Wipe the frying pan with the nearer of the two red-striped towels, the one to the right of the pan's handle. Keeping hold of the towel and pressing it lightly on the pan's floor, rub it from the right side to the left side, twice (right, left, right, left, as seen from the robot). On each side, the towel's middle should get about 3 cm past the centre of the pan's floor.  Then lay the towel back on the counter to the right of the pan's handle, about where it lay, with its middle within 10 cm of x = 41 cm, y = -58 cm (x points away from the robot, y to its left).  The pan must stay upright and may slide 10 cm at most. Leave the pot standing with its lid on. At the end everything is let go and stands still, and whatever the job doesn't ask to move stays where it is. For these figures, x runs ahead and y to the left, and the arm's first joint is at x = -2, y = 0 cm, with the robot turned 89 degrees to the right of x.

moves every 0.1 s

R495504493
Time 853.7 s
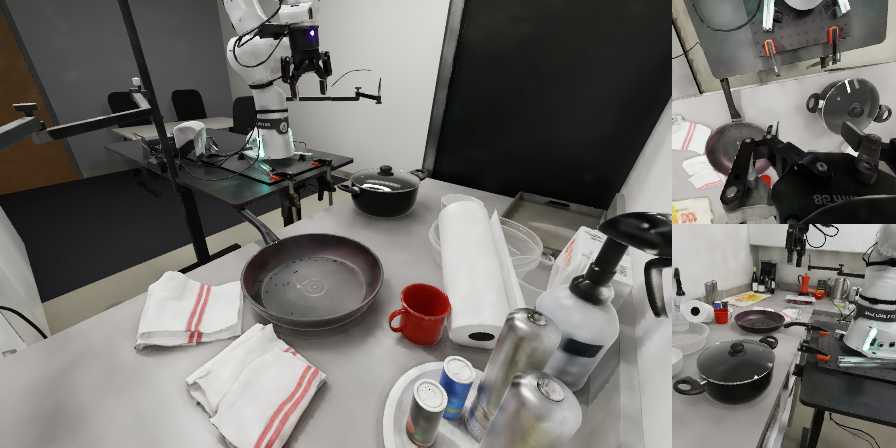C529 R481521464507599510578488562088e412417551

R491508487500501500500
R483514476500502500500
R476520465499503501500
R475521463499502502500
R473522461499503502500
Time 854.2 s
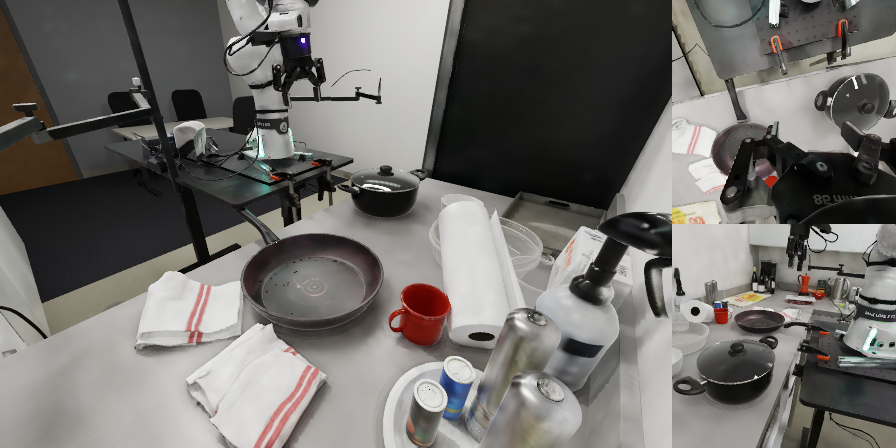C529 R476526458509599510580487559088e415415548

R473521458498503502500
R471521454498503503500
R476516463499502503500
R476517462499502503500
R475518460498503503500
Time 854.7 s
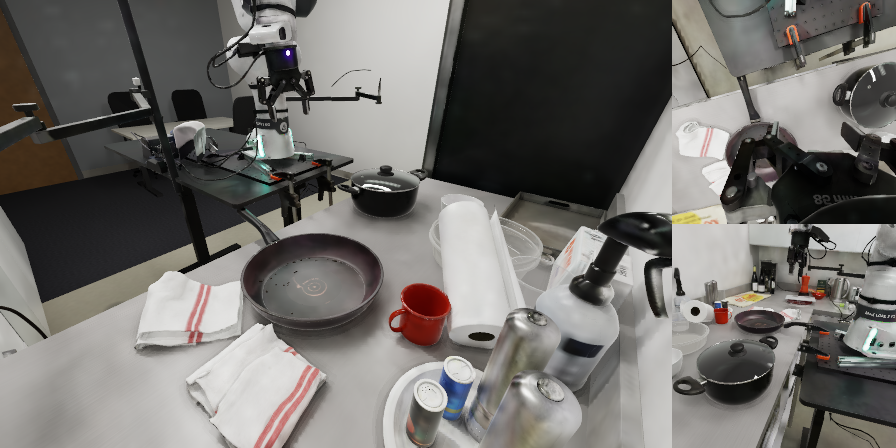C529 R469533447508599509583488554088e421412538

R471521456498504503500
R475517464499502503500
R474518463499503503500
R474519460498503503500
R471521456498504503500
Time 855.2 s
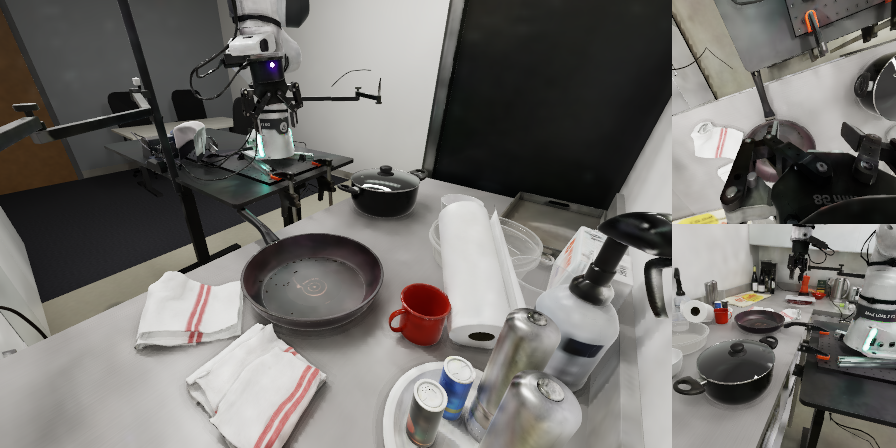C529 R461539436507600507586491549088e427410528

R476517464499503503500
R476518463499504502500
R477519461499505502500
R474521457498506501500
R479518464499504501500
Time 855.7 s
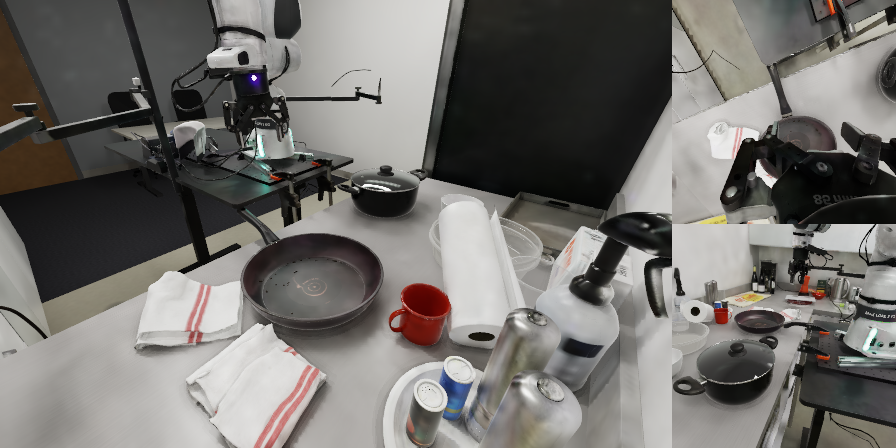C529 R453545425505600505590493544088e434410516

R477519463499504501500
R477520461499505501500
R473522457498505502500
R478518464498504502500
R477520463499504502500
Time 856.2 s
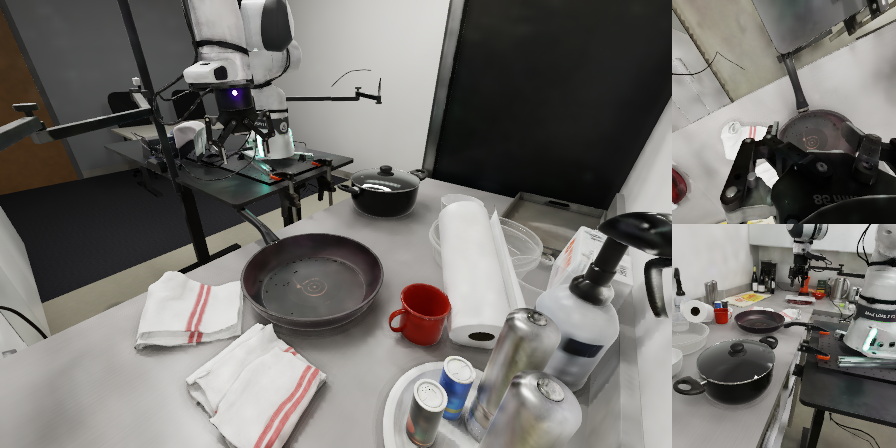C529 R445552415504600504592495538088e441413504

R476521461499504502500
R473523456498505501500
R477519464498504501500
R476521463498504502500
R477522461498504502500
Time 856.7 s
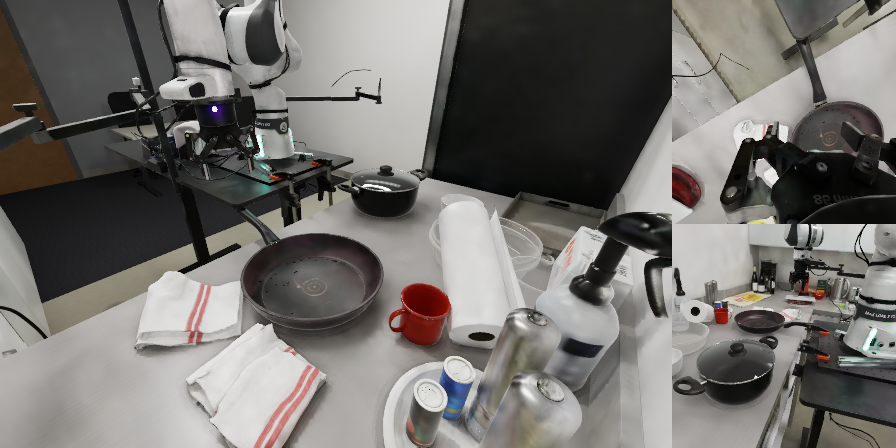C529 R438558405502600503595497532088e446418493

R475524457498504501500
R480520464498503501500
R479522463498503501500
R479524460498503501500
R477525456498503501500
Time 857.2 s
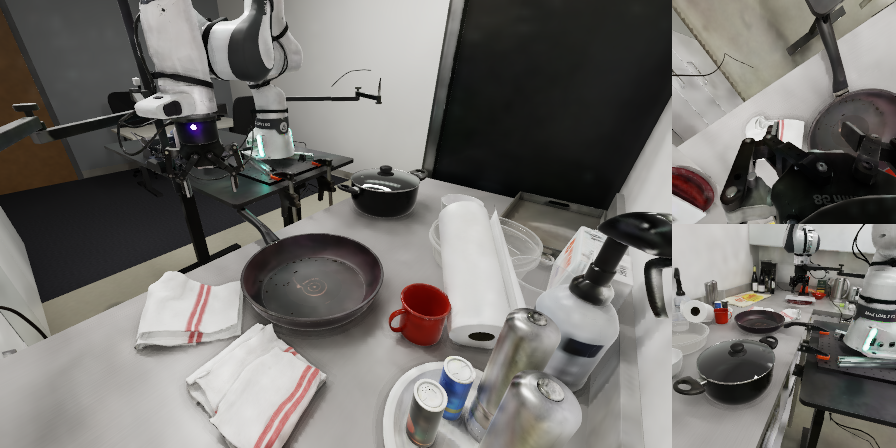C529 R430565394501600502596499526088e449425482

R481521463
R480523463498502500500
R480524461498503499500
R478525459498503499500
R477525458
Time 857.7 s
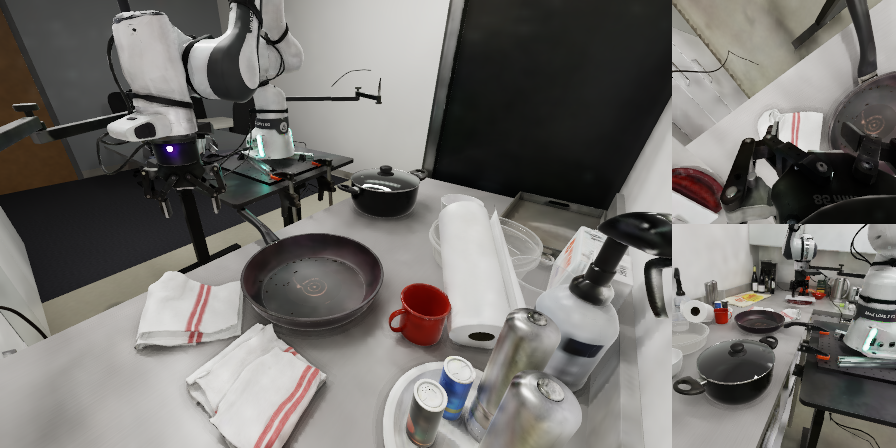C529 R422573384499600501598501522088e449433471

R479525461
R483522465
R489516473
R492513477
R494510479
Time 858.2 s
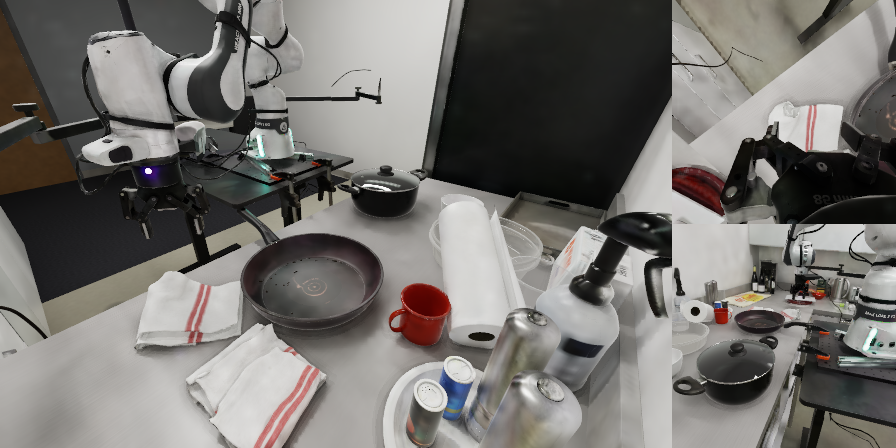C529 R416579376498600500598502521088e448442463

R495509481
R495508482
R495507484
R495507485
R496506486
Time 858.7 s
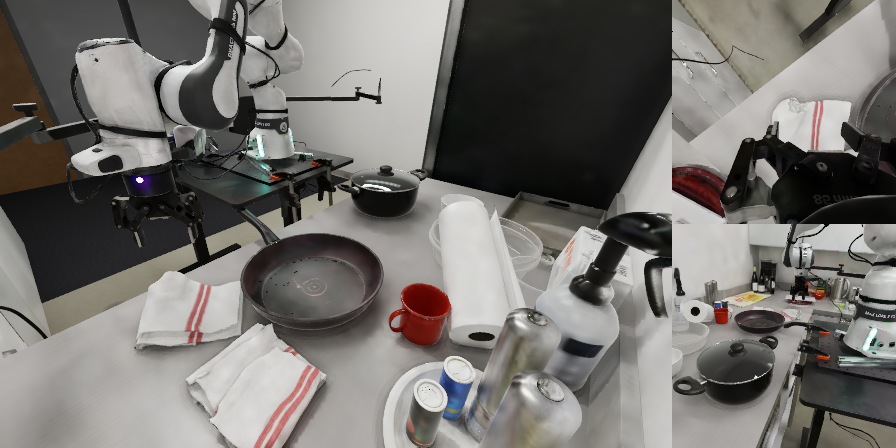C529 R414582372498600500598502521088e447446461

R496506486
R497505488
R499504489
R500502491
R501501492
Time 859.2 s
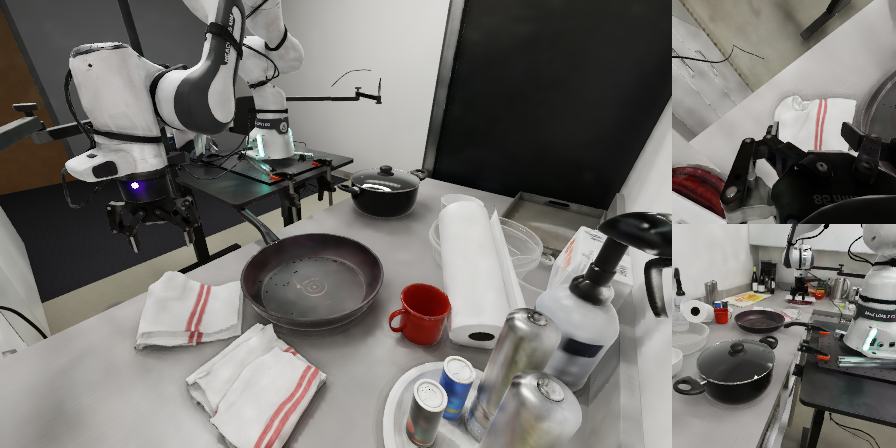C529 R413583370498600500598502521088e446448459

R501500493
R501500494
R500500495
R500501496
R500501498
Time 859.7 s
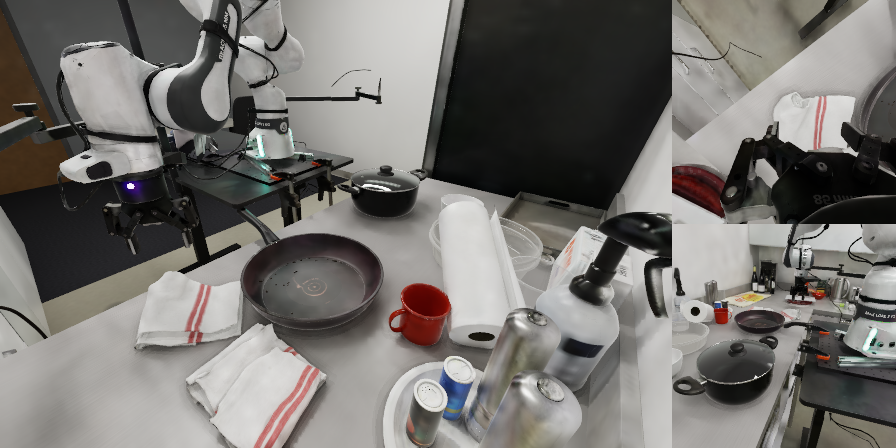C529 R413583369500600500598500522088e445448459

hold
hold
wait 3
R498506501
R496513501
R493525501500499501500
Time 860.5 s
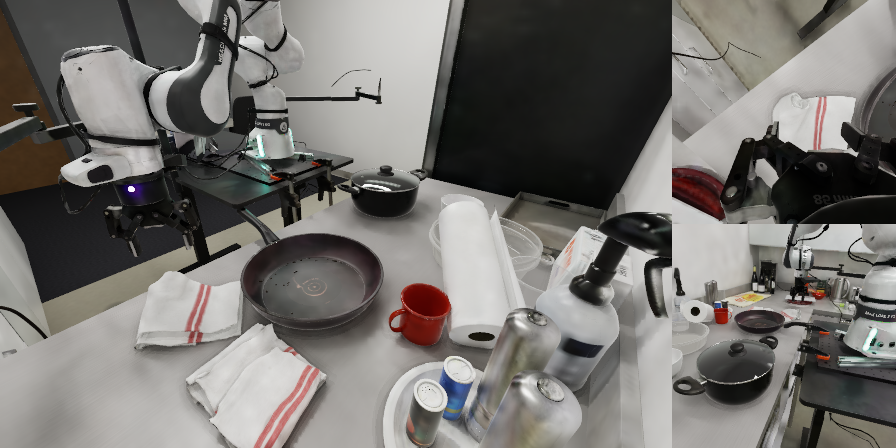C529 R413585369501600501598499522088e445450458

R491533500500498501500
R492528497
R493527495
R495524493497499501500
R497519493497499501500
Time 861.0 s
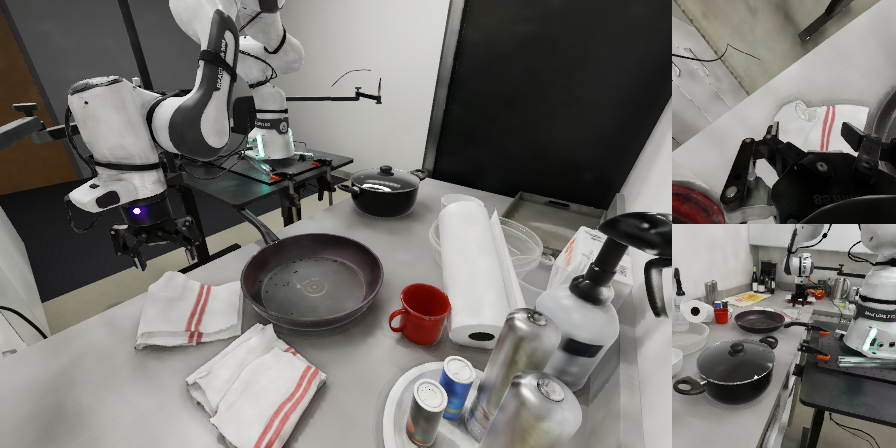C529 R411595370501600502597498524088e443456455

R497517494497499501500
R497515494
R497513494
R497512494
R497509494
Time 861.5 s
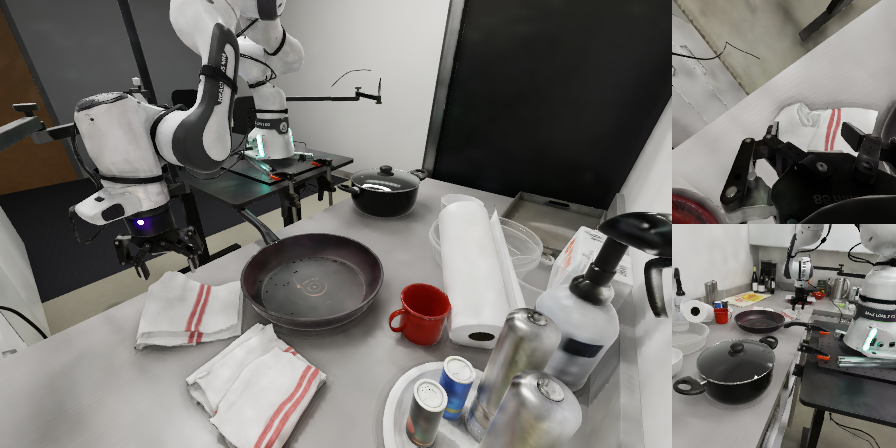C529 R411600370501600502597498524088e443459453

R497509495
R497509495
R497509495
R497506495498500501460
R497504495498500501460
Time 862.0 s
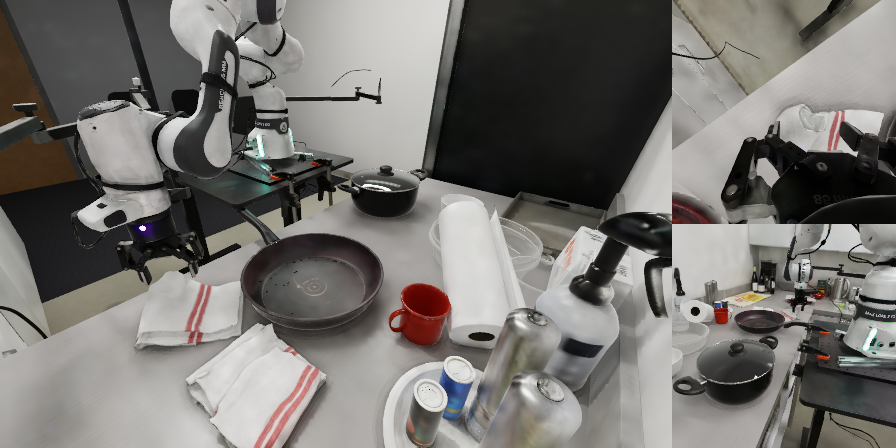C529 R411603370501600502597498524080e442461452

R498502495498500501460
R498501495498500501460
R498501496498500501460
R499502498498500501460
R500503500499500501460
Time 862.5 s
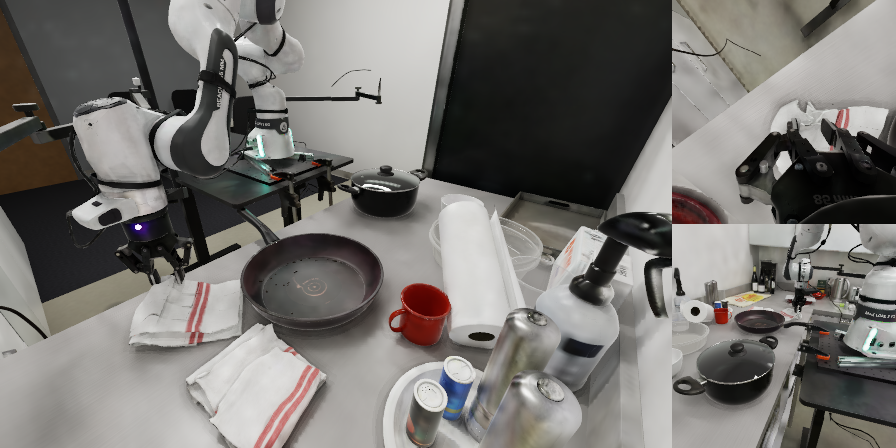C529 R410601368501600500597499524036e442461452

R501506503500500501460
R502508505500500501468
R502508505500500501468
R502508506500500501468
R502508506
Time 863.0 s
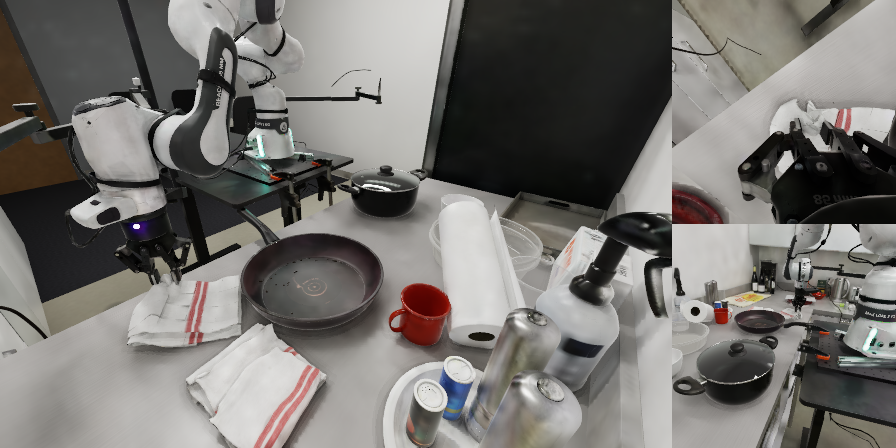C529 R410601367501600500597499524032e442461452

R502508506
R502508506
R502508506
R502508506
R502508506
R502508506
R502508506
R502508506
R502508506
R502508506
R502508506
R502499507
R502490507
R502473509
R503457510
R504436514
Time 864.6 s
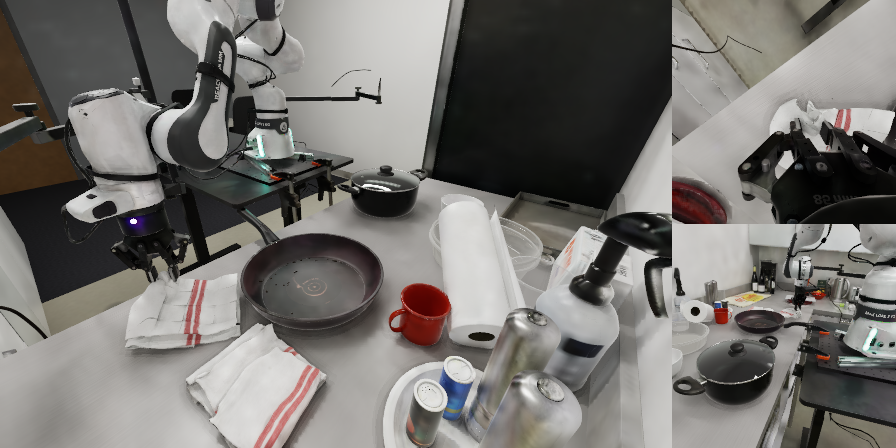C529 R410596366501600498597500524031e442458454

R506420518
R514412524503495501490
R513433526504496501490
R518436529504494501490
R526440532504490502490
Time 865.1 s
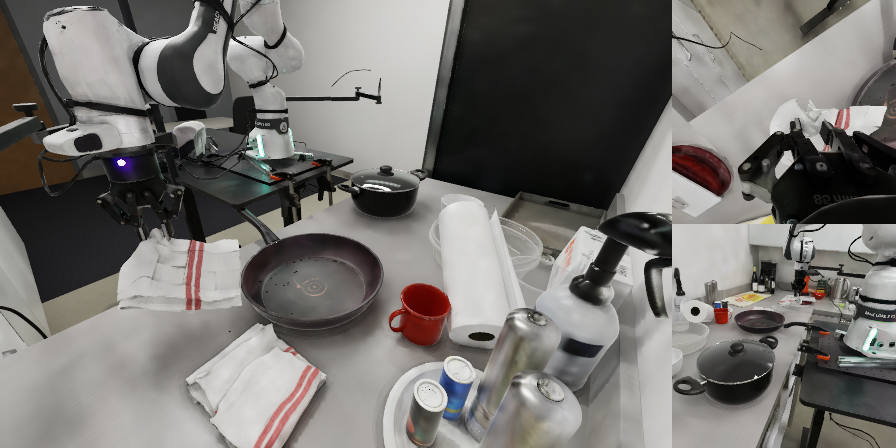C529 R415571366502600497595499530031e444442463

R534437533503487503490
R541445533503486502490
R544456534503487502490
R542466535503488502490
R528479532503492502490
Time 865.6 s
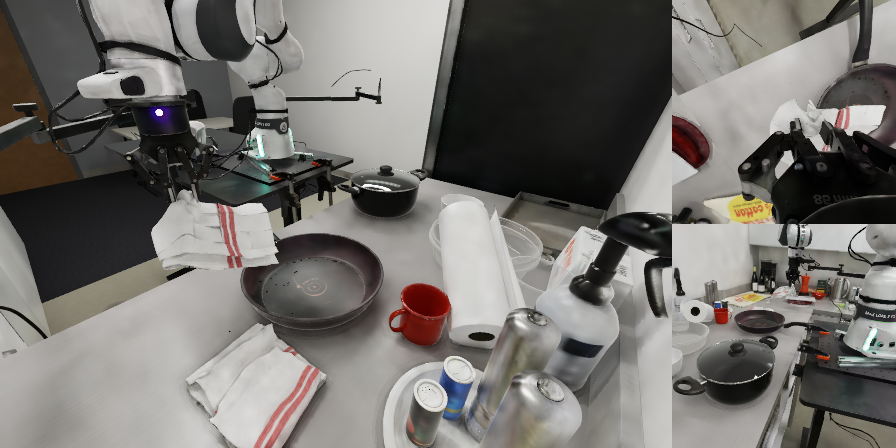C529 R431555371502600498589499546031e448431473

R528486531503490502490
R531491531502488502490
R538493531502485502490
R530493526502488502490
R531495525501488502490
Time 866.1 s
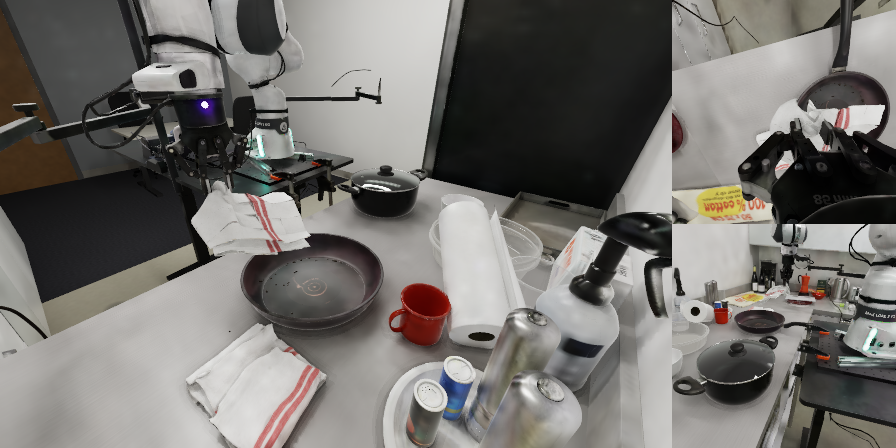C529 R444553376502600500582498557031e450427478

R532497524500488502490
R536499526500486502490
R529499522499489502490
R531499522499489503490
R532499522499488503490
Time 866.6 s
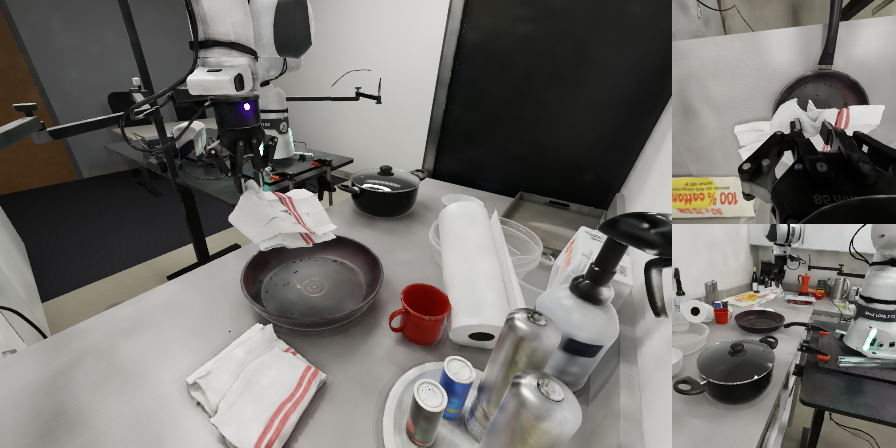C529 R458554381502600501573498568031e453426481

R537499524499487502490
R529498521499490502490
R530498521499488502490
R531499521499487502490
R532499521499486502490
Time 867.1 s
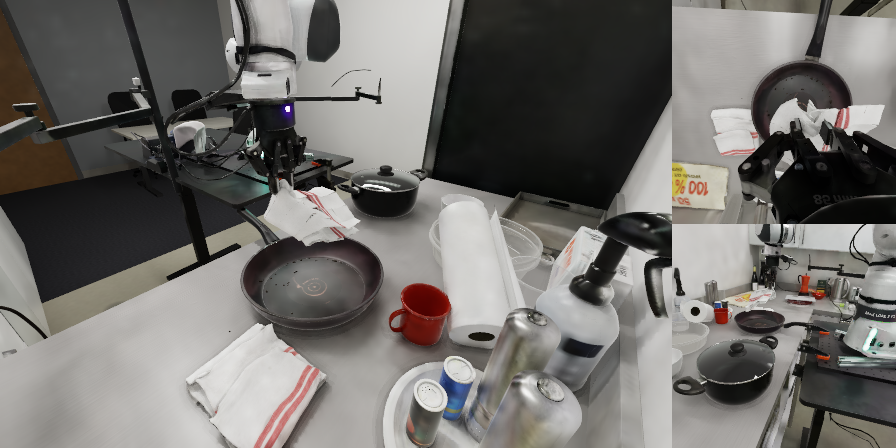C529 R473556385502600502563497578031e456425482

R535503522498486502490
R537505522498486503490
R525504519498489503490
R517510517499492503490
R510516514499495503490
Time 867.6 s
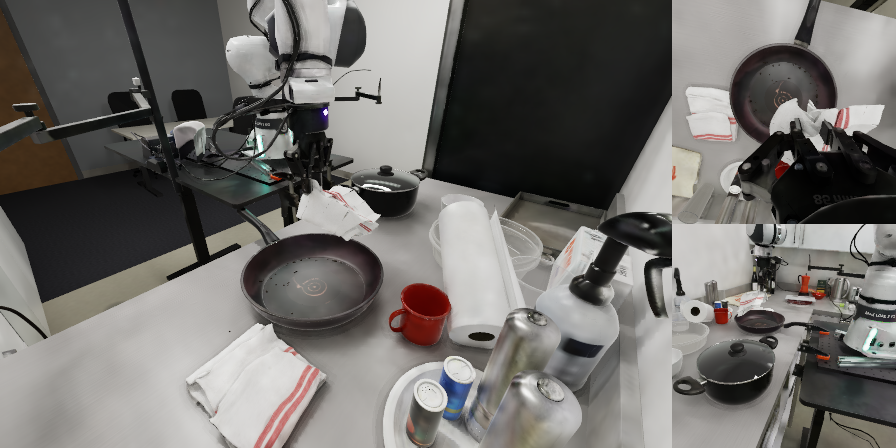C529 R487558390502600501552498585031e460426483

R498529508499497503490
R490539502499498503490
R488533501499498502490
R483534495
R480533489
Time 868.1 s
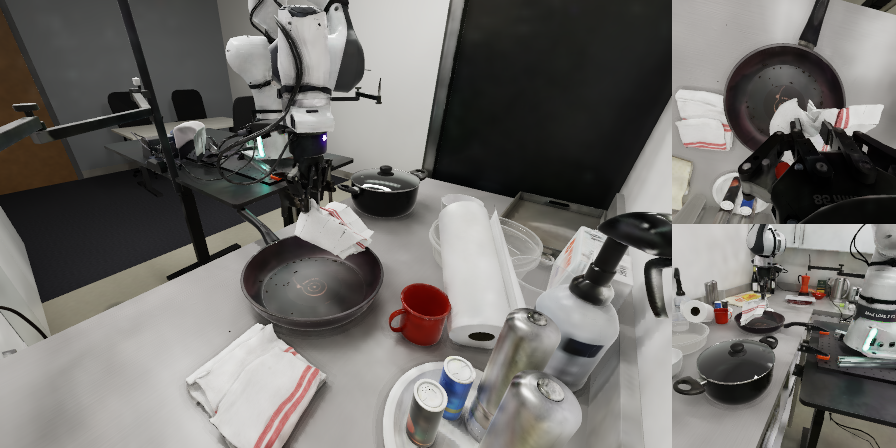C529 R484570390500600501550499586031e462430478

R478534484
R483527485
R484529484
R484531482
R482535480
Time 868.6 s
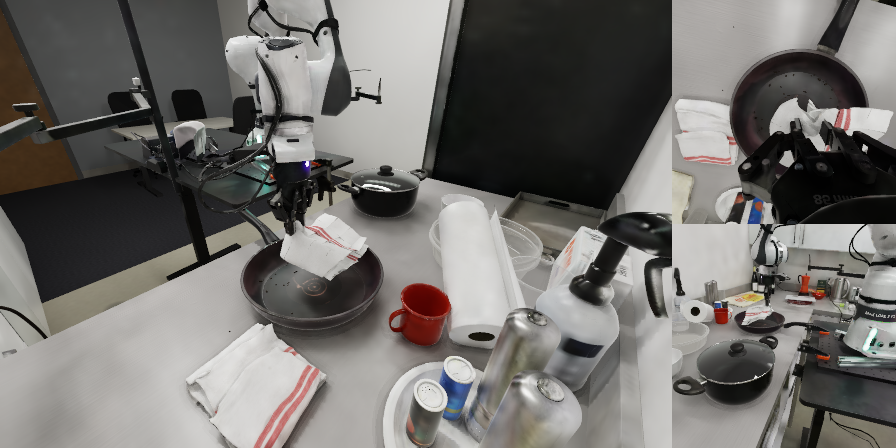C529 R476581385500600501550499586031e461437471

R486527484
R486528484
R488526485
R490525485
R493519488
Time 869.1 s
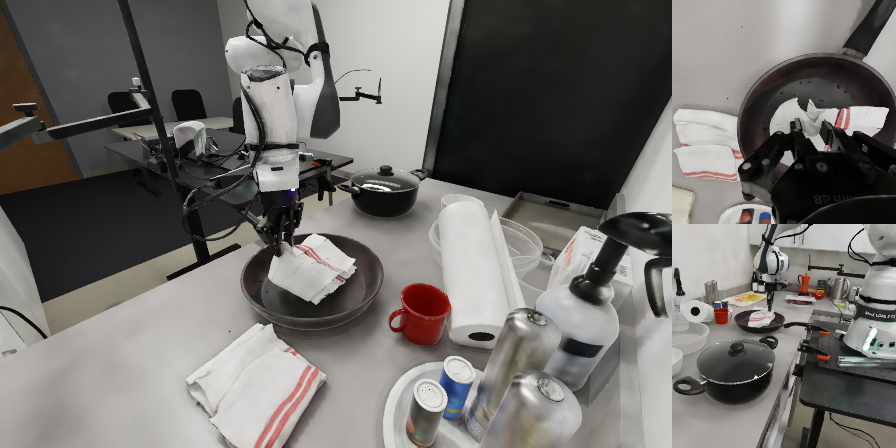C529 R470591380500600502550499586031e460445464

R494518490
R496516492
R497514493
R497513494
R497511494
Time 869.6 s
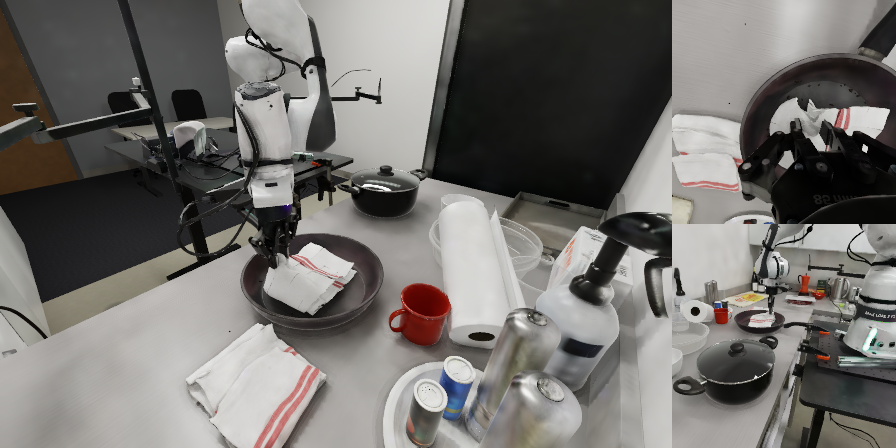C529 R467596378500600502550499586031e459450460

R499507495
R499507496
R499507496
R499509497
R499508497
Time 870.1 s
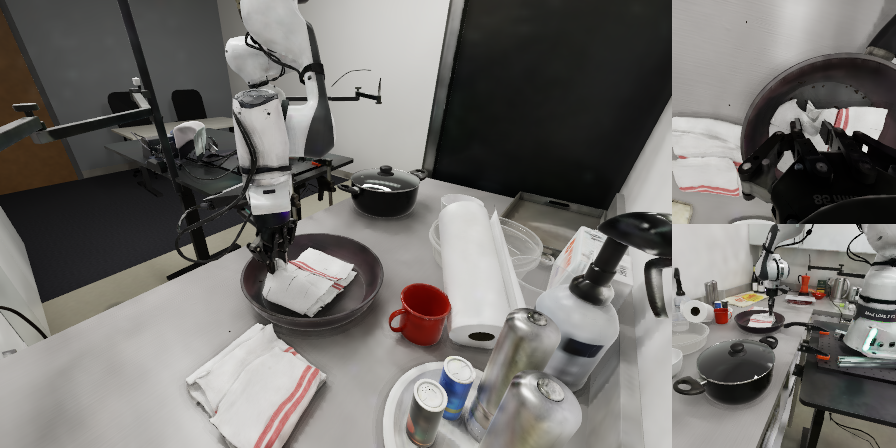C529 R466599377500600502550498586031e459452459

R499506497
R499504498
R499503498
R499503499
R499503499
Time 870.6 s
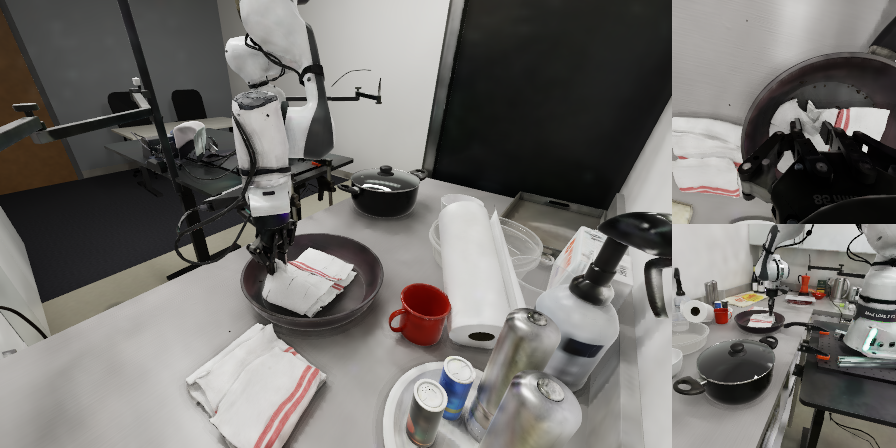C529 R466599377500600501550499586031e459452459

R500503499
R500503499
R500503500
R500503500
R500503500
R492503494
R485503488
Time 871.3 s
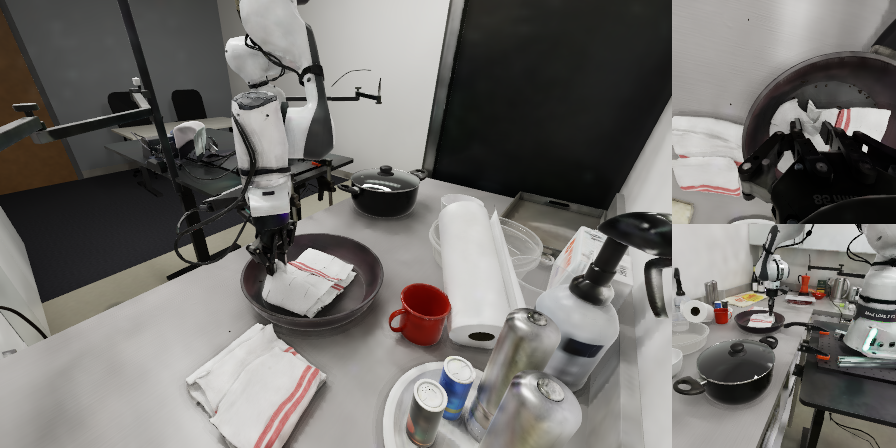C529 R466599376501600501550499587031e459453459

R481502483
R479503480
R483503485
R487503490
R491504495
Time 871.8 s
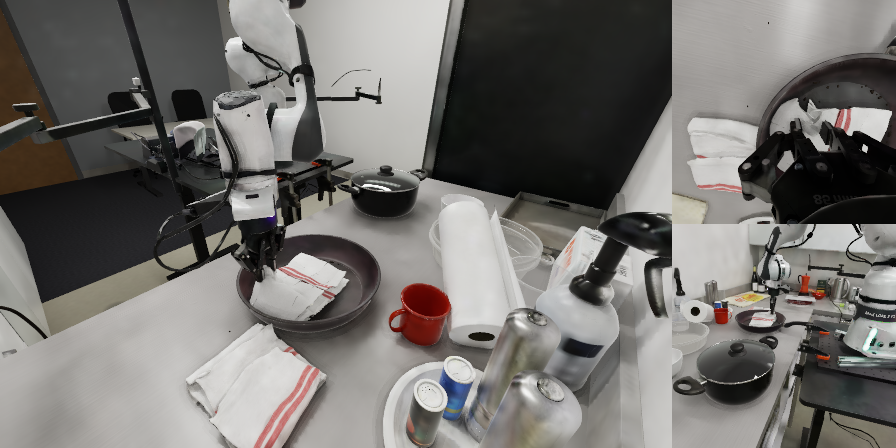C529 R461599370501600499550500586031e456455457

R493503498
R499503506
R504503513
R514503524
R523502536
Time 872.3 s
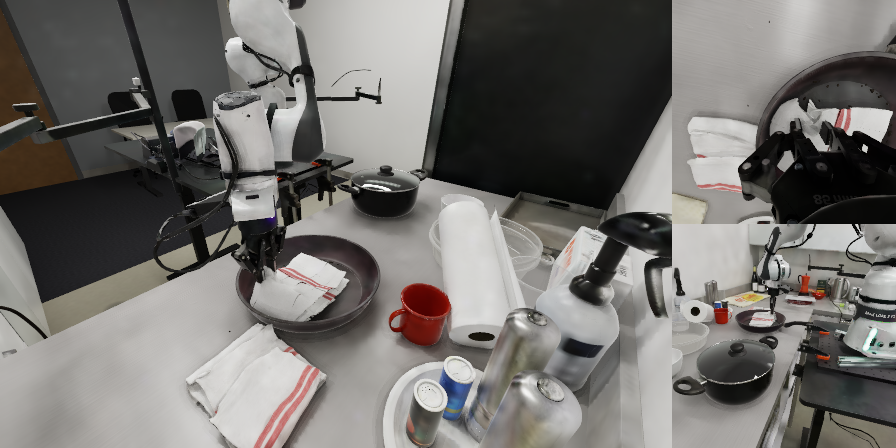C529 R462599371501600499550501587031e456455457

R522501536
R528499545
R532499553503502501490
R529499551503502501490
R531498556504502501490
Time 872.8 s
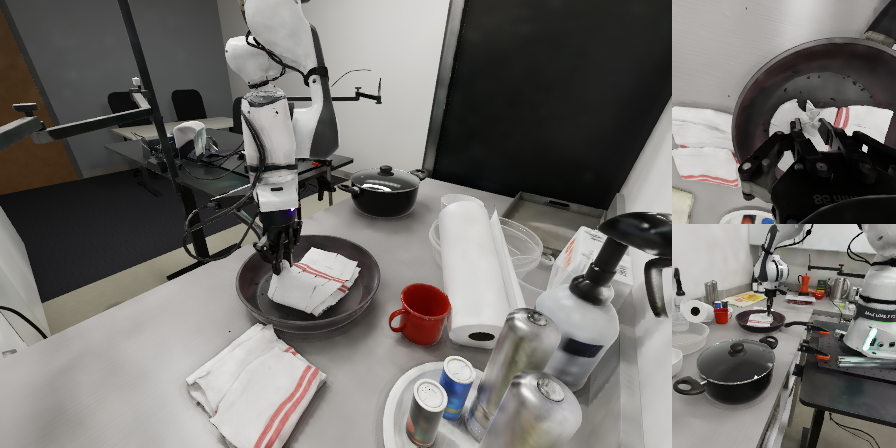C529 R470599378501600496549503587031e460451460

R532499560504502501490
R525498553505502501490
R523497550505502501490
R520497547505502501490
R515497540504502501490
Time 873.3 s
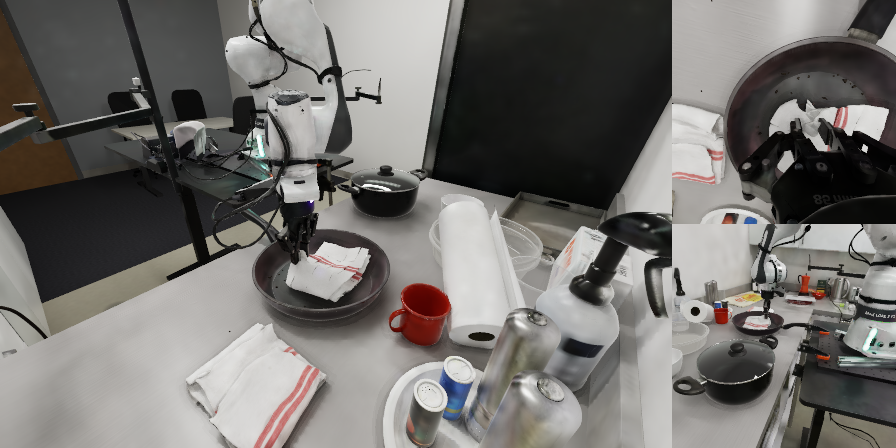C529 R478599387500600497549502587031e464448463

R511496535504502501490
R503497524503502500490
R495496515503502500490
R485497502503502500490
R476497490503502500490
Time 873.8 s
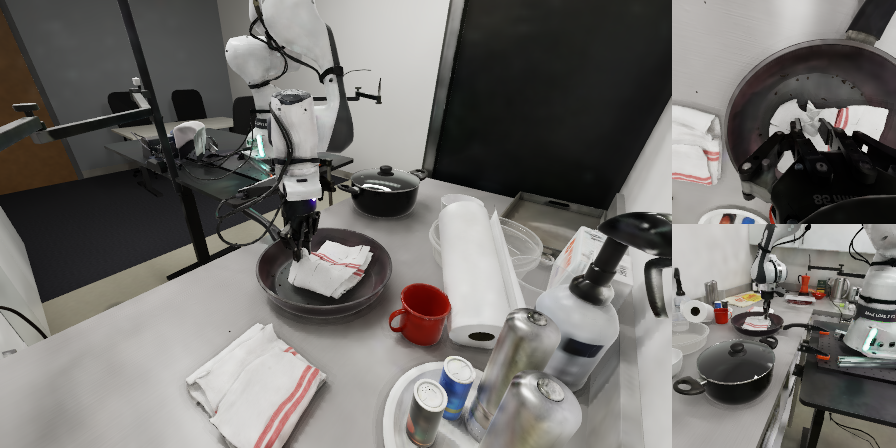C529 R478599388501600497550502587031e464447464

R477497490503501501490
R473499483504501501490
R473501477504500501490
R479502479503499501490
R476504475503499501490
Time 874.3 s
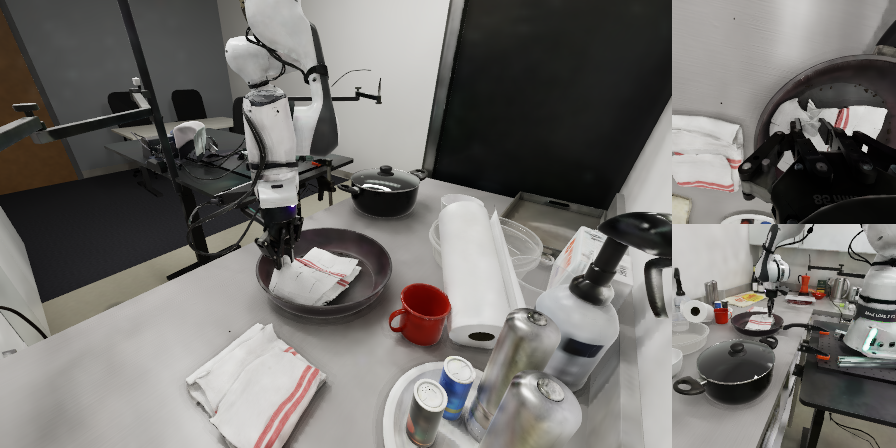C529 R469599380501600498551501586031e459450460

R474504472503499501490
R476504476
R476505477
R478506480
R483506486502499502490
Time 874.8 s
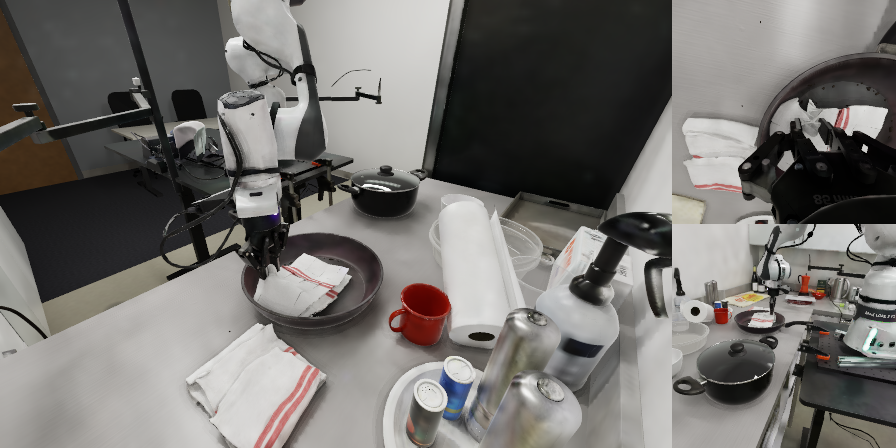C529 R463599372502600499551500586031e456454457

R487505490502499502490
R490505495502499502490
R492504498502499503490
R498504506502499503490
R503503512502499503490
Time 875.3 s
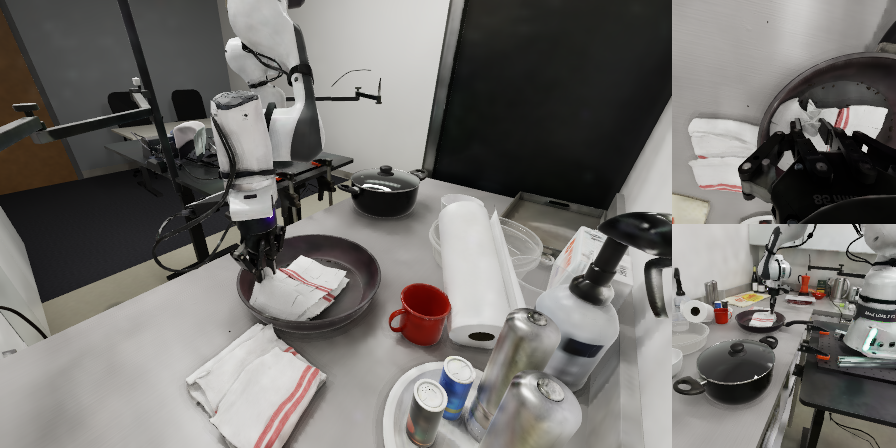C529 R462599370502600499551500586031e455455457

R513503524502499503490
R522502535502499503490
R521501535502499503490
R525500544502500502490
R528499551503500502490
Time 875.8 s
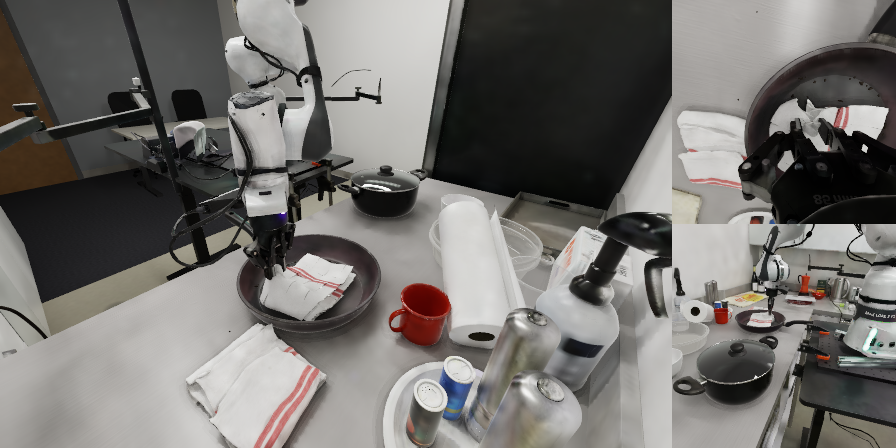C529 R467599374502600497550502587031e458453458

R526499551504501502490
R526498553504501502490
R523498551504501502490
R520498547504501502490
R518497544504501502490
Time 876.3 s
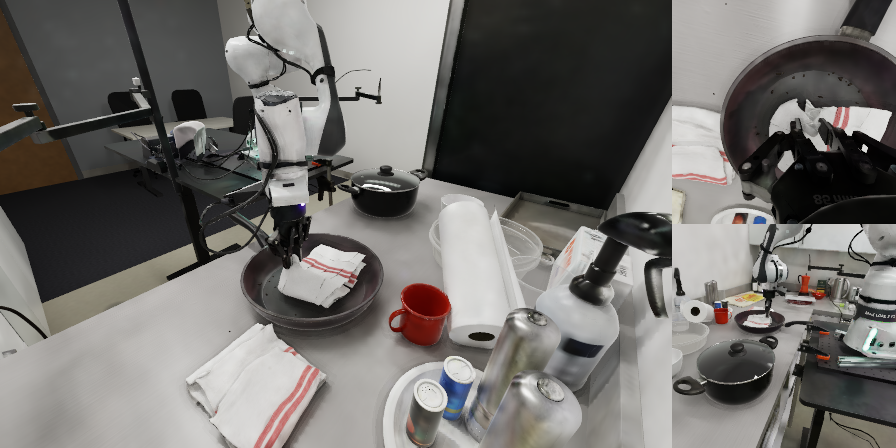C529 R475599383502600497550502587031e462449462

R514497539504501502490
R512498536504501502490
R509498533504501502490
R508498531504501502490
R508498530503501502490
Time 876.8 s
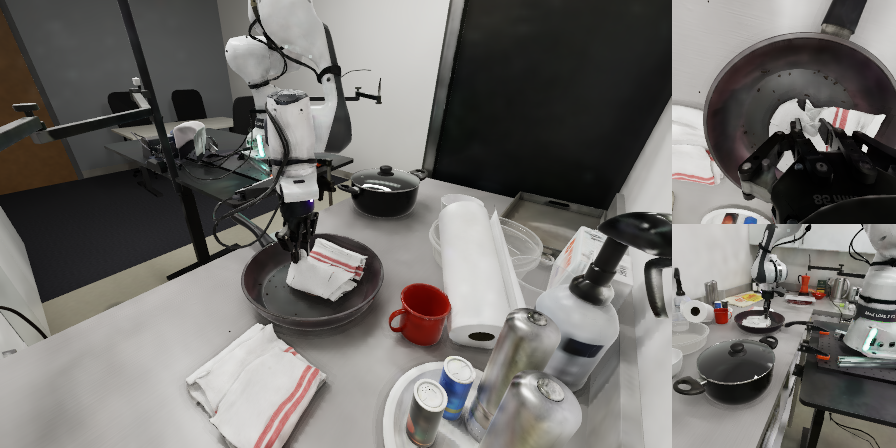C529 R478599387501600498549501587031e464448463

R508497530503501502490
R507497528503501502490
R506497527503501501490
R505497526503501501490
R504497524503502502490
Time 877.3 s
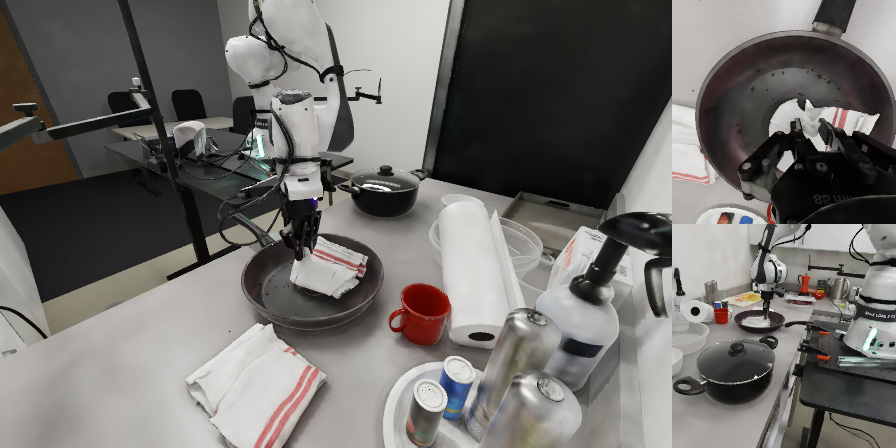C529 R480599390501600498549501587031e464447464

R503497523503502502490
R502498522503502502490
R502498522503501502490
R500500500500500500490
hold
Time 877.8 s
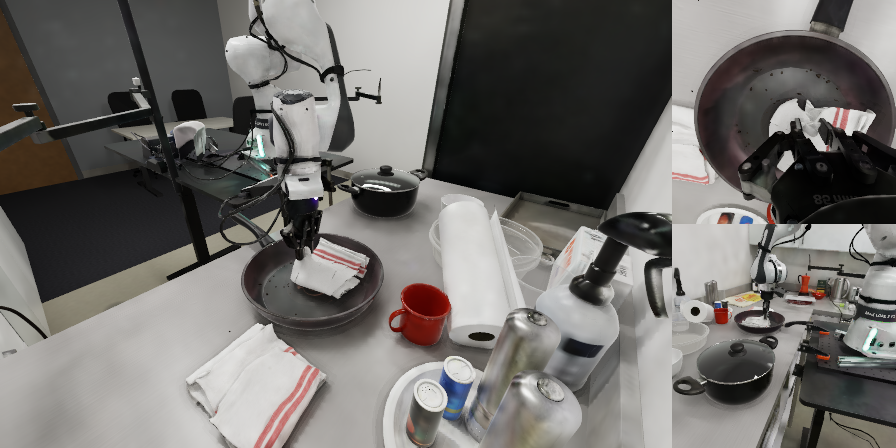C529 R480599390502600497550501587031e464447464

hold
hold
hold
hold
hold
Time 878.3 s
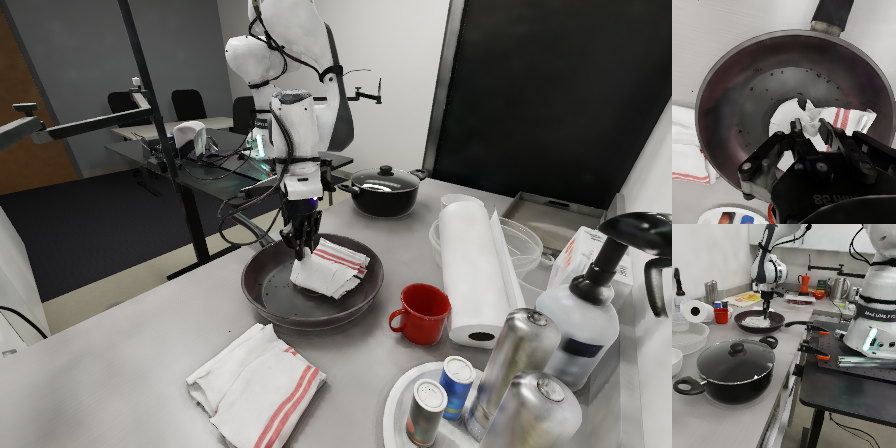C529 R480599389502600497550501587030e464447464

hold
hold
hold
hold
hold
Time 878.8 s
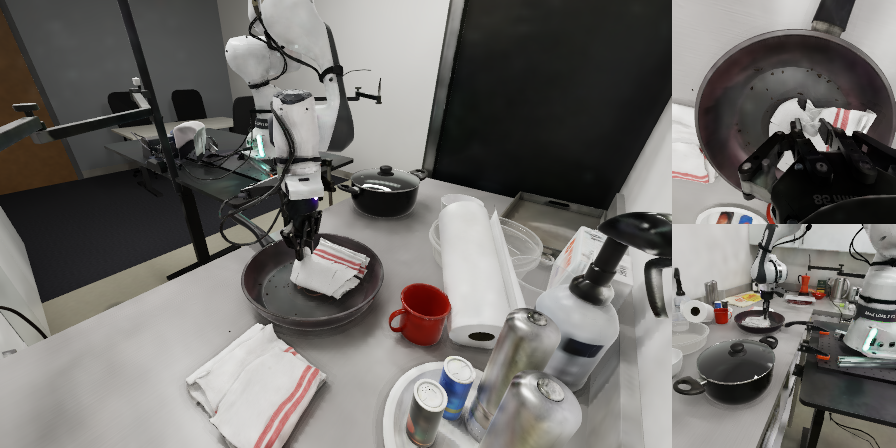C529 R480599389502600497549502587030e464447464

hold
hold
hold
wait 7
R497491502502500501490
R495483502504500502490
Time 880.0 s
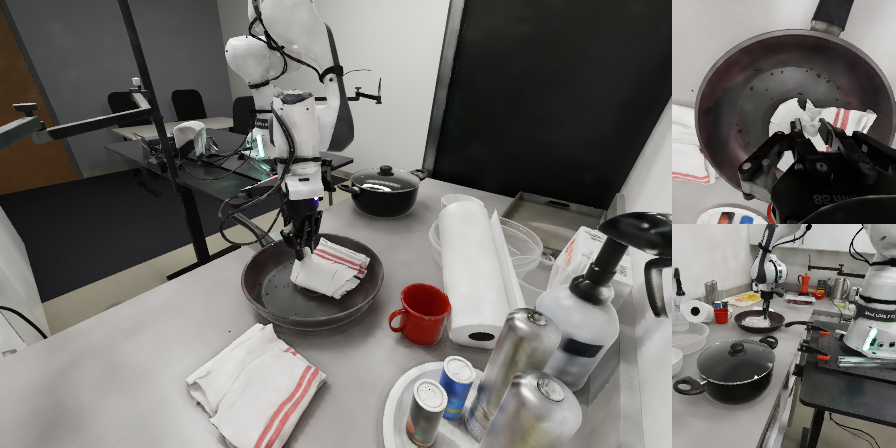C529 R480599390501600498550501587030e464446464

R490465502504500502490
R485447501503500502490
R481428499
R478415501
R483431505
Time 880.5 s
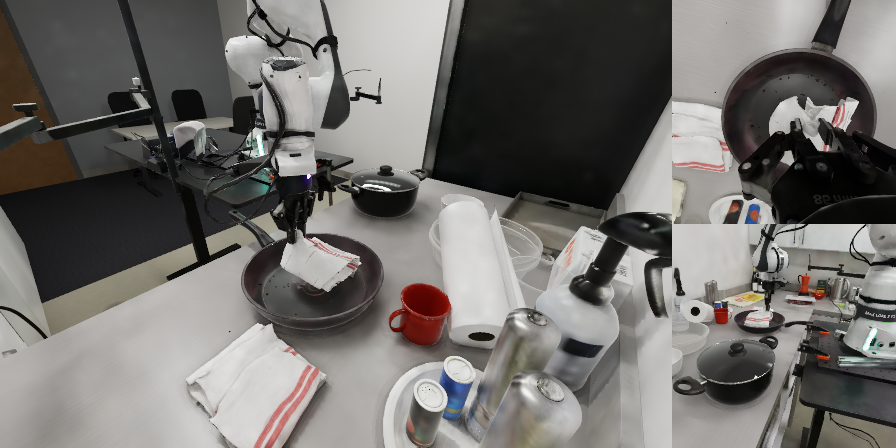C529 R476584387500600500550500587030e460438470

R482431508
R480430510
R469430504501502500490
R461429499500504500490
R455443494500507500490
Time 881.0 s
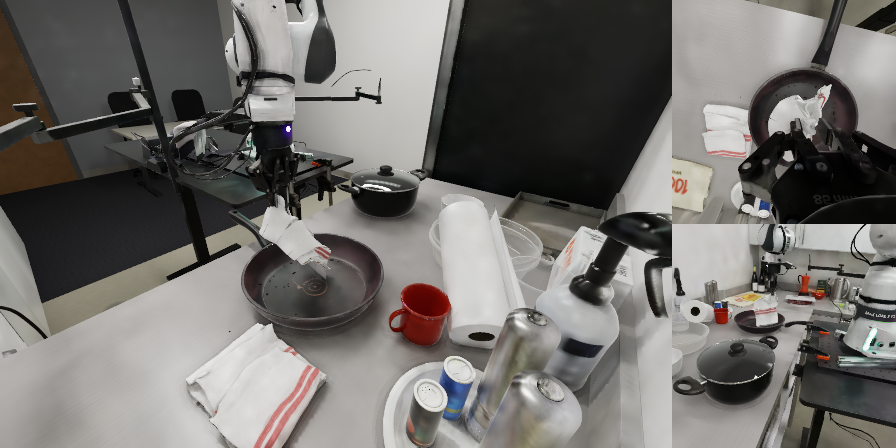C529 R467562386499600500552501585030e454427479

R454458491499509500490
R454471489499510500490
R469481493500507500490
R471486490500508501490
R470487485499509501490
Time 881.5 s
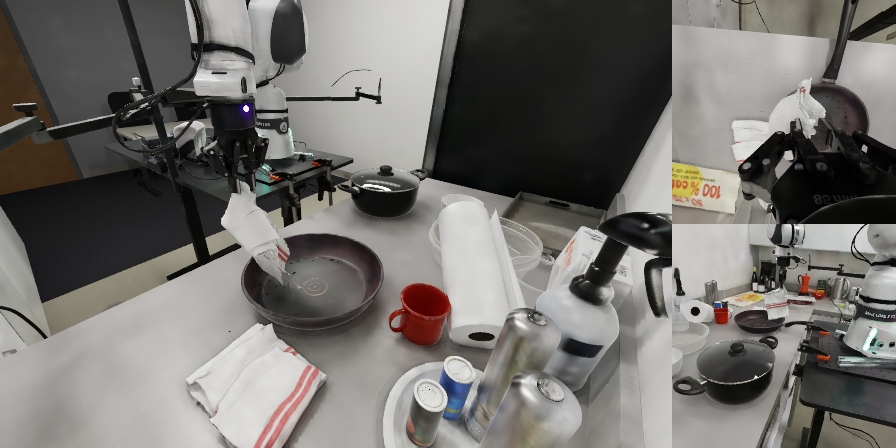C529 R452555382498600498561502579030e449424481

R464488480498510501490
R470490482499507501490
R467494480499508501490
R466496477499510501490
R464497475498511501490
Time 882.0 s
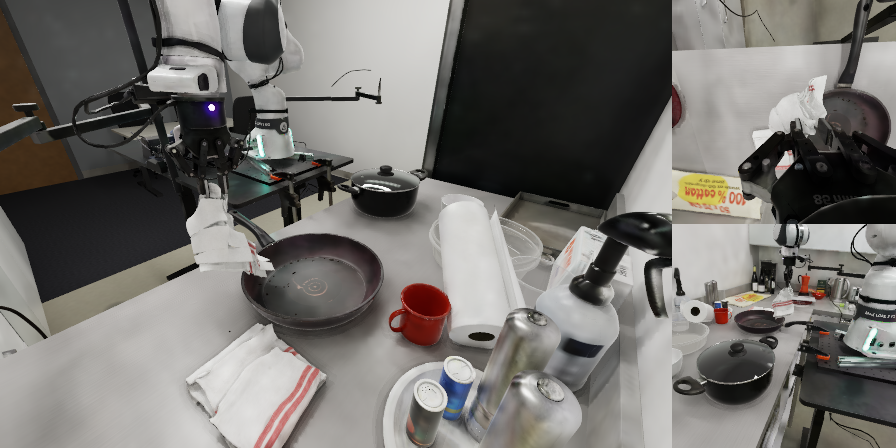C529 R439555377496600496570506571030e447426479

R462503474498510500490
R462508473498509500490
R474507477498506499490
R481516479498505499490
R487524480497504498490
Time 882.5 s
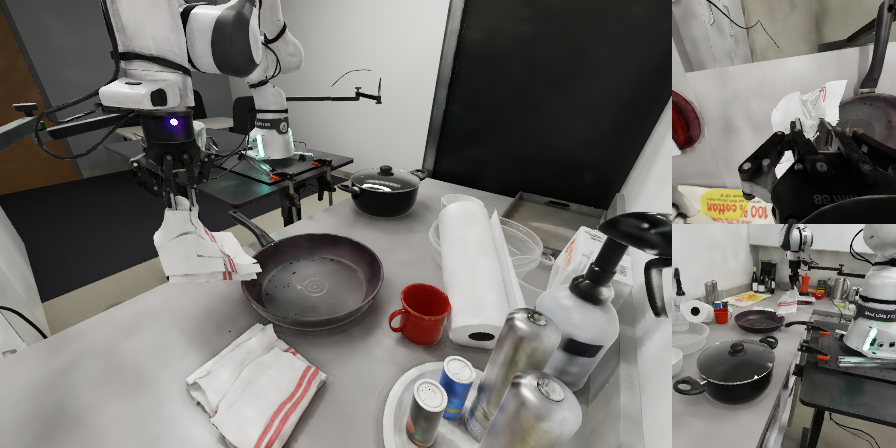C529 R426560372493600497576507565030e445431472

R486531478497503498490
R483535476497502498490
R481535474497501498490
R478534471497500498490
R476532469497499498490
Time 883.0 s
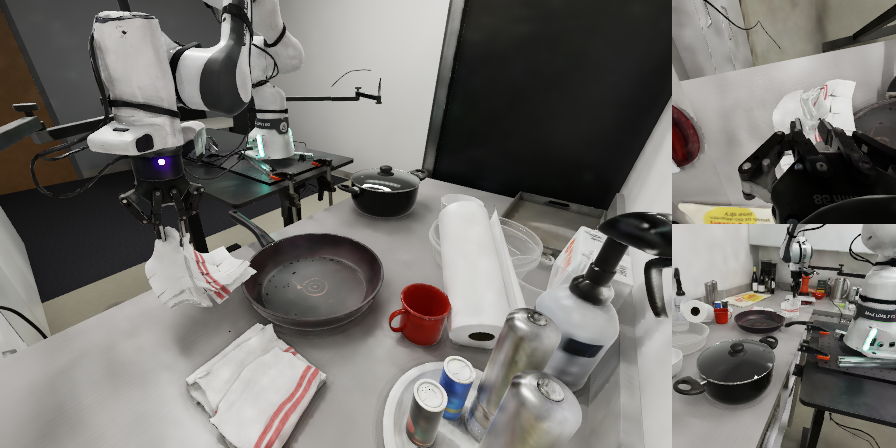C529 R418575369492600497578508562030e443441464

R475530468497499498490
R475530467497498497490
R475530466497498497490
R480523469497498497490
R483522471498498496490
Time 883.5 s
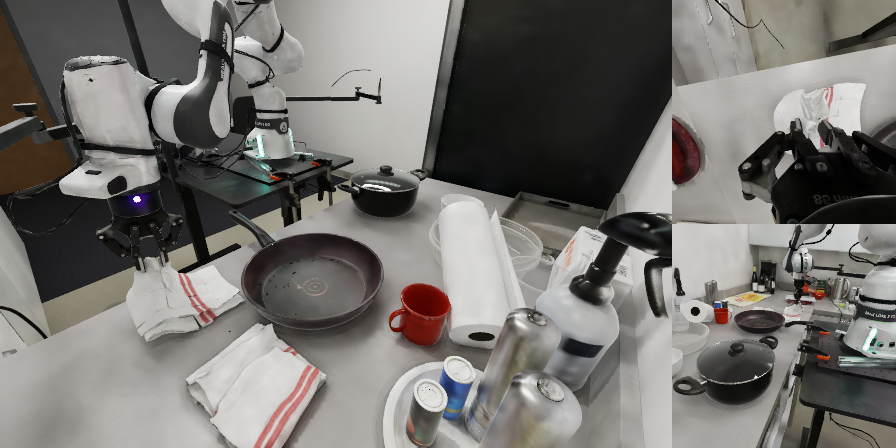C529 R408588363493600497579507561030e438453456

R487519473499498495490
R490515475500498495490
R493513479501498495490
R496510481501498495490
R499508483500498495490
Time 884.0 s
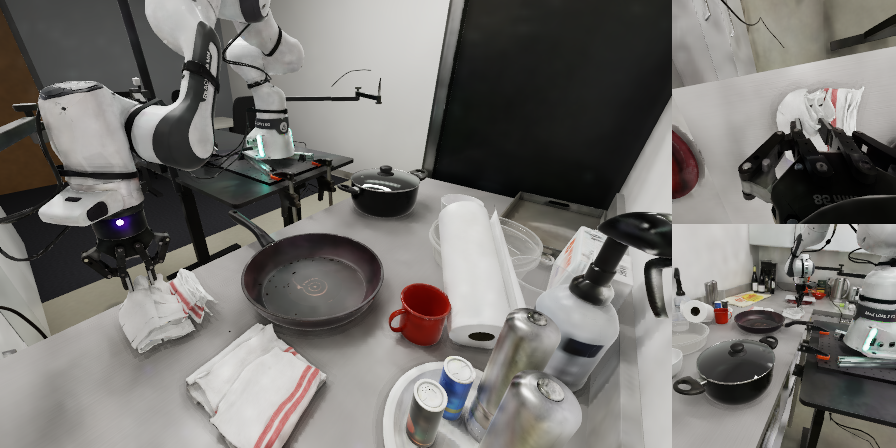C529 R403596359495600499579504561030e434462452

R500507485500498495490
R501506487500498496490
R501506489500498496490
R501507490500498496490
R501509491501498496490
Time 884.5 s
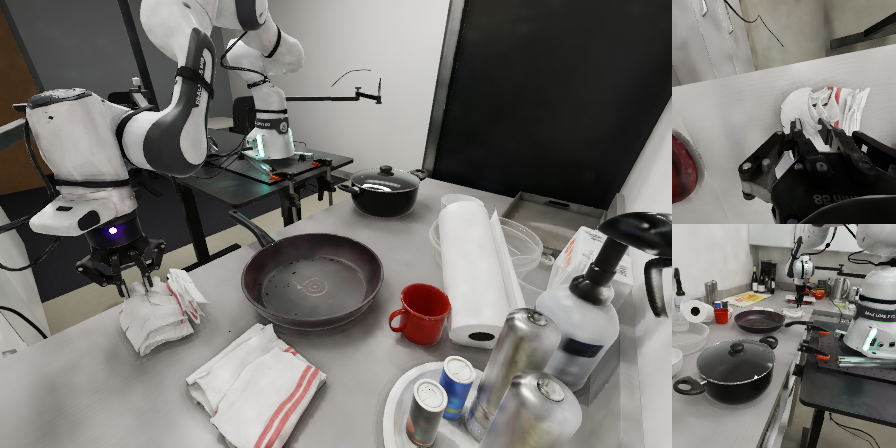C529 R402598357497600500579503561030e432466451

R501508493501498496490
R501507494500498497490
R502506495500498497490
R502506495500498497490
R502506495500498497490
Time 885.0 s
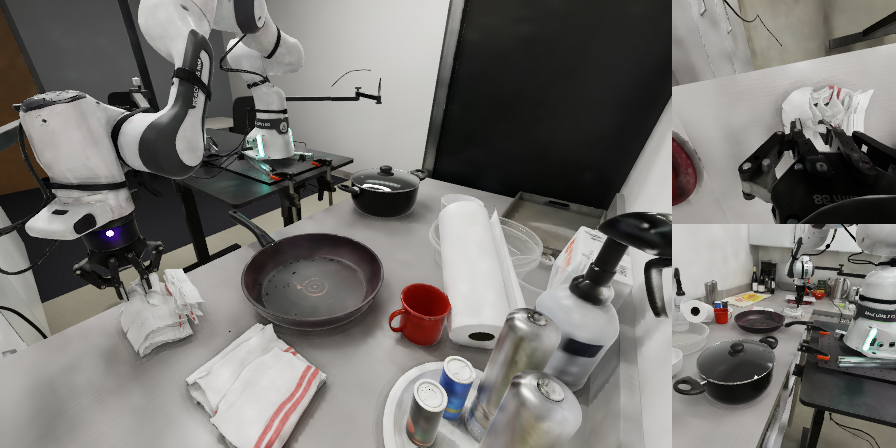C529 R401599356497600501579502561030e431467450

R502505495500498497490
R503505495500498497490
R503505496499498497490
R503505496499498498490
R503505496499498498490
R507502492499498498490
R512498489499498497490
R515498486500498497490
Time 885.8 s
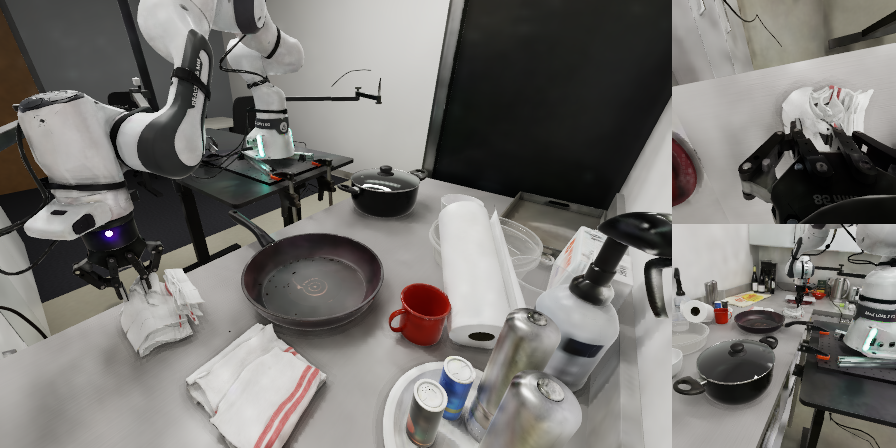C529 R402598356498600501579501561030e431468450

R518498484500498497490
R519499484500498498490
R519499484
R516499487
R515501488
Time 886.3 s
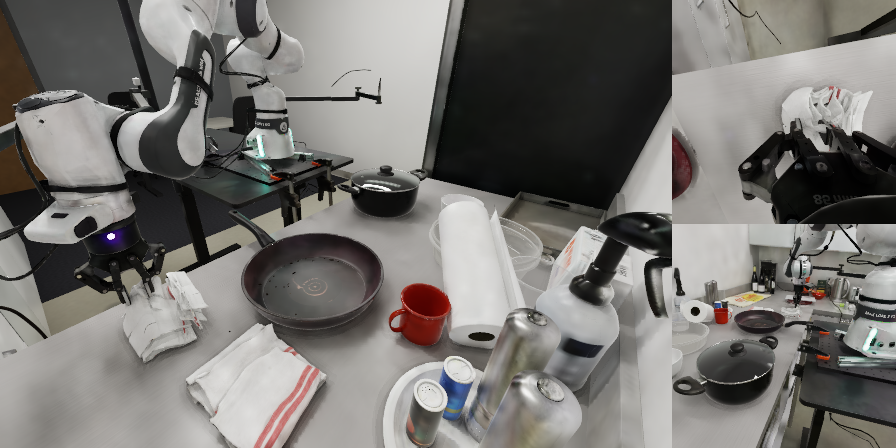C529 R405598354499600501578500562030e432470450

R515502488
R516504488
R515503489
R514503490
R513503491
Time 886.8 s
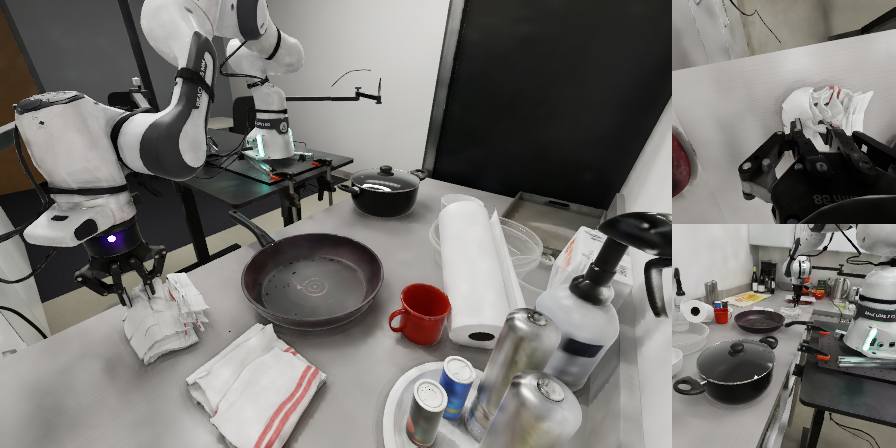C529 R406598352499600501578500562030e432471449

R512503492
R512503492
R512503492
R512503492
R512503492
R512503492
R512503492499499498514
R512503493499499498514
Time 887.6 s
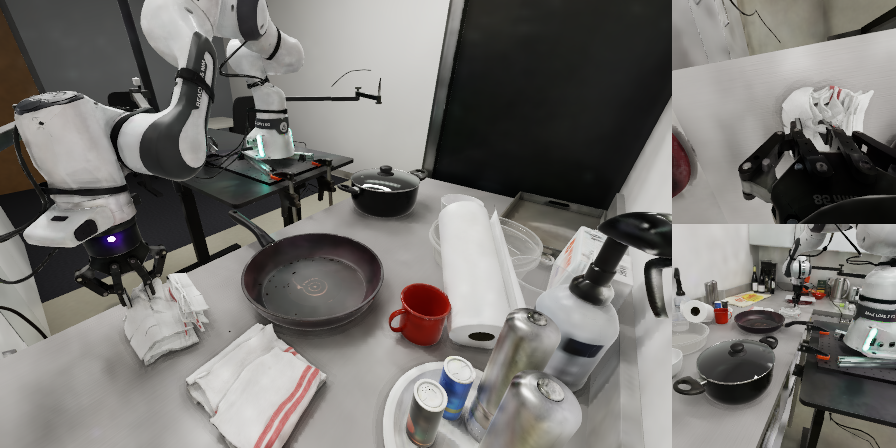C529 R406598352499600501578500562033e432471449

R512503493499499498514
R512503493499499498508
R510505496
R510504496
R510504496
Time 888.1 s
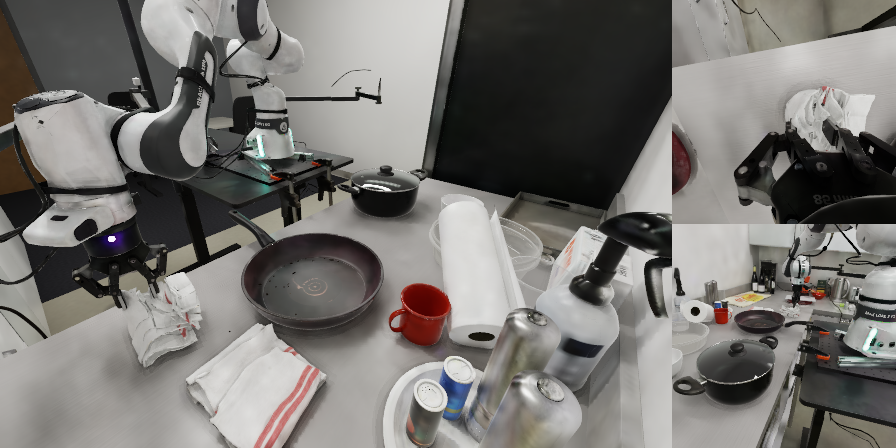C529 R406598352499600501578500562043e432471449

R510504496
R510504496
R510504496
R510504496
R510495496500500499540
R510486496500500499540
R514468496500500499540
R517452497500500499532
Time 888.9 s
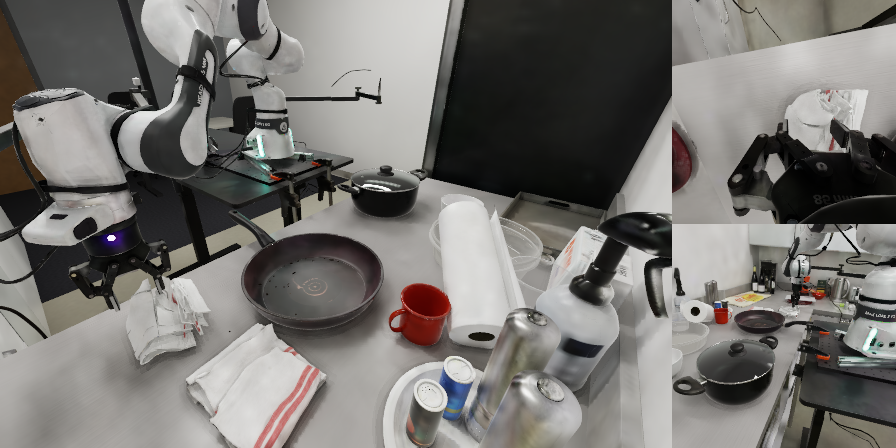C529 R407597351499600500578501562068e433470450

R520443498500499499524
R521439500501499499515
R515453504501500499507
R509468507
R504481508
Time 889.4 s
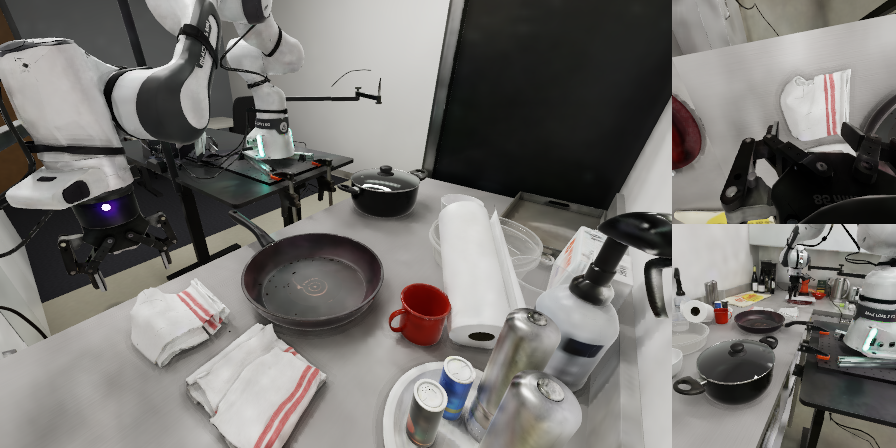C529 R413584348501600499578500562087e435463452

R502487508
R502488506
R502486504
R503486503
R503489503
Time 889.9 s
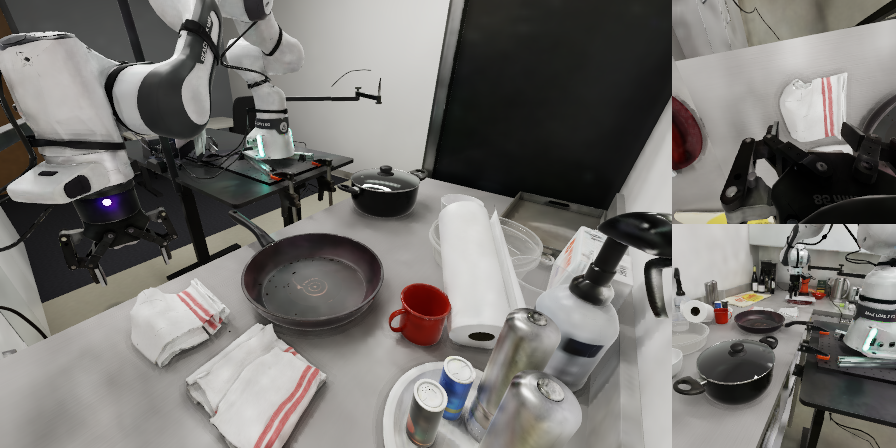C529 R412582350500600500578500562087e436461452

R503493502
R502498501
R501502500
R500504499
R500503499
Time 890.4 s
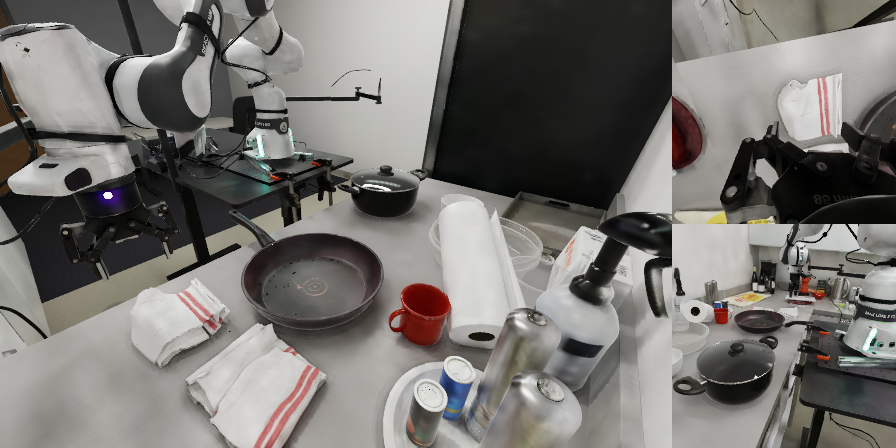C529 R413580351500600501579499562087e436459453

R500502498
R500502497
R500502497
R500502497
R500502497
R500502497
R499502497
R499501497
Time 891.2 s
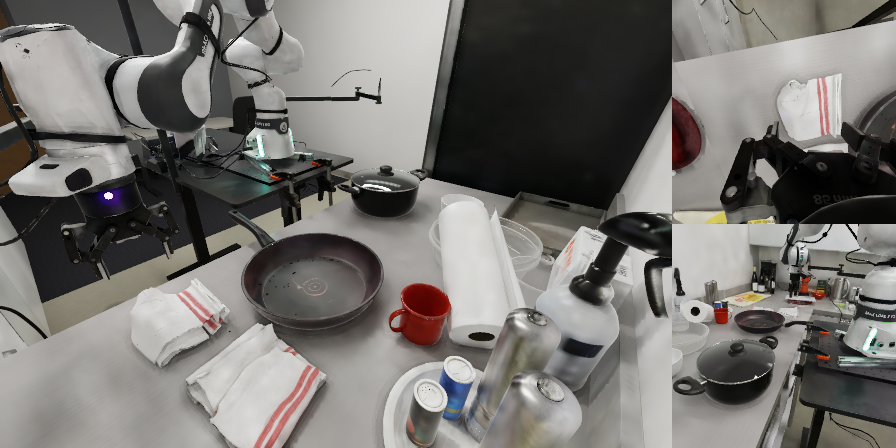C529 R413580351501600501578499562087e436459453

R499501497
R499501497
R499501497
R499500497
R499500497
R499500498
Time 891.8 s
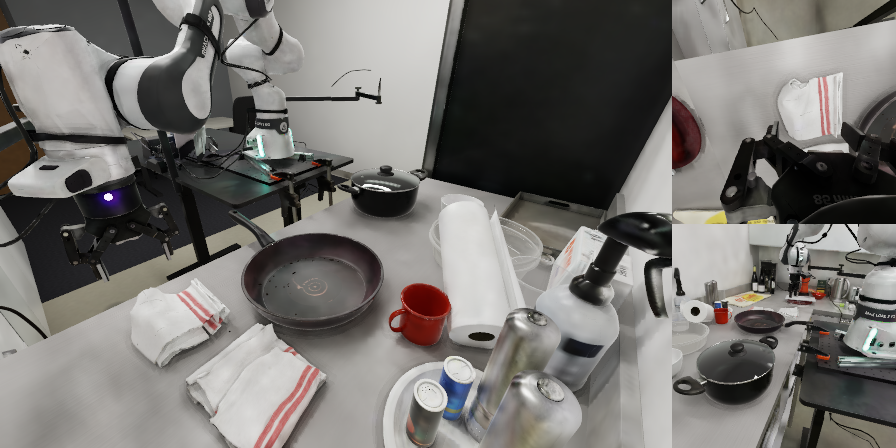C529 R413580350500600501578499563087e436460453

hold
hold
hold
hold
hold
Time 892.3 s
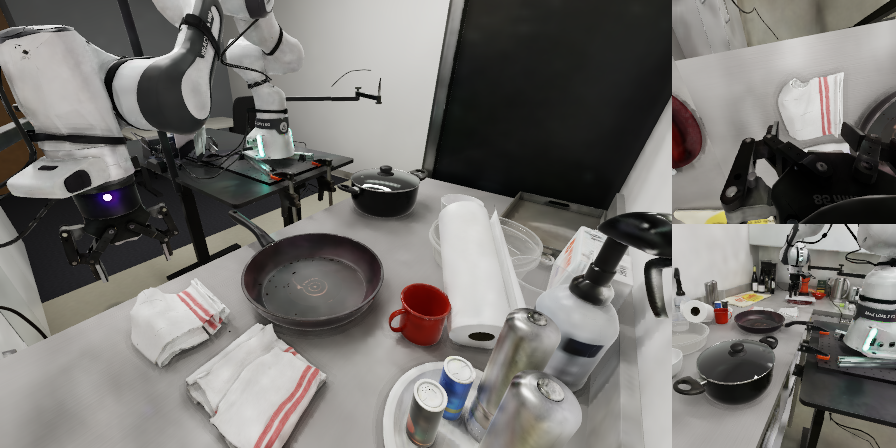C529 R413580350500600500578500562087e436460453

hold
hold
hold
hold
hold
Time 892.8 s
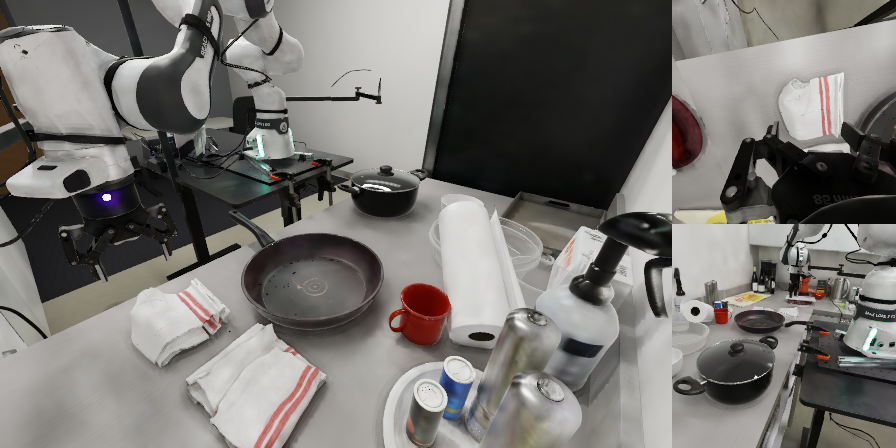C529 R413580350500600500578500562087e436460453

hold
hold
hold
hold
hold
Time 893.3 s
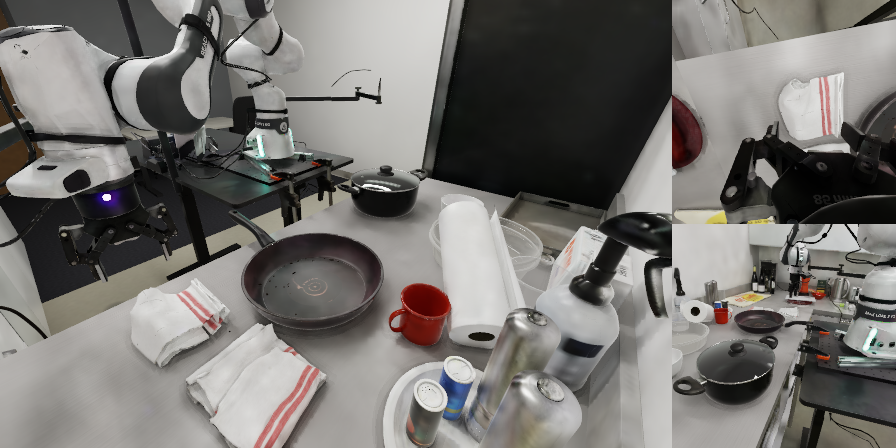C529 R413580350500600500578500562087e436460453

done
